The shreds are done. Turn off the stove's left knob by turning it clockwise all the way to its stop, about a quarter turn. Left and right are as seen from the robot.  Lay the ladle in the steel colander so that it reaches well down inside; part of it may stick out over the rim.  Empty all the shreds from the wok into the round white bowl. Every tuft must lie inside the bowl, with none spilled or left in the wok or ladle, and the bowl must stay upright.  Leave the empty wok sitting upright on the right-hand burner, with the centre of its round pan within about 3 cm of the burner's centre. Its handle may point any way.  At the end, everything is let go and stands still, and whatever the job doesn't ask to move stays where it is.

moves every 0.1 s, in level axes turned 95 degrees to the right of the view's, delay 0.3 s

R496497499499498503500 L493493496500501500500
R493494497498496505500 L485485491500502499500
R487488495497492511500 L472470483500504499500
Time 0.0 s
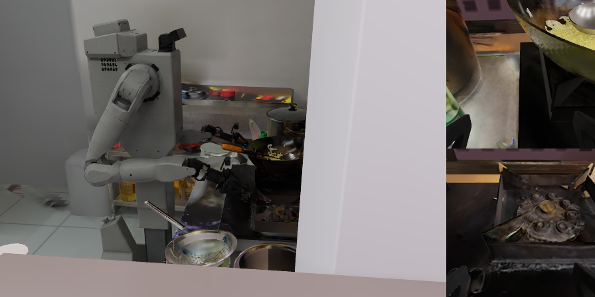C566 R574650323498537593600499502089e570639165 L450647325498534594600504501089e457639165

R484482494496489514500 L465462476500506499500
R481479494495488516500 L459456472500507500500
R480478494495488516500 L459456472499508500500
R479477494495489517500e512504510 L457458474499511500500
R479477493493489517500e512505512 L454460477499513500500
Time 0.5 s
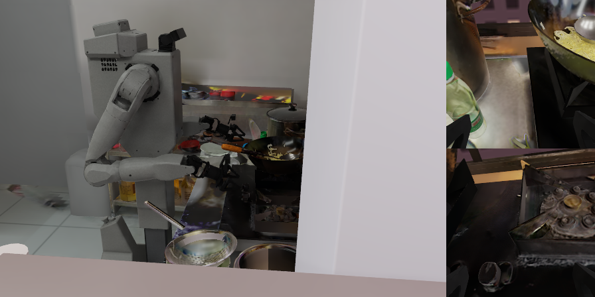C566 R568646321480541589597518514089e571639165 L438636318504534594600501496089e448636161

R479477493490490516500 L449465480499517501500
R478476494489492515500 L447469483498520502500
R475474495488495516495e550501517 L441475487498524502500
R475476492485494515495e572496518 L437475489498528503500
R479478490481495513494e571495524 L431475490498531503500e422462528
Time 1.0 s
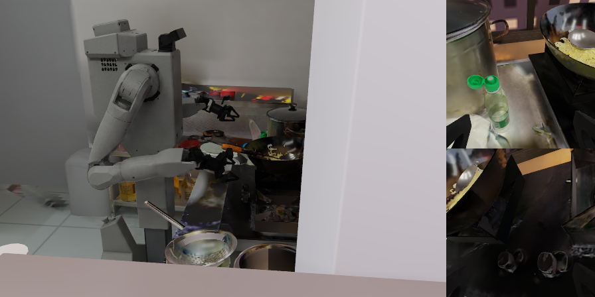C566 R558636317452542577583550525089e576641171 L414616307524535591597500475089e425627156

R473475488477495515500e563496532 L423472490497534503500e421460539
R466471486474495517494e545501538 L416469491498535503500e421457549
R464469484471495518500e541501544 L413466491498537503500e420451557
R463469483470495518494e545498547 L414465491498537503500e422444560
R463469482469494518500e552494549 L412464490498537503500e424435562
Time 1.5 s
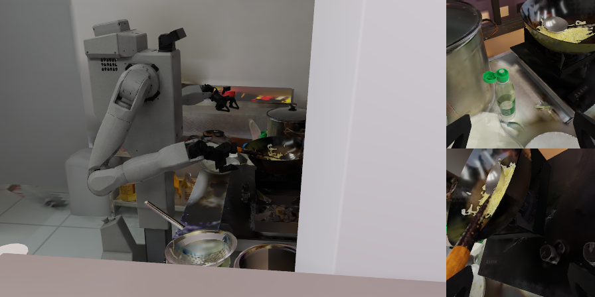C566 R549628316440543567569571516080e592641178 L391610301554539575582499442089e398613161

R468474483473494514500e555490545 L423467491499533503500e434437555
R474480484477494511500e556487540 L433469492499528504500e443439549
R484487487484495506500e543488529 L449474495500521503500e458452538
R495494493493497501500e526492516 L466481498500514503500e471465527
R501498499 L482488501500507502500e484480515
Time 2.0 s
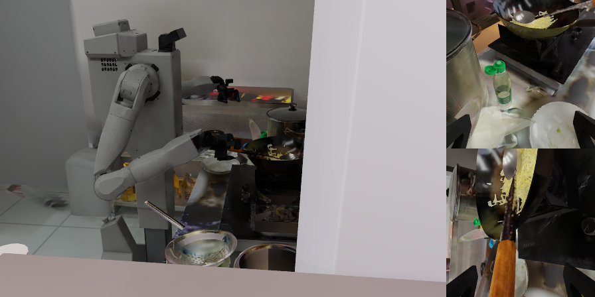C566 R539619313429546553552585496073e603641189 L369603298576540552557498418089e378600175

L496494502500503501500
L502500499
L502500499
hold
L501498499
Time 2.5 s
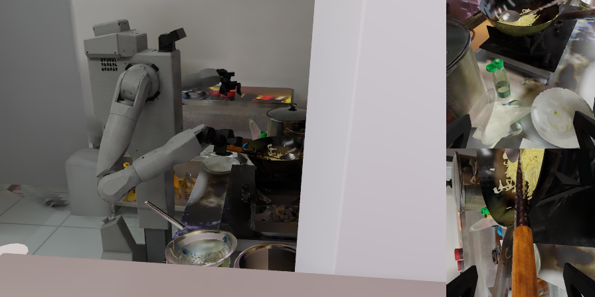C566 R536616311425548546549587490073e613638196 L358596298581542540545500411089e369589184

hold
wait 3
R495504500
R489507501
R482511501500500500491e516494508
R479513503500500500491e521491512
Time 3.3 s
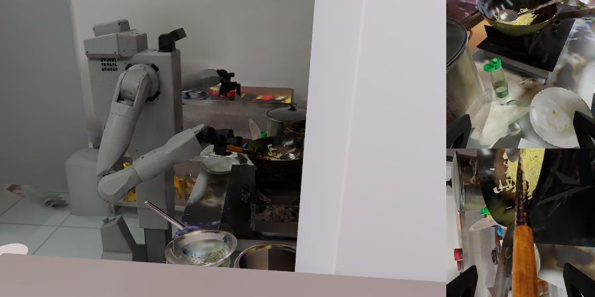C566 R536616311425548546549586490073e614638196 L358597298582542539544499410089e369589184

R481516503500500498490e521492514
R483514506501500498495
R485509504501500500495
R488507503e507498509
R495503503500500501460e511495508
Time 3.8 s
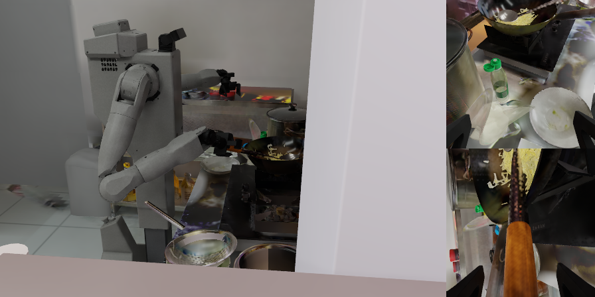C566 R526623310426549545550586490060e618637198 L358597298582542540544499410089e369589184

R502501503501500499460
R504500504501500499460
R500501501500500499473
R500500501500500500473
R500500501500500500473
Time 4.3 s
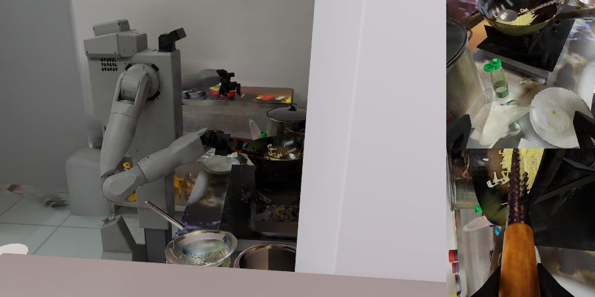C566 R523625311425548546550586490028e619636200 L358597298582542540544499410089e369589184

R501498499502500501490
R502497497504501503490
R503493493509501506490
R502490488512501508490e508490468
R500488486514500510490e506490466
R501489488514500509490
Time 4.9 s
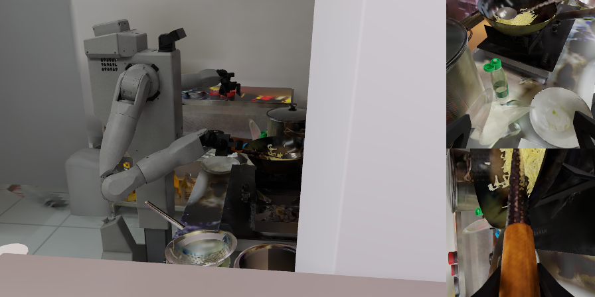C566 R524625311425545549549587493028e619636198 L358597298582542540544499410089e369589184

R501491493512501508490
R499492495510501507490
R499493498506501505490
R500495500502501503490
R500495501
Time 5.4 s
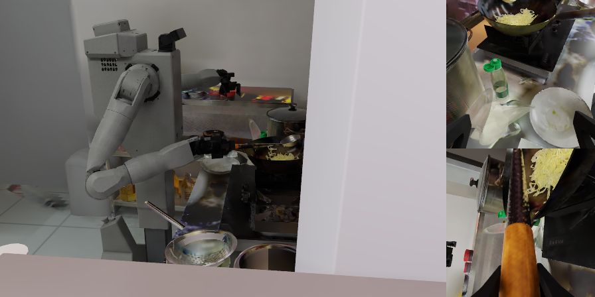C566 R524622307422524557537592513028e621632185 L358597298582542540544499410089e369589184

R500494501
R499493501
R499493501
R499494500
R499495500
R500496500
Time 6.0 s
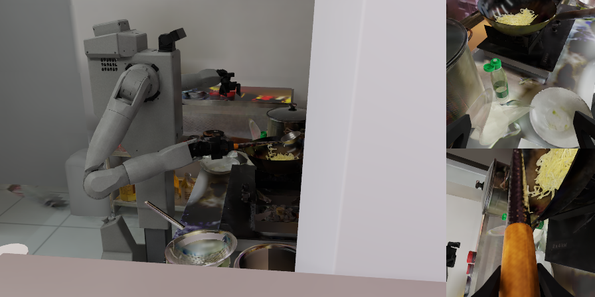C566 R524622307422521559536592515028e620632182 L358597298582542540544499410089e369589184

hold
hold
hold
hold
R506500498
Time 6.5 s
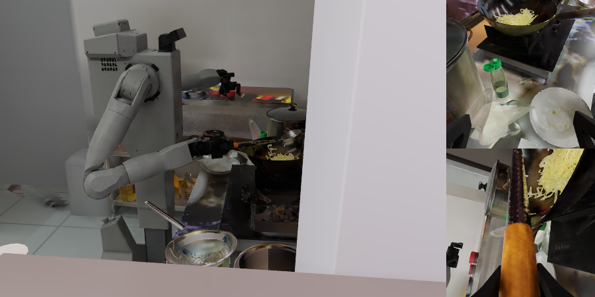C566 R524621307422520559535592515028e620632182 L358597298582542540544499410089e369589184

R513501497500501500490
R527502494500502500490
R535506490500503500490
R543508487499504500490
R528509489498503500490
R530508489498503500490
R520505492
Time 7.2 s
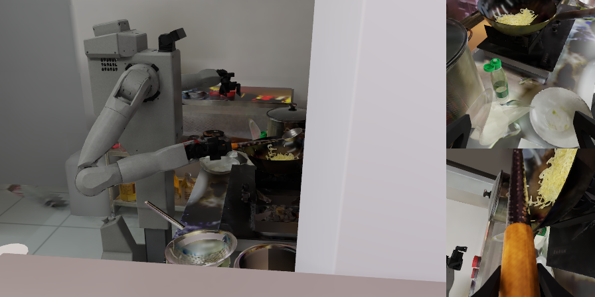C566 R536619306424516562533593517028e625627176 L358597298582542540544499410089e369589184

R535503493500503500490e504483476
R542509487499503500490e502479468
R555507488500505501490
R554515485497506501490
R553515482497505501490e485483463
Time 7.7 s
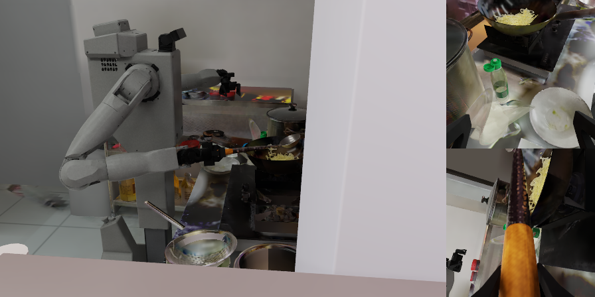C566 R551619302426515566533593516028e629618165 L358597298582542540544499410089e369589184

R552513481498505501490e477490464
R552515480499505501490
R553516478499505501490
R553519474499505500490e477490472
R553521472498505500490e471495474
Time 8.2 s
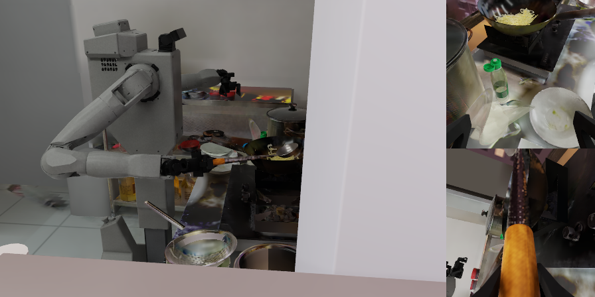C566 R578621295432513572533593514028e625609148 L358597298582542540544499410089e369589184

R553523468499506501490
R554522467499505500490
R551525464499504499490e475497482
R549527462498504499490e470504486
R548526461500505500490
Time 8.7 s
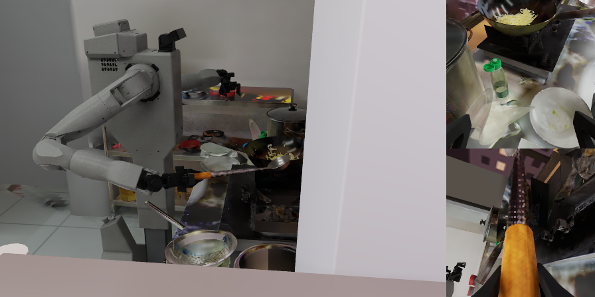C566 R603627283438511577533593514028e615605137 L358597298582542540544499410089e369589184

R547525460500505500490
R547526458499504500490
R546527457499504499490
R545528456499504499490
R546528457500504499490
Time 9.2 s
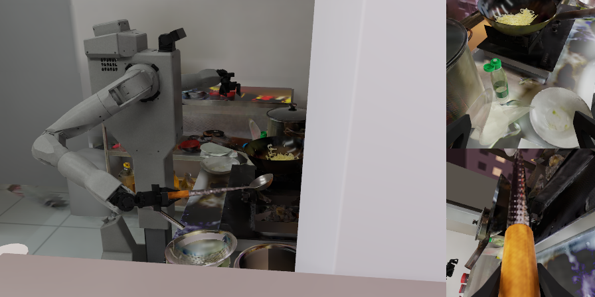C566 R626638265441511580537592514028e606604131 L358597298582542540544499410089e369589184

R547526457500504499490
R547527457499504499490e503502503
R547526458499504499490e506503506
R547524460501504499490
R539521466498503499490
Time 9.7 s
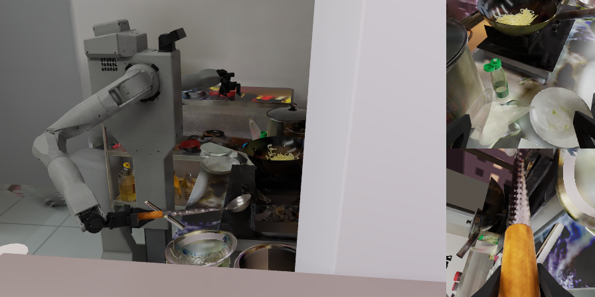C566 R647650243445512583539591512028e603604130 L358597298582542540544499410089e369589184

R533518471495503498490
R521513480492501498490e503501502
R513509484490501499490e498502500
R507506491491502500490
R502505496494501500490
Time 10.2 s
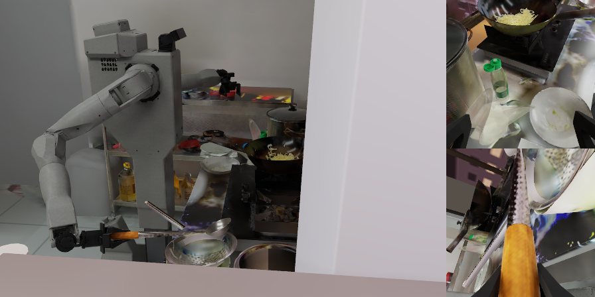C566 R665661226449517584542590507028e608604132 L358597298582542540544499410089e369589184

R501503497496500500490
R502501498e498502501
R502500498e497503501
R502499499
hold
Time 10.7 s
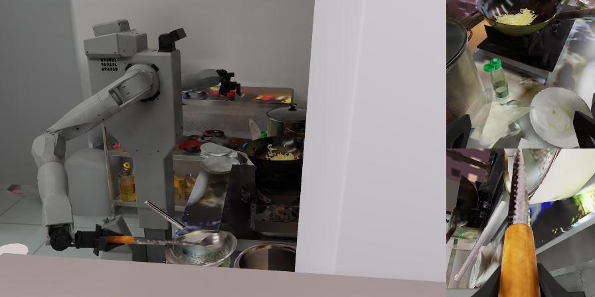C566 R667663223450527582544590498028e608604132 L358597298582542540544499410089e369589184

hold
hold
hold
hold
R501502499498502500490
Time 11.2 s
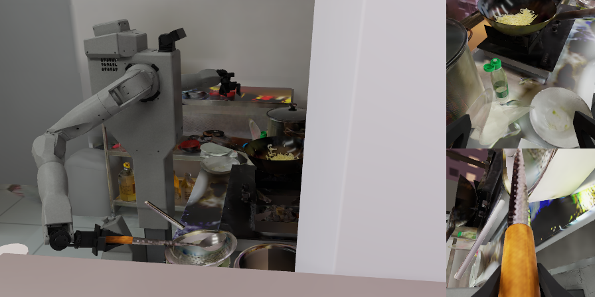C566 R667663223450527582543590497028e607604132 L358597298582542540544499410089e369589184

R501504499496503500490
R500505500494504500490
R499505500494505500490e484510501
R499504501496504500490e485512503
R498504502497503500490
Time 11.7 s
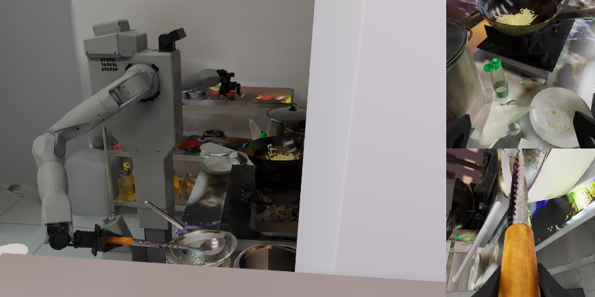C566 R668664222452530582543590492028e606605132 L358597298582542540544499410089e369589184

R497504502498501500539
R499501501499500499539
R501501500499500499534
R500506498497500498514
R500507497497499499500
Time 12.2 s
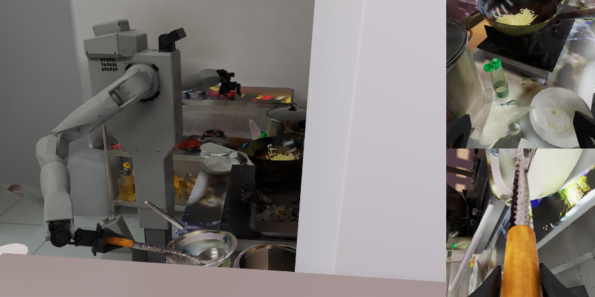C566 R667665223456533584541590485042e601608132 L358597298582542540544499410089e369589184

R500504498
R500503498
R501502499
hold
hold
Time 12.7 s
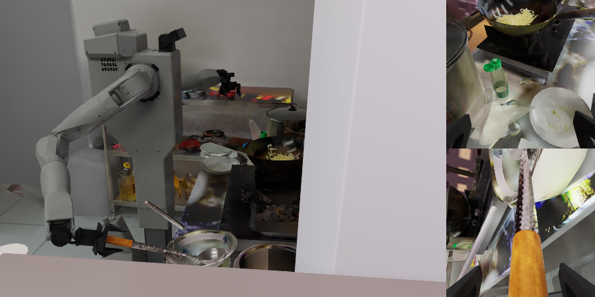C566 R667664223456533583541590486066e602608132 L358597298582542540544499410089e369589184

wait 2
R510496499
R520491499
R525486503500499497500
R524482508500498495500
R505484518499494491500
R489487526497491487500
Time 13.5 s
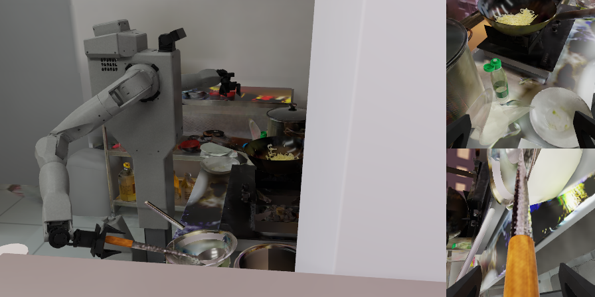C566 R672664223456534583542590485066e604607133 L358597298582542540544499410089e369589184

R474486537497488481500e490510503
R468484542497487479500e487514505
R466482546498487478500
R464483548498486479500
R463483546497485478500
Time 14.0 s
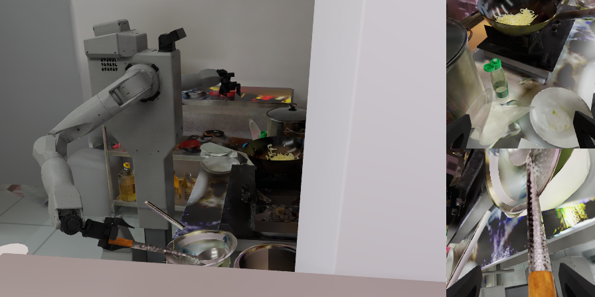C566 R671657234455550574564576487066e609606134 L358597298582542540544499410089e369589184

R461483548497485478500e504510511
R454483550498484479500e505514515
R451484551499485481500
R447486548499486484500
R448487545499487486500
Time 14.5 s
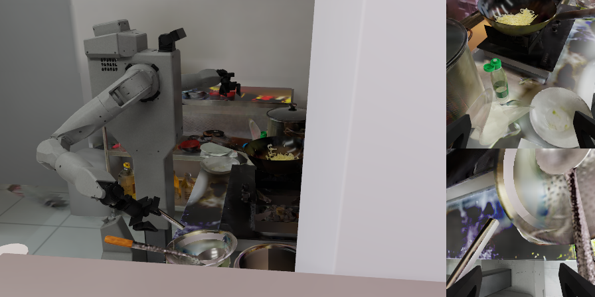C566 R653651255462571560589546502066e609609137 L358597298582542540544499410089e369589184

R445490541500487488500e558468512
R440493539499486489500e571460521
R431498539498485490500e574463534
R421497543498484492500e578467551
R415498546499483491500e580471569
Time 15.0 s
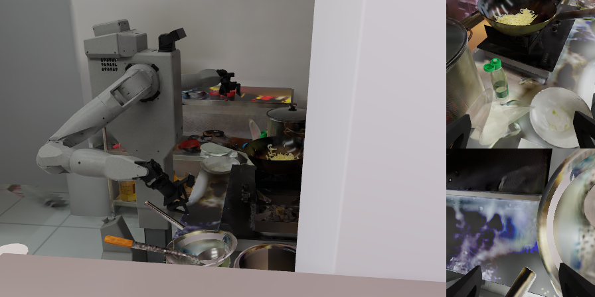C566 R631647277470580553595523519066e621607144 L358597298582542540544499410089e369589184

R407499548499483491500e581475588
R399499551498482491500e580478608
R394497555499481490500e576482629
R390497557499480488500e570485648
R387497559499479487500e560486666
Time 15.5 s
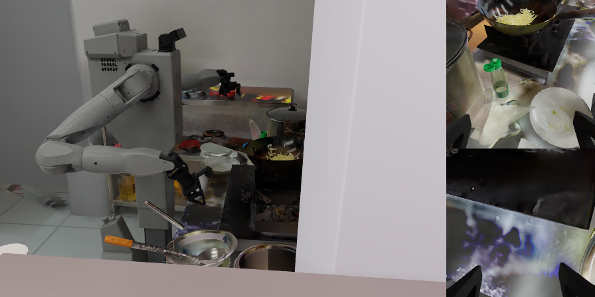C566 R611648289469583547593517532066e641599156 L358597298582542540544499410089e369589184

R384497561499478485500e549485683
R377499565498477483500e539483702
R367501570498472482500e528478723
R358502577499468480500e517470744
R352505583501460479500e509461757
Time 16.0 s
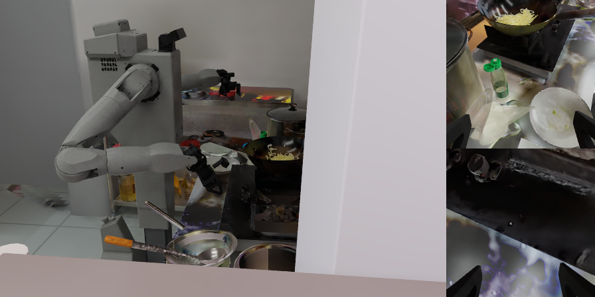C566 R588647301464582544589516543066e652601178 L358597298582542540544499410089e369589184

R344508588502451479500e498453769
R348511588505442481500e496439769
R351514589508433483500e493428770
R361517586510424486500e494417763
R371520582513416489500e494409755
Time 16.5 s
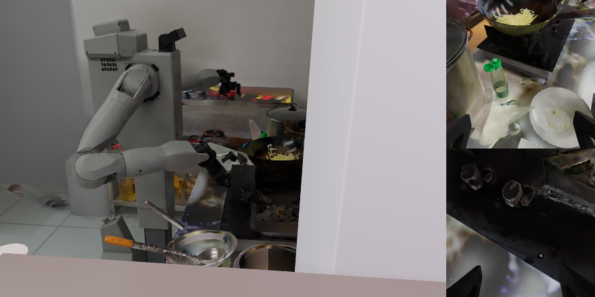C566 R572646308457580542584518551066e653605194 L358597298582542540544499410089e369589184

R384523577516408492500e494404747
R397525573519401495500e492401739
R409528568521394498500e490400731
R421531563523386501500e485402725
R433534559525382503500e481405718
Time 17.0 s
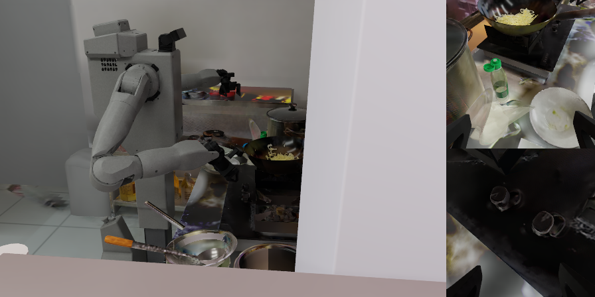C566 R557646313447576537575521563066e653607208 L358597298582542540544499410089e369589184

R444536554526378504500e475409711
R454537551527379504500e473412702
R464538547527380504500e470415693
R473538543526385502500e470418682
R481538540526389500500e470420672
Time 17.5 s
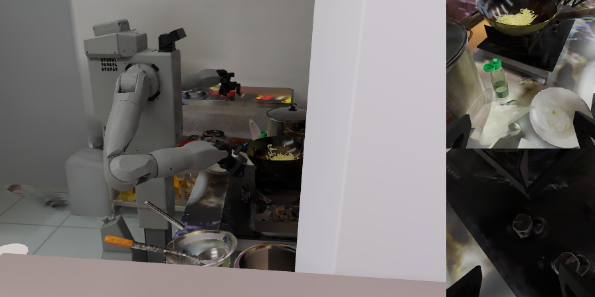C566 R544646318437571532562522576066e654606223 L358597298582542540544499410089e369589184

R489538537525393498500e470423661
R496537534524398497500e470427651
R504536532523403495500e471430641
R510535529523407494500e471433631
R516534527522413493500e472437621
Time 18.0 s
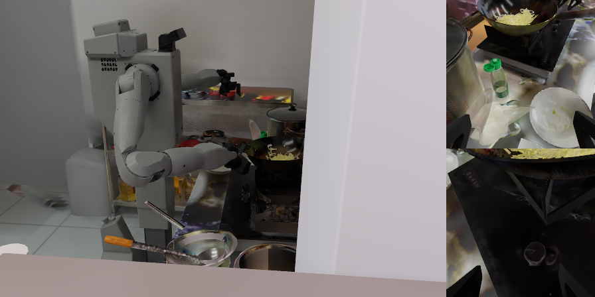C566 R535646322427564523545520587066e654602236 L358597298582542540544499410089e369589184

R520533524520418492500e473441611
R525531521519424490500e475445600
R529529519517431489500e477449590
R532526517516438488500e479453579
R534523516514447488500e482457567
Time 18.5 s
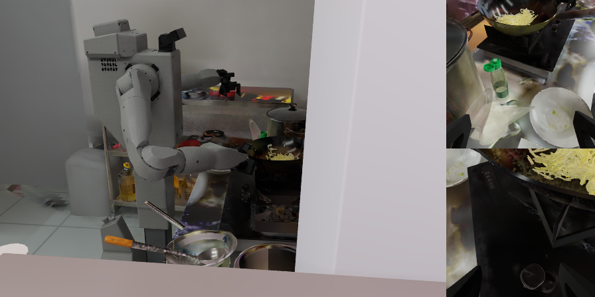C566 R529648325420559510521513597066e652596248 L358597298582542540544499410089e369589184

R534519514511455488500e485462556
R532514514509464489500e488468545
R527509513507473491500e490474534
R519503512505482494500e493481524
R509497511504492497500e496489513
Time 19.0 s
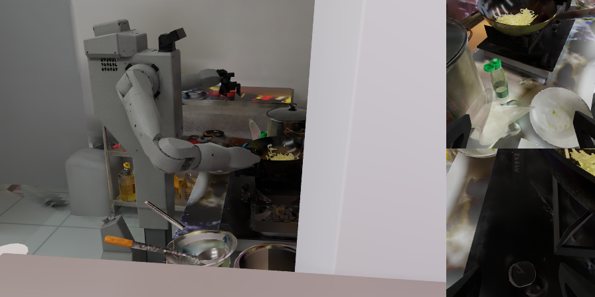C566 R531654327423562486485503599066e649590262 L358597298582542540544499410089e369589184

R500495507
R497497501
R498501497
R498500497
R498499499
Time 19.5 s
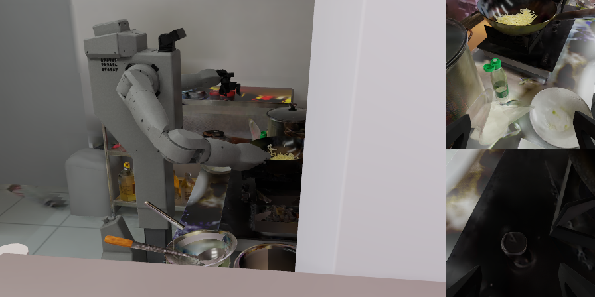C566 R537654331431568476467499594066e647584270 L358597298582542540544499410089e369589184

hold
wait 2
R496507498500500500495
R492514496500500500495
R486523493499499500494
R484528491
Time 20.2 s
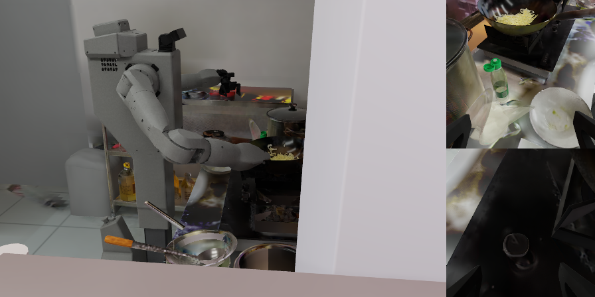C566 R537654330431568476466499594065e646584270 L358597298582542540544499410089e369589184

R483530491
R483528491
R488523494
R491517496
R495508499501500500460
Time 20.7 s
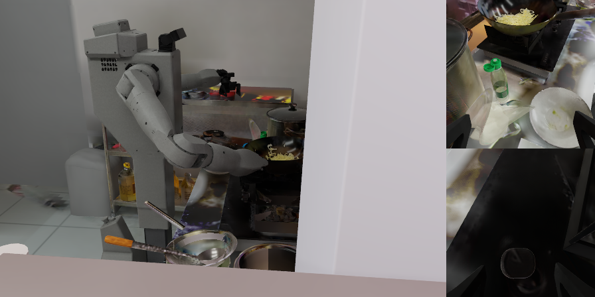C566 R530665327431568475466499594059e642589271 L358597298582542540544499410089e369589184

R499503501501500500460e498506497
R501500501500500500460e500504497
R501500500500500500467
R501501499500500500467
R501500500500500500467
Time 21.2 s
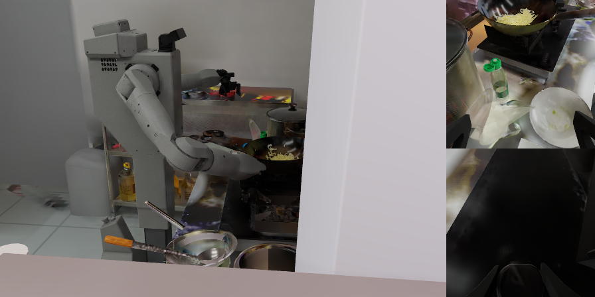C566 R527671325431568475466499594034e639593272 L358597298582542540544499410089e369589184

R501501500500506500490
R500500501500511500490
R499499502500519500490
R500500502500523500490
R500500502500526500490
R502500502500526500490
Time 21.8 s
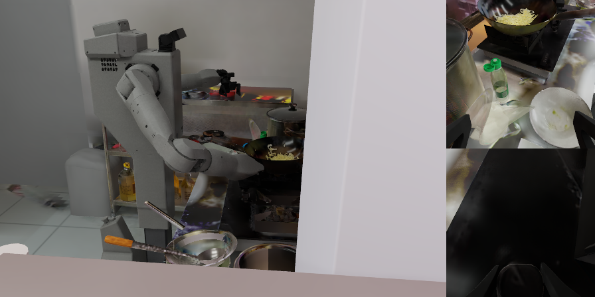C566 R527671326429568482474499597034e641594269 L358597298582542540544499410089e369589184

R502501502500526500490
R502500502500525500490e507515472
R502500502500525500490e504517472
R502501501500527500490
R502502499500527501490
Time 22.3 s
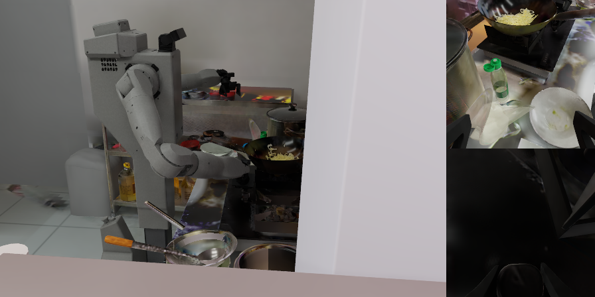C566 R527671327428568513517499598034e647597258 L358597298582542540544499410089e369589184

R502503499500525500490
R502502500500525500490
R502501501500525500490
R502501501500525500490
R502501501500525500490
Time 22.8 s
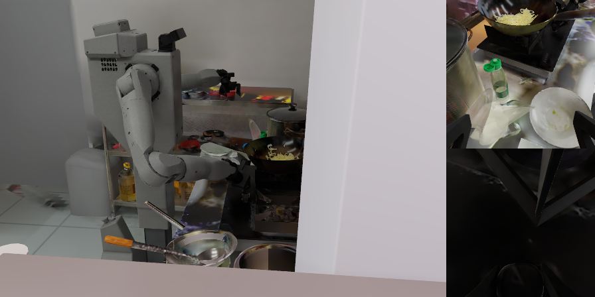C566 R527671328441568543559499581034e646606247 L358597298582542540544499410089e369589184

R501501501500522500490e480529479
R501500500500520500490e478529480
R501501499499517500490
R501503498499514500490
R500502499500510500490
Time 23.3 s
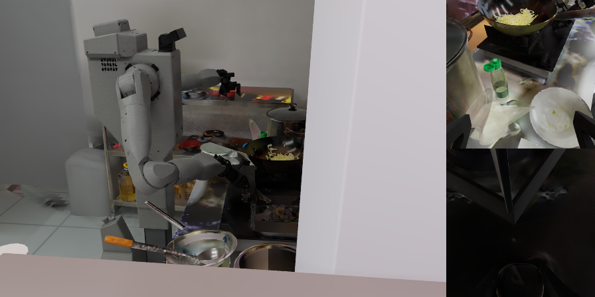C566 R528671328463568564586499550034e640617239 L358597298582542540544499410089e369589184

R501500501500508500490e486515487
R501500501500504500490e491510489
hold
R502501500
R502500501
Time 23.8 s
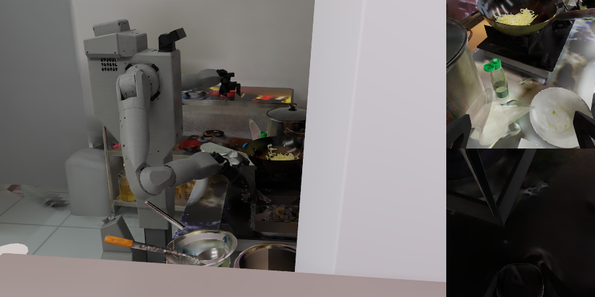C566 R528672329476568569594499534034e633624233 L358597298582542540544499410089e369589184

R502500501
R502500501
R502500502
R502500501
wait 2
R501500500500501500525
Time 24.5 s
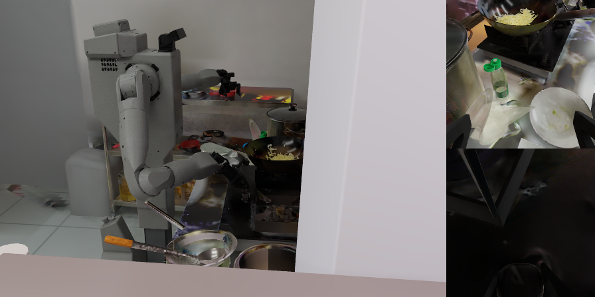C566 R528672329476568569594499533034e632626232 L358597298582542540544499410089e369589184

R501500500500501500525
R501500500500500500523
R497500499499497500505
R498500499
hold
hold
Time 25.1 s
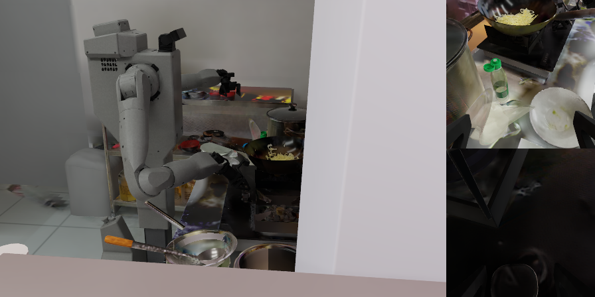C566 R529672329478568570595500530057e632626232 L358597298582542540544499410089e369589184

R502491495
R505483490
R509470484502499500500
R514467479e515493477
R509472481504495499500e514493477
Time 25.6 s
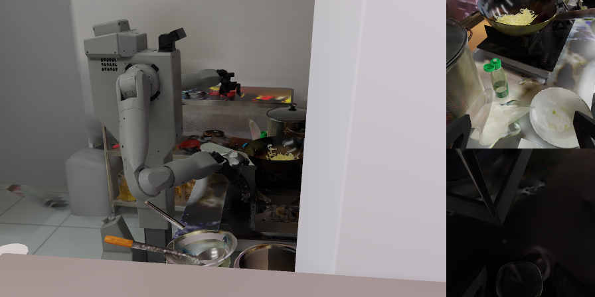C566 R529670328477568569595500532057e633625231 L358597298582542540544499410089e369589184

R502481482507492499500
R492490484511486498505
R494490492515485497505
R494489497518484497506e518483500
R493486501519483497500e516483501
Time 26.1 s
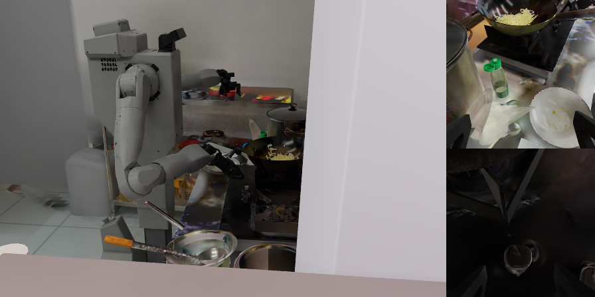C566 R531656321471562573592496540058e639621225 L358597298582542540544499410089e369589184

R492488498518483497506
R492491496517483496500
R493489499518483496505
R493488500519483497500
R493488500519483497505
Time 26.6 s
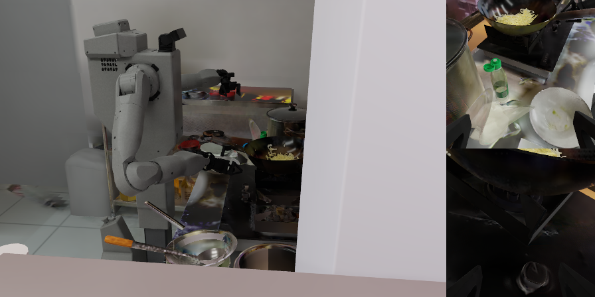C566 R525651317450541576575477562066e647613225 L358597298582542540544499410089e369589184

R492490498518483497500
R491489498518483497506
R491488498518483497500
R491489498518483497505
R491489498518483497500
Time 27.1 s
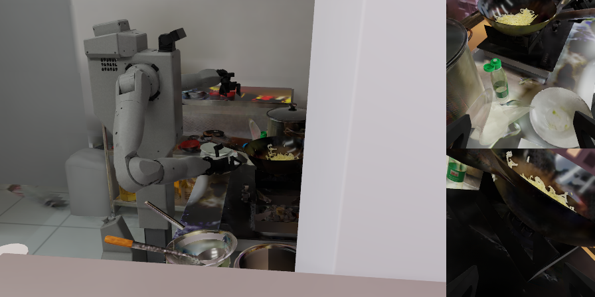C566 R519646314429520567553452570073e651608229 L358597298582542540544499410089e369589184

R491489498518483497505
R490488498519482497500e497501509
R490488498519482497506e495503510
R489490498518483498500
R487491493517482498505
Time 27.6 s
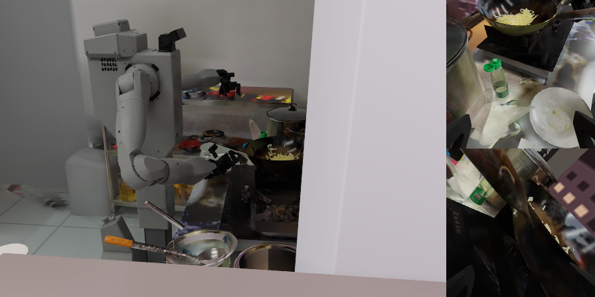C566 R514640311411506545528428563080e652605234 L358597298582542540544499410089e369589184

R487488497518483498500
R489488499517484498505
R490489499515485498500
R492492499511490498500
R494494500507493499500
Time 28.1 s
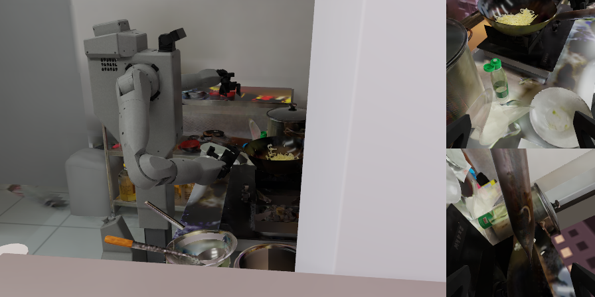C566 R509636309401500517508410543086e649606240 L358597298582542540544499410089e369589184

R497497499503496500500
hold
hold
hold
R493501501
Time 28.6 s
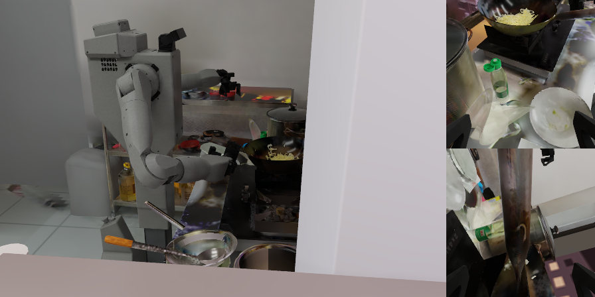C566 R507633308400500503501405531089e647606245 L358597298582542540544499410089e369589184

R486500501
R474500501501500500490
R466499501501500500490
R462500501500500500486
R461499501500500501493
R463499501500500501488
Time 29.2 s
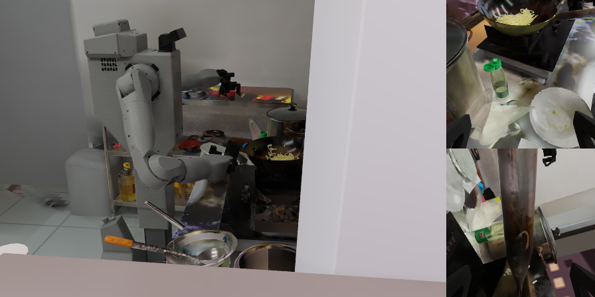C566 R500633308400501503500405530081e643609247 L358597298582542540544499410089e369589184

R464499501500500501493
R473499501500500500494e479515505
R482499502e485511502
R492498501500501501460
R498502500500501500460
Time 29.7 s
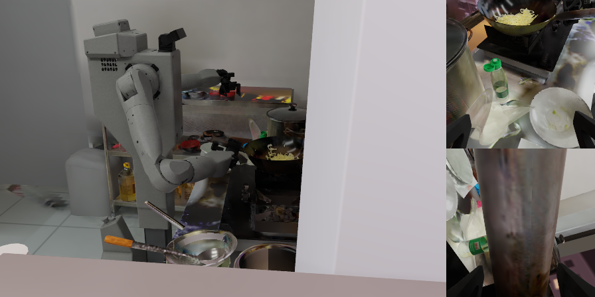C566 R483634308400500502500405530062e632617253 L358597298582542540544499410089e369589184

R500503500500501500460
R500499501500501501471
R501499501500500500471
R501499501500500500471
R501491499497501500490
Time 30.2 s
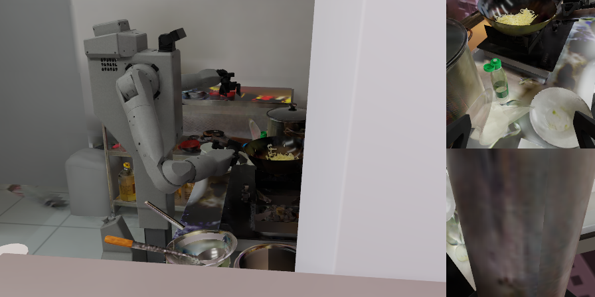C566 R480634309400501502500405530031e628620254 L358597298582542540544499410089e369589184

R500483497494500500490
R500471494489500501490
R500464493487500501490
R500458494486500501490
R501457495487499501490
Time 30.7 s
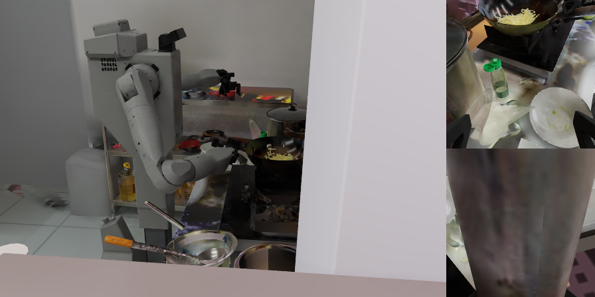C566 R480631308400502503499406535031e629619254 L358597298582542540544499410089e369589184

R500454497487499501490
R500452500488500502490e502494507
R500448501489500503490e500495508
R499445501489500503490
R499441500491499504490
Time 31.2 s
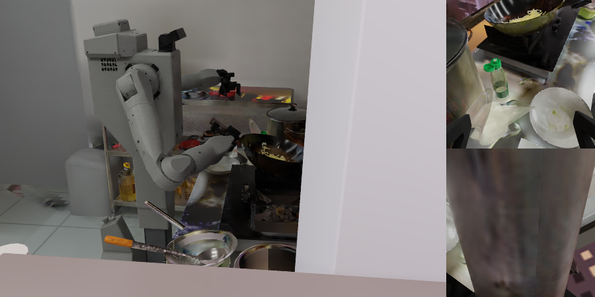C566 R480616305400505503497419559031e632615256 L358597298582542540544499410089e369589184

R499438498494498504490
R499436496496497504490
R498432494497496505490
R498427496499497507490e492493518
R498424497501497507490e489494519
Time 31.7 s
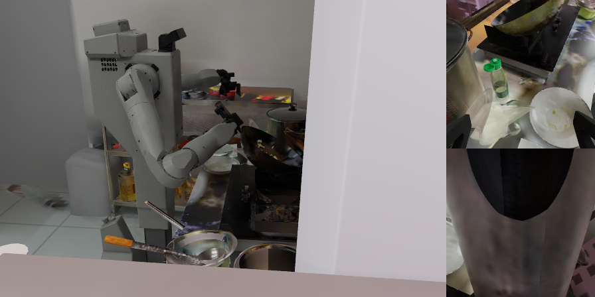C566 R481600307400509503497436577031e633611260 L358597298582542540544499410089e369589184

R497426498503498508490
R497429498504498509490
R498444497507499509490
R499458497508499508490
R499467497509499507490
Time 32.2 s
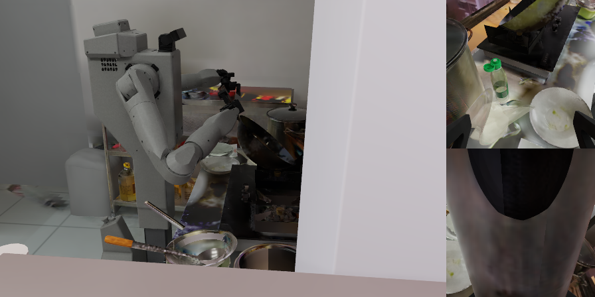C566 R481583307401511498493450587031e631609266 L358597298582542540544499410089e369589184

R499469498508499507490
R499468498508500507490
R499467499508500508490
R499470499508500507490
R499479498506499505490
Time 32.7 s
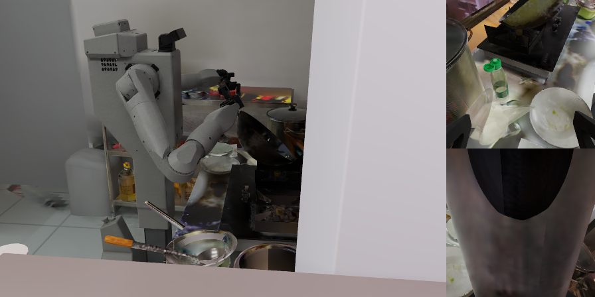C566 R481579306401510498493451587031e630608268 L358597298582542540544499410089e369589184

R500492498
R500502500
R500504500
R501503501
hold
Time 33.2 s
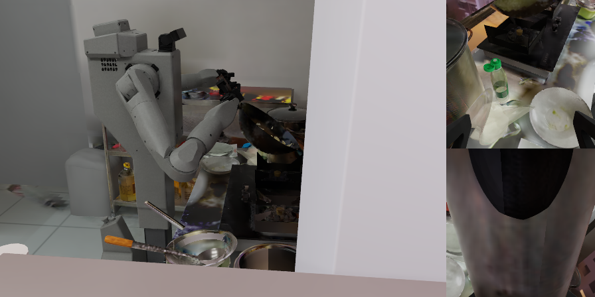C566 R481570306400503498496444582031e629607270 L358597298582542540544499410089e369589184

hold
hold
hold
hold
hold
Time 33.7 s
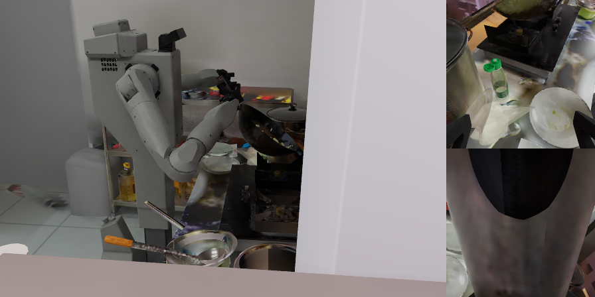C566 R481571306400504498496445583031e629607269 L358597298582542540544499410089e369589184

R502498493500497500490
R504498486500494500490
R507497474499488499490
R509495465498483499490
R510493460498480499490
R510491462499480499490
R509491467499481499490
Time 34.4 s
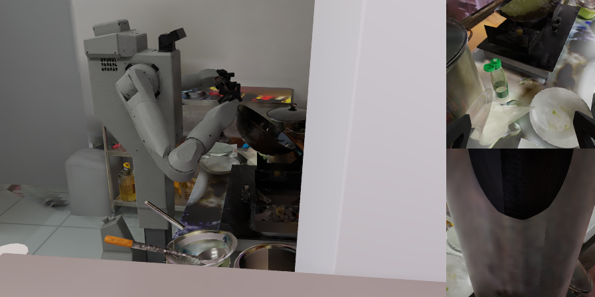C566 R483571301401505488487445583031e631606269 L358597298582542540544499410089e369589184

R509492470498481499490e493499508
R508493473497480499490e488502510
R506492475496480499490
R503493476495480499490
R502495477496480499490
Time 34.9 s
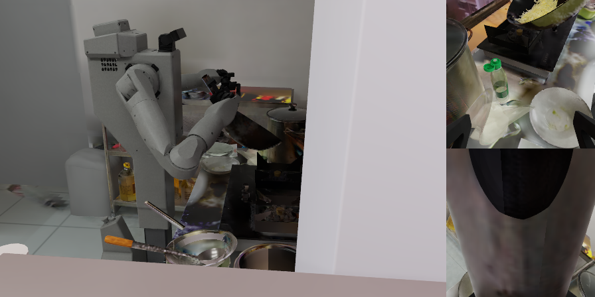C566 R488569284411509456458445573031e631603272 L358597298582542540544499410089e369589184

R500499480495480499490
R498503481494480498490
R495509482493480497490
R493512482492480496490e467512512
R490515484491482496490e467514509
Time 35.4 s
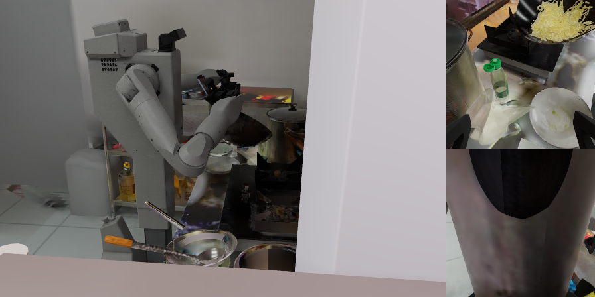C566 R490570274430512429435448555031e623604278 L358597298582542540544499410089e369589184

R488516485491485496490
R492508489491490498490
R495506490492491498490
R495504491493491498490
R494506490492491497490e487497509
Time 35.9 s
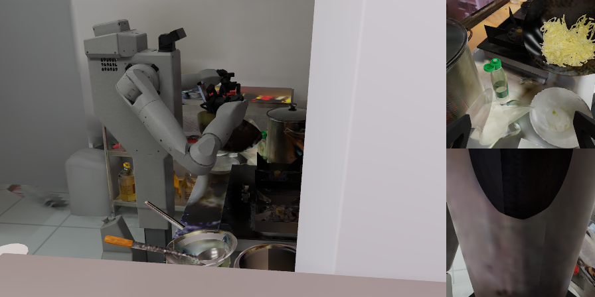C566 R486580268452514414419455538031e610608283 L358597298582542540544499410089e369589184

R495504490492491497490e490494510
R500496493492494498490
R499492495493495499490
R498493494493495499490
R498496493492495498490e495492509
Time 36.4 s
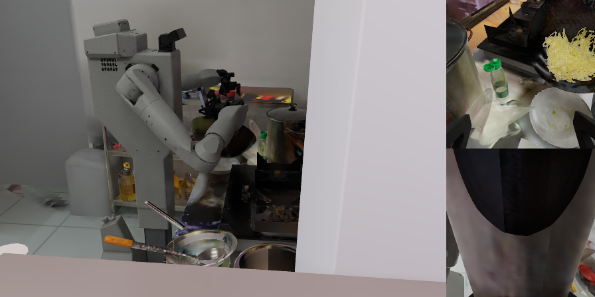C566 R483588265462514409414458530031e605608286 L358597298582542540544499410089e369589184

R499497492492494497490e496490510
R500496493492494497490
R499493496492496498490
R498492496492498499490
R500492495492497498490e499495504
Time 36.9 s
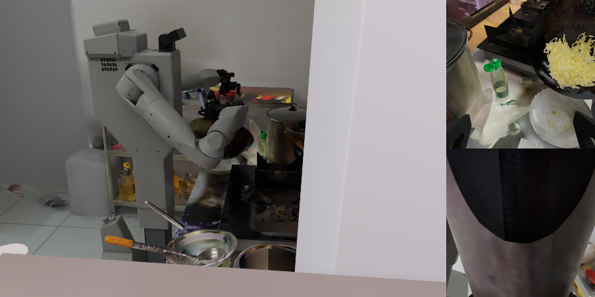C566 R482590264467515407412459525031e603605289 L358597298582542540544499410089e369589184

R502491495492497498490e500495504
R502490496492498498490
R502488497492499499490
R502489496492499499490
R502491496493499499490
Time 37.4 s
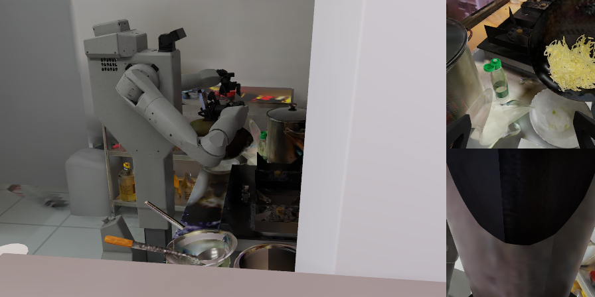C566 R481591264468515406412460523031e602604291 L358597298582542540544499410089e369589184

R502496497496499499490
R501500498
hold
hold
hold
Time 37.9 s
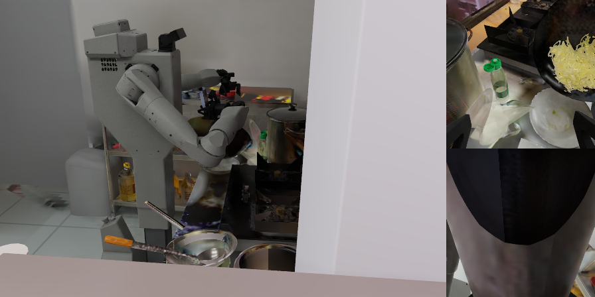C566 R481588263469510405411461525031e602604291 L358597298582542540544499410089e369589184

hold
hold
hold
hold
hold
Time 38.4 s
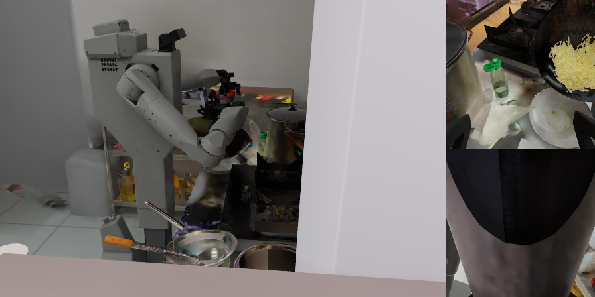C566 R481588263469509405411462525031e601604291 L358597298582542540544499410089e369589184

R494499500499499497490
R488499500499498493490
R480499500498497490490
R477497500499496490490e474482521
R474495501498496490490e471480522
R473495501499496489490
R474496502500497490490
R476498502500498490490
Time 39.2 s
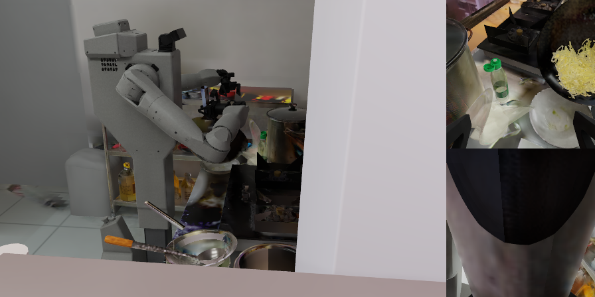C566 R474589262474509404406475523031e594601295 L358597298582542540544499410089e369589184

R479497502499498491490
R481496503499498492490e479483512
R482495503500498493490e480481513
R483493504501499492490
R485493506501499492490
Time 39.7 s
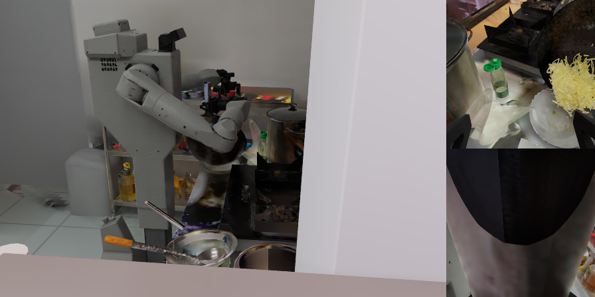C566 R462588263478510403403491521031e581595302 L358597298582542540544499410089e369589184

R486494505500499493490
R488495504499499493490
R489496503499498492490e485484508
R489496503500498492490e485482508
R489495505501498492490
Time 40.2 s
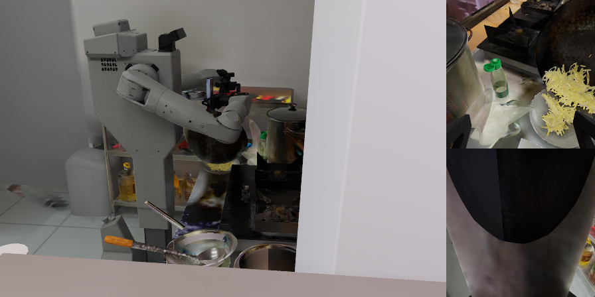C566 R454584264478511403402499522031e572589306 L358597298582542540544499410089e369589184

R488494506501499493490
R488494506500499492490
R488495505500498491490
R489494505500498491490
R485491505499498491490e479481505
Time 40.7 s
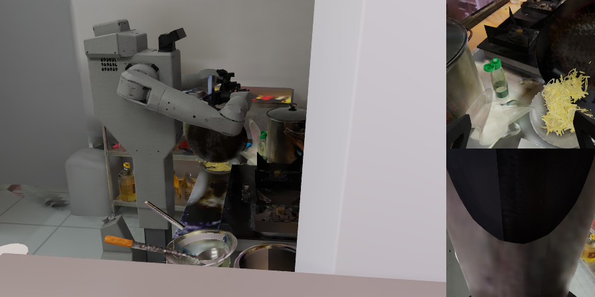C566 R446581265479512403403508522031e565583308 L358597298582542540544499410089e369589184

R482488506499498490490e476478505
R480485506500498489490
R481485506500498490490
R491491505500497493490
R500498504499497495490
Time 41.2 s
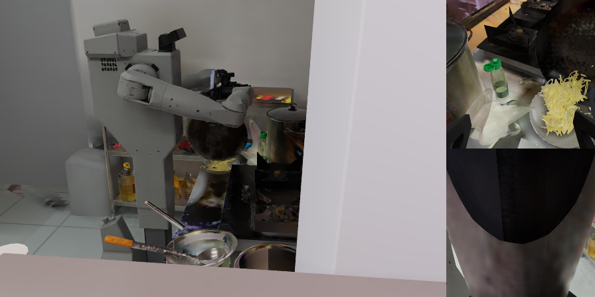C566 R437577266480512403404519522031e556577310 L358597298582542540544499410089e369589184

R507504504500497495490
R507505506500498495490
R507505506500499495490
R507505506500499495490
R505504504500499497490
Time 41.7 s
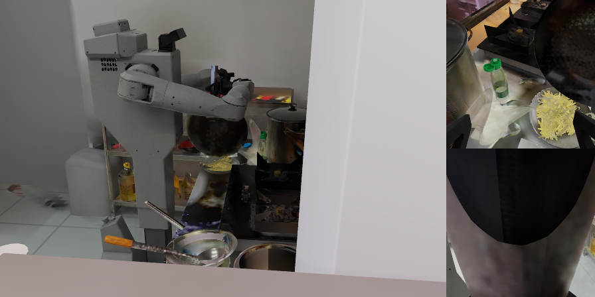C566 R432572266481512403405522521031e550573310 L358597298582542540544499410089e369589184

R503503503
R501502501
hold
hold
hold
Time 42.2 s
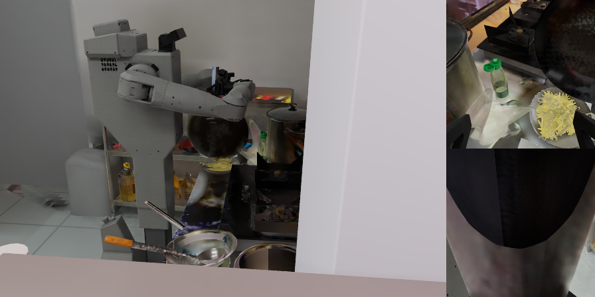C566 R433573267482513402406525521031e551573310 L358597298582542540544499410089e369589184

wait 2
R507494501500500502490
R513488503500501505490
R526476505501503510490
R534470509502506514490
R543468511503508517490
R545469511504510517490
R542479509504511515490
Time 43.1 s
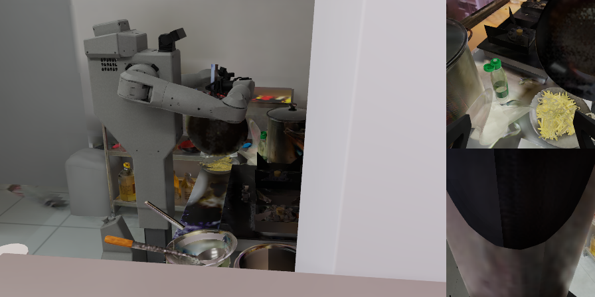C566 R440567267480513403404518522031e558573311 L358597298582542540544499410089e369589184

R540486510504512514490
R530493508504510511490
R528499509504513510490
R527501509505515510490e549518482
R521500508503512509490e537517484
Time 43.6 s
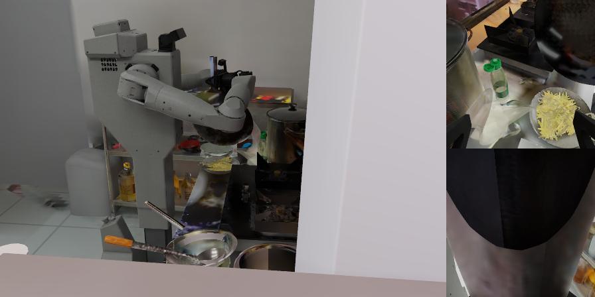C566 R460556271464511407407495536031e584575310 L358597298582542540544499410089e369589184

R512501508502507506490
R512505508503511507490
R519502507505515510490
R520499507504513510490
R522505512506514508490
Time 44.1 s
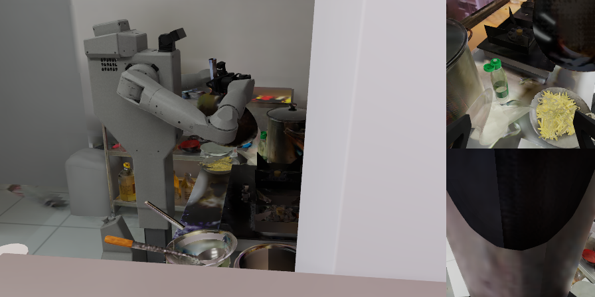C566 R471557274450512414414486549031e602581303 L358597298582542540544499410089e369589184

R520507513508518509490
R523504512508519512490e547512466
R525503514508519512490e546511462
R521508515509520510490
R519509513510520510490
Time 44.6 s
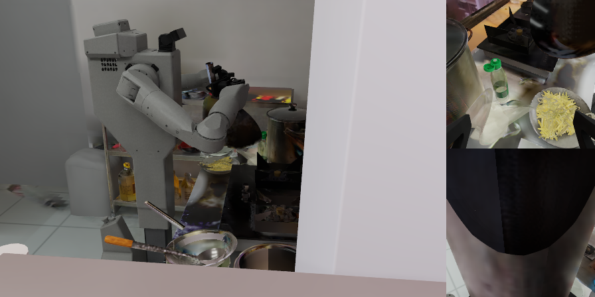C566 R482559276431512428428474565031e621583293 L358597298582542540544499410089e369589184

R520505511511519509490
R519504512511520510490
R519505513511520509490
R519506512512520508490
R519507512512519507490
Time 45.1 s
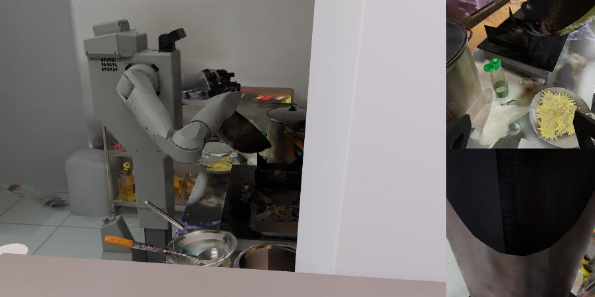C566 R493564282412511454454460579031e641585275 L358597298582542540544499410089e369589184

R519505511513519507490e527496459
R519504512513519507490e525494460
R520505511513520506490
R521506512512519505490
R521505513513518504490
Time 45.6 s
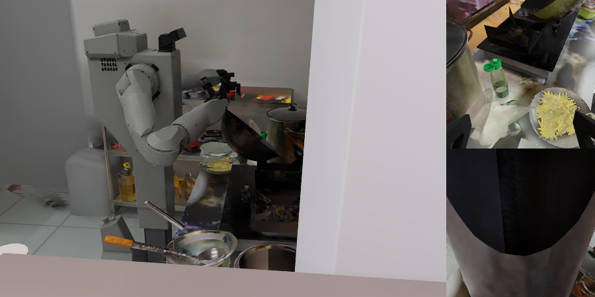C566 R502571287402511485482450584031e656582257 L358597298582542540544499410089e369589184

R520503517514518503490
R520503518514518503490
R521503521514518502490
R521503522514518501490
R521501525515518501490
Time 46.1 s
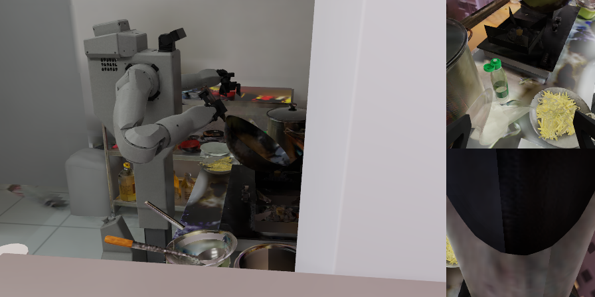C566 R513578295402511518508442581031e665577241 L358597298582542540544499410089e369589184

R521499527516517501490
R513493518514510501490
R513492520514510500490
R516492524515513500490
R515491523516512500490e499505495
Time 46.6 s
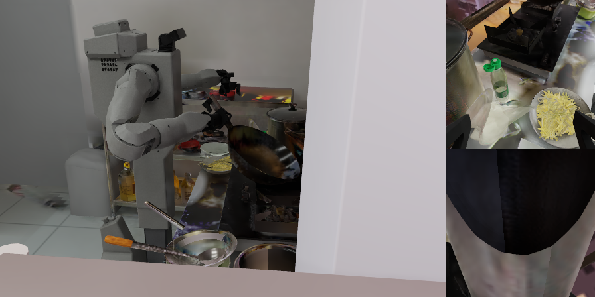C566 R523587306412512546528435571031e668573233 L358597298582542540544499410089e369589184

R518492527516512499490e499506496
R519492528516512499490
R516490525515511499490
R515495525516510497490
R515499525518509496490
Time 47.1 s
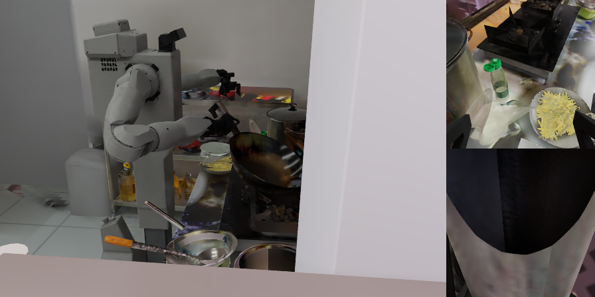C566 R531592317423513562538431561031e668575231 L358597298582542540544499410089e369589184

R511497520518507497490
R508503515518505496490
R505508511519504495490
R503505510518503496490
R502507510518502496490
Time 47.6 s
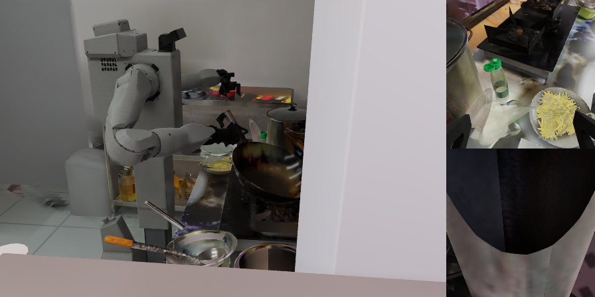C566 R539601327434514574542425552031e667578231 L358597298582542540544499410089e369589184

R502509509519501495490
R501506508519501496490e493518498
R501510507518501495490e492519497
R500515504516500495490
R501512502514500496490
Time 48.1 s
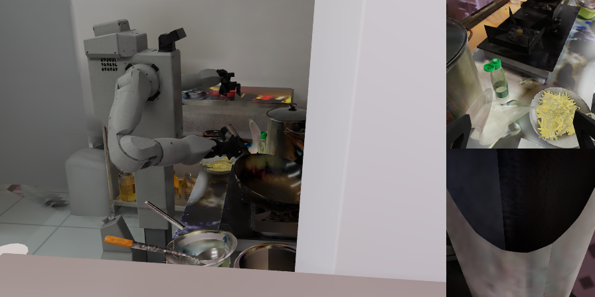C566 R541615330438512577537417542031e664585231 L358597298582542540544499410089e369589184

R502511503512500496490
R502514501511499495490
R503516501510499494490
R503512501508500496490
R502510500507500496490
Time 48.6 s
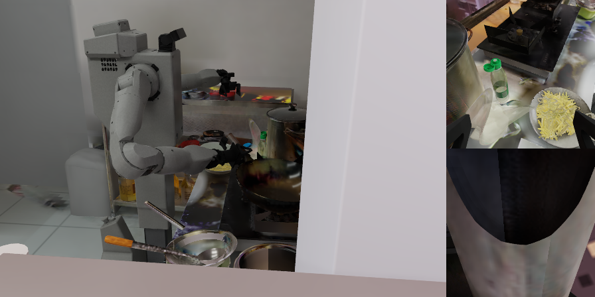C566 R541623332438504579533411531031e661592231 L358597298582542540544499410089e369589184

R503512499507500496490
R503512498507500496490
R503511497506499497490
R502512497505499496490
R502513497505499496490
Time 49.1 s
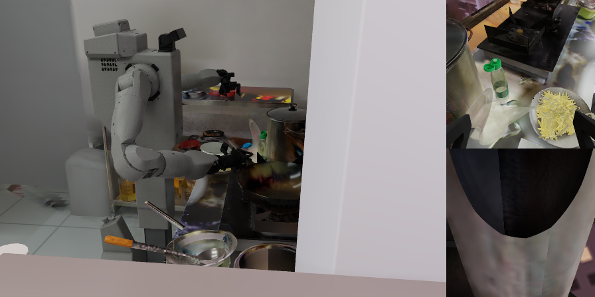C566 R541627334439502579529407525031e660594231 L358597298582542540544499410089e369589184

R502513496505499496490
R501510496504499497490
R501508495503499498490
R500507495503499498490
R501507495503499498490
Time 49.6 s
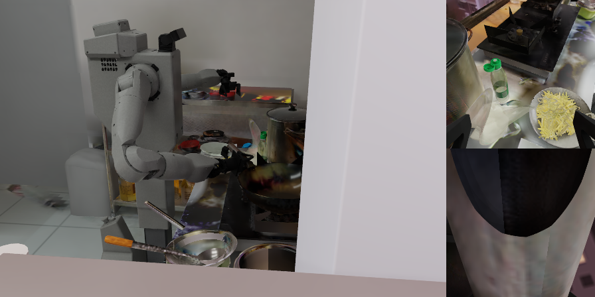C566 R542630335439501579526406521031e659595231 L358597298582542540544499410089e369589184

R501507495503499498490
R501507495503499498490
R500505495
R499502496
R499501497
R499500498
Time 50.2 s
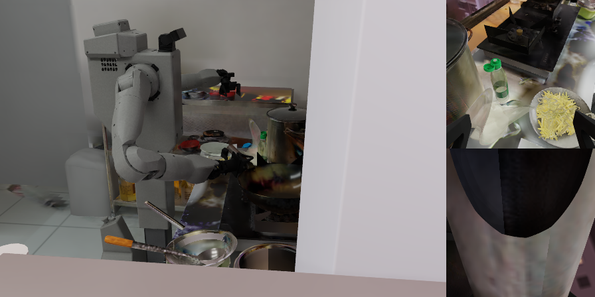C566 R542631334439500579525405519031e659595231 L358597298582542540544499410089e369589184

hold
hold
hold
hold
R499500500500500500533
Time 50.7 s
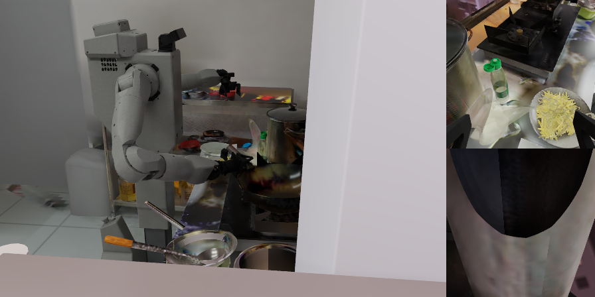C566 R542631334438499579525405518031e659595231 L358597298582542540544499410089e369589184

R499500500500500500533
R500500500500500500529
R501501500499501501509
R500501500
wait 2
R505501494
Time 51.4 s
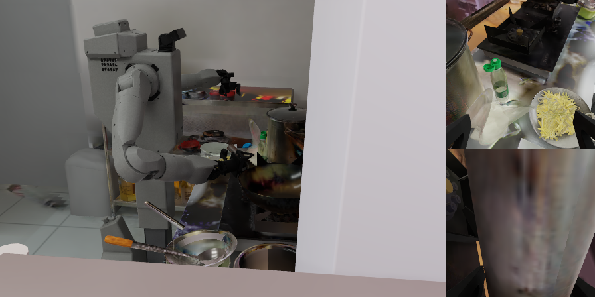C566 R542631334438498579524404517061e659595231 L358597298582542540544499410089e369589184

R510501488
R518501477499500500511
R525502471499500499511
R525503468499499499512
R524503470499499499507
R518502478500500500507
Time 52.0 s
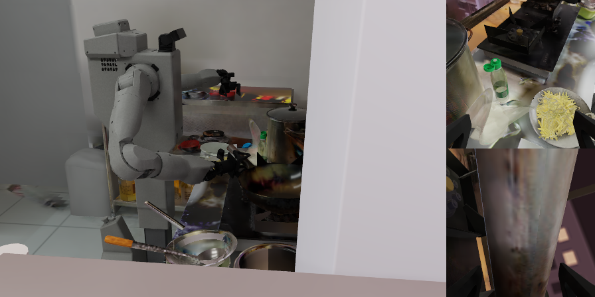C566 R546630329439498579525405517068e662591228 L358597298582542540544499410089e369589184

R512501484
R505501492
R500499496
R499499498
hold
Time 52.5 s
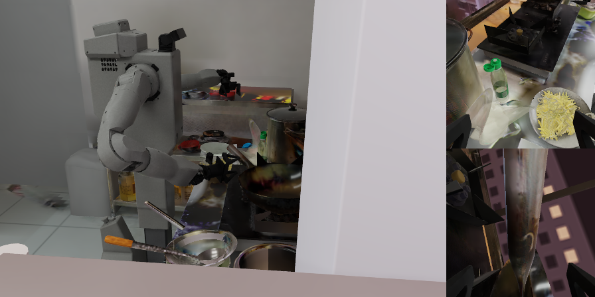C566 R556632318439499580524405517080e668581221 L358597298582542540544499410089e369589184

hold
hold
hold
hold
hold
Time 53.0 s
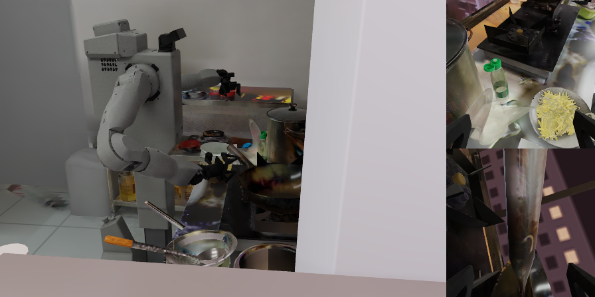C566 R555631318439499579525405517080e668581220 L358597298582542540544499410089e369589184

hold
hold
hold
hold
hold
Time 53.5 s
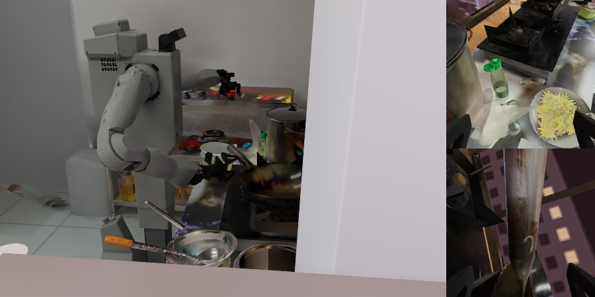C566 R555631318439499579525405517080e668581220 L358597298582542540544499410089e369589184

hold
hold
hold
hold
hold
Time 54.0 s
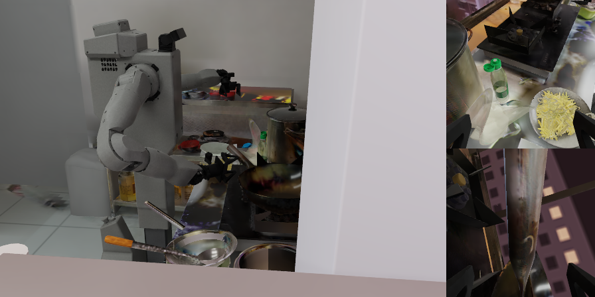C566 R555631318439499579525405517080e668581220 L358597298582542540544499410089e369589184

done
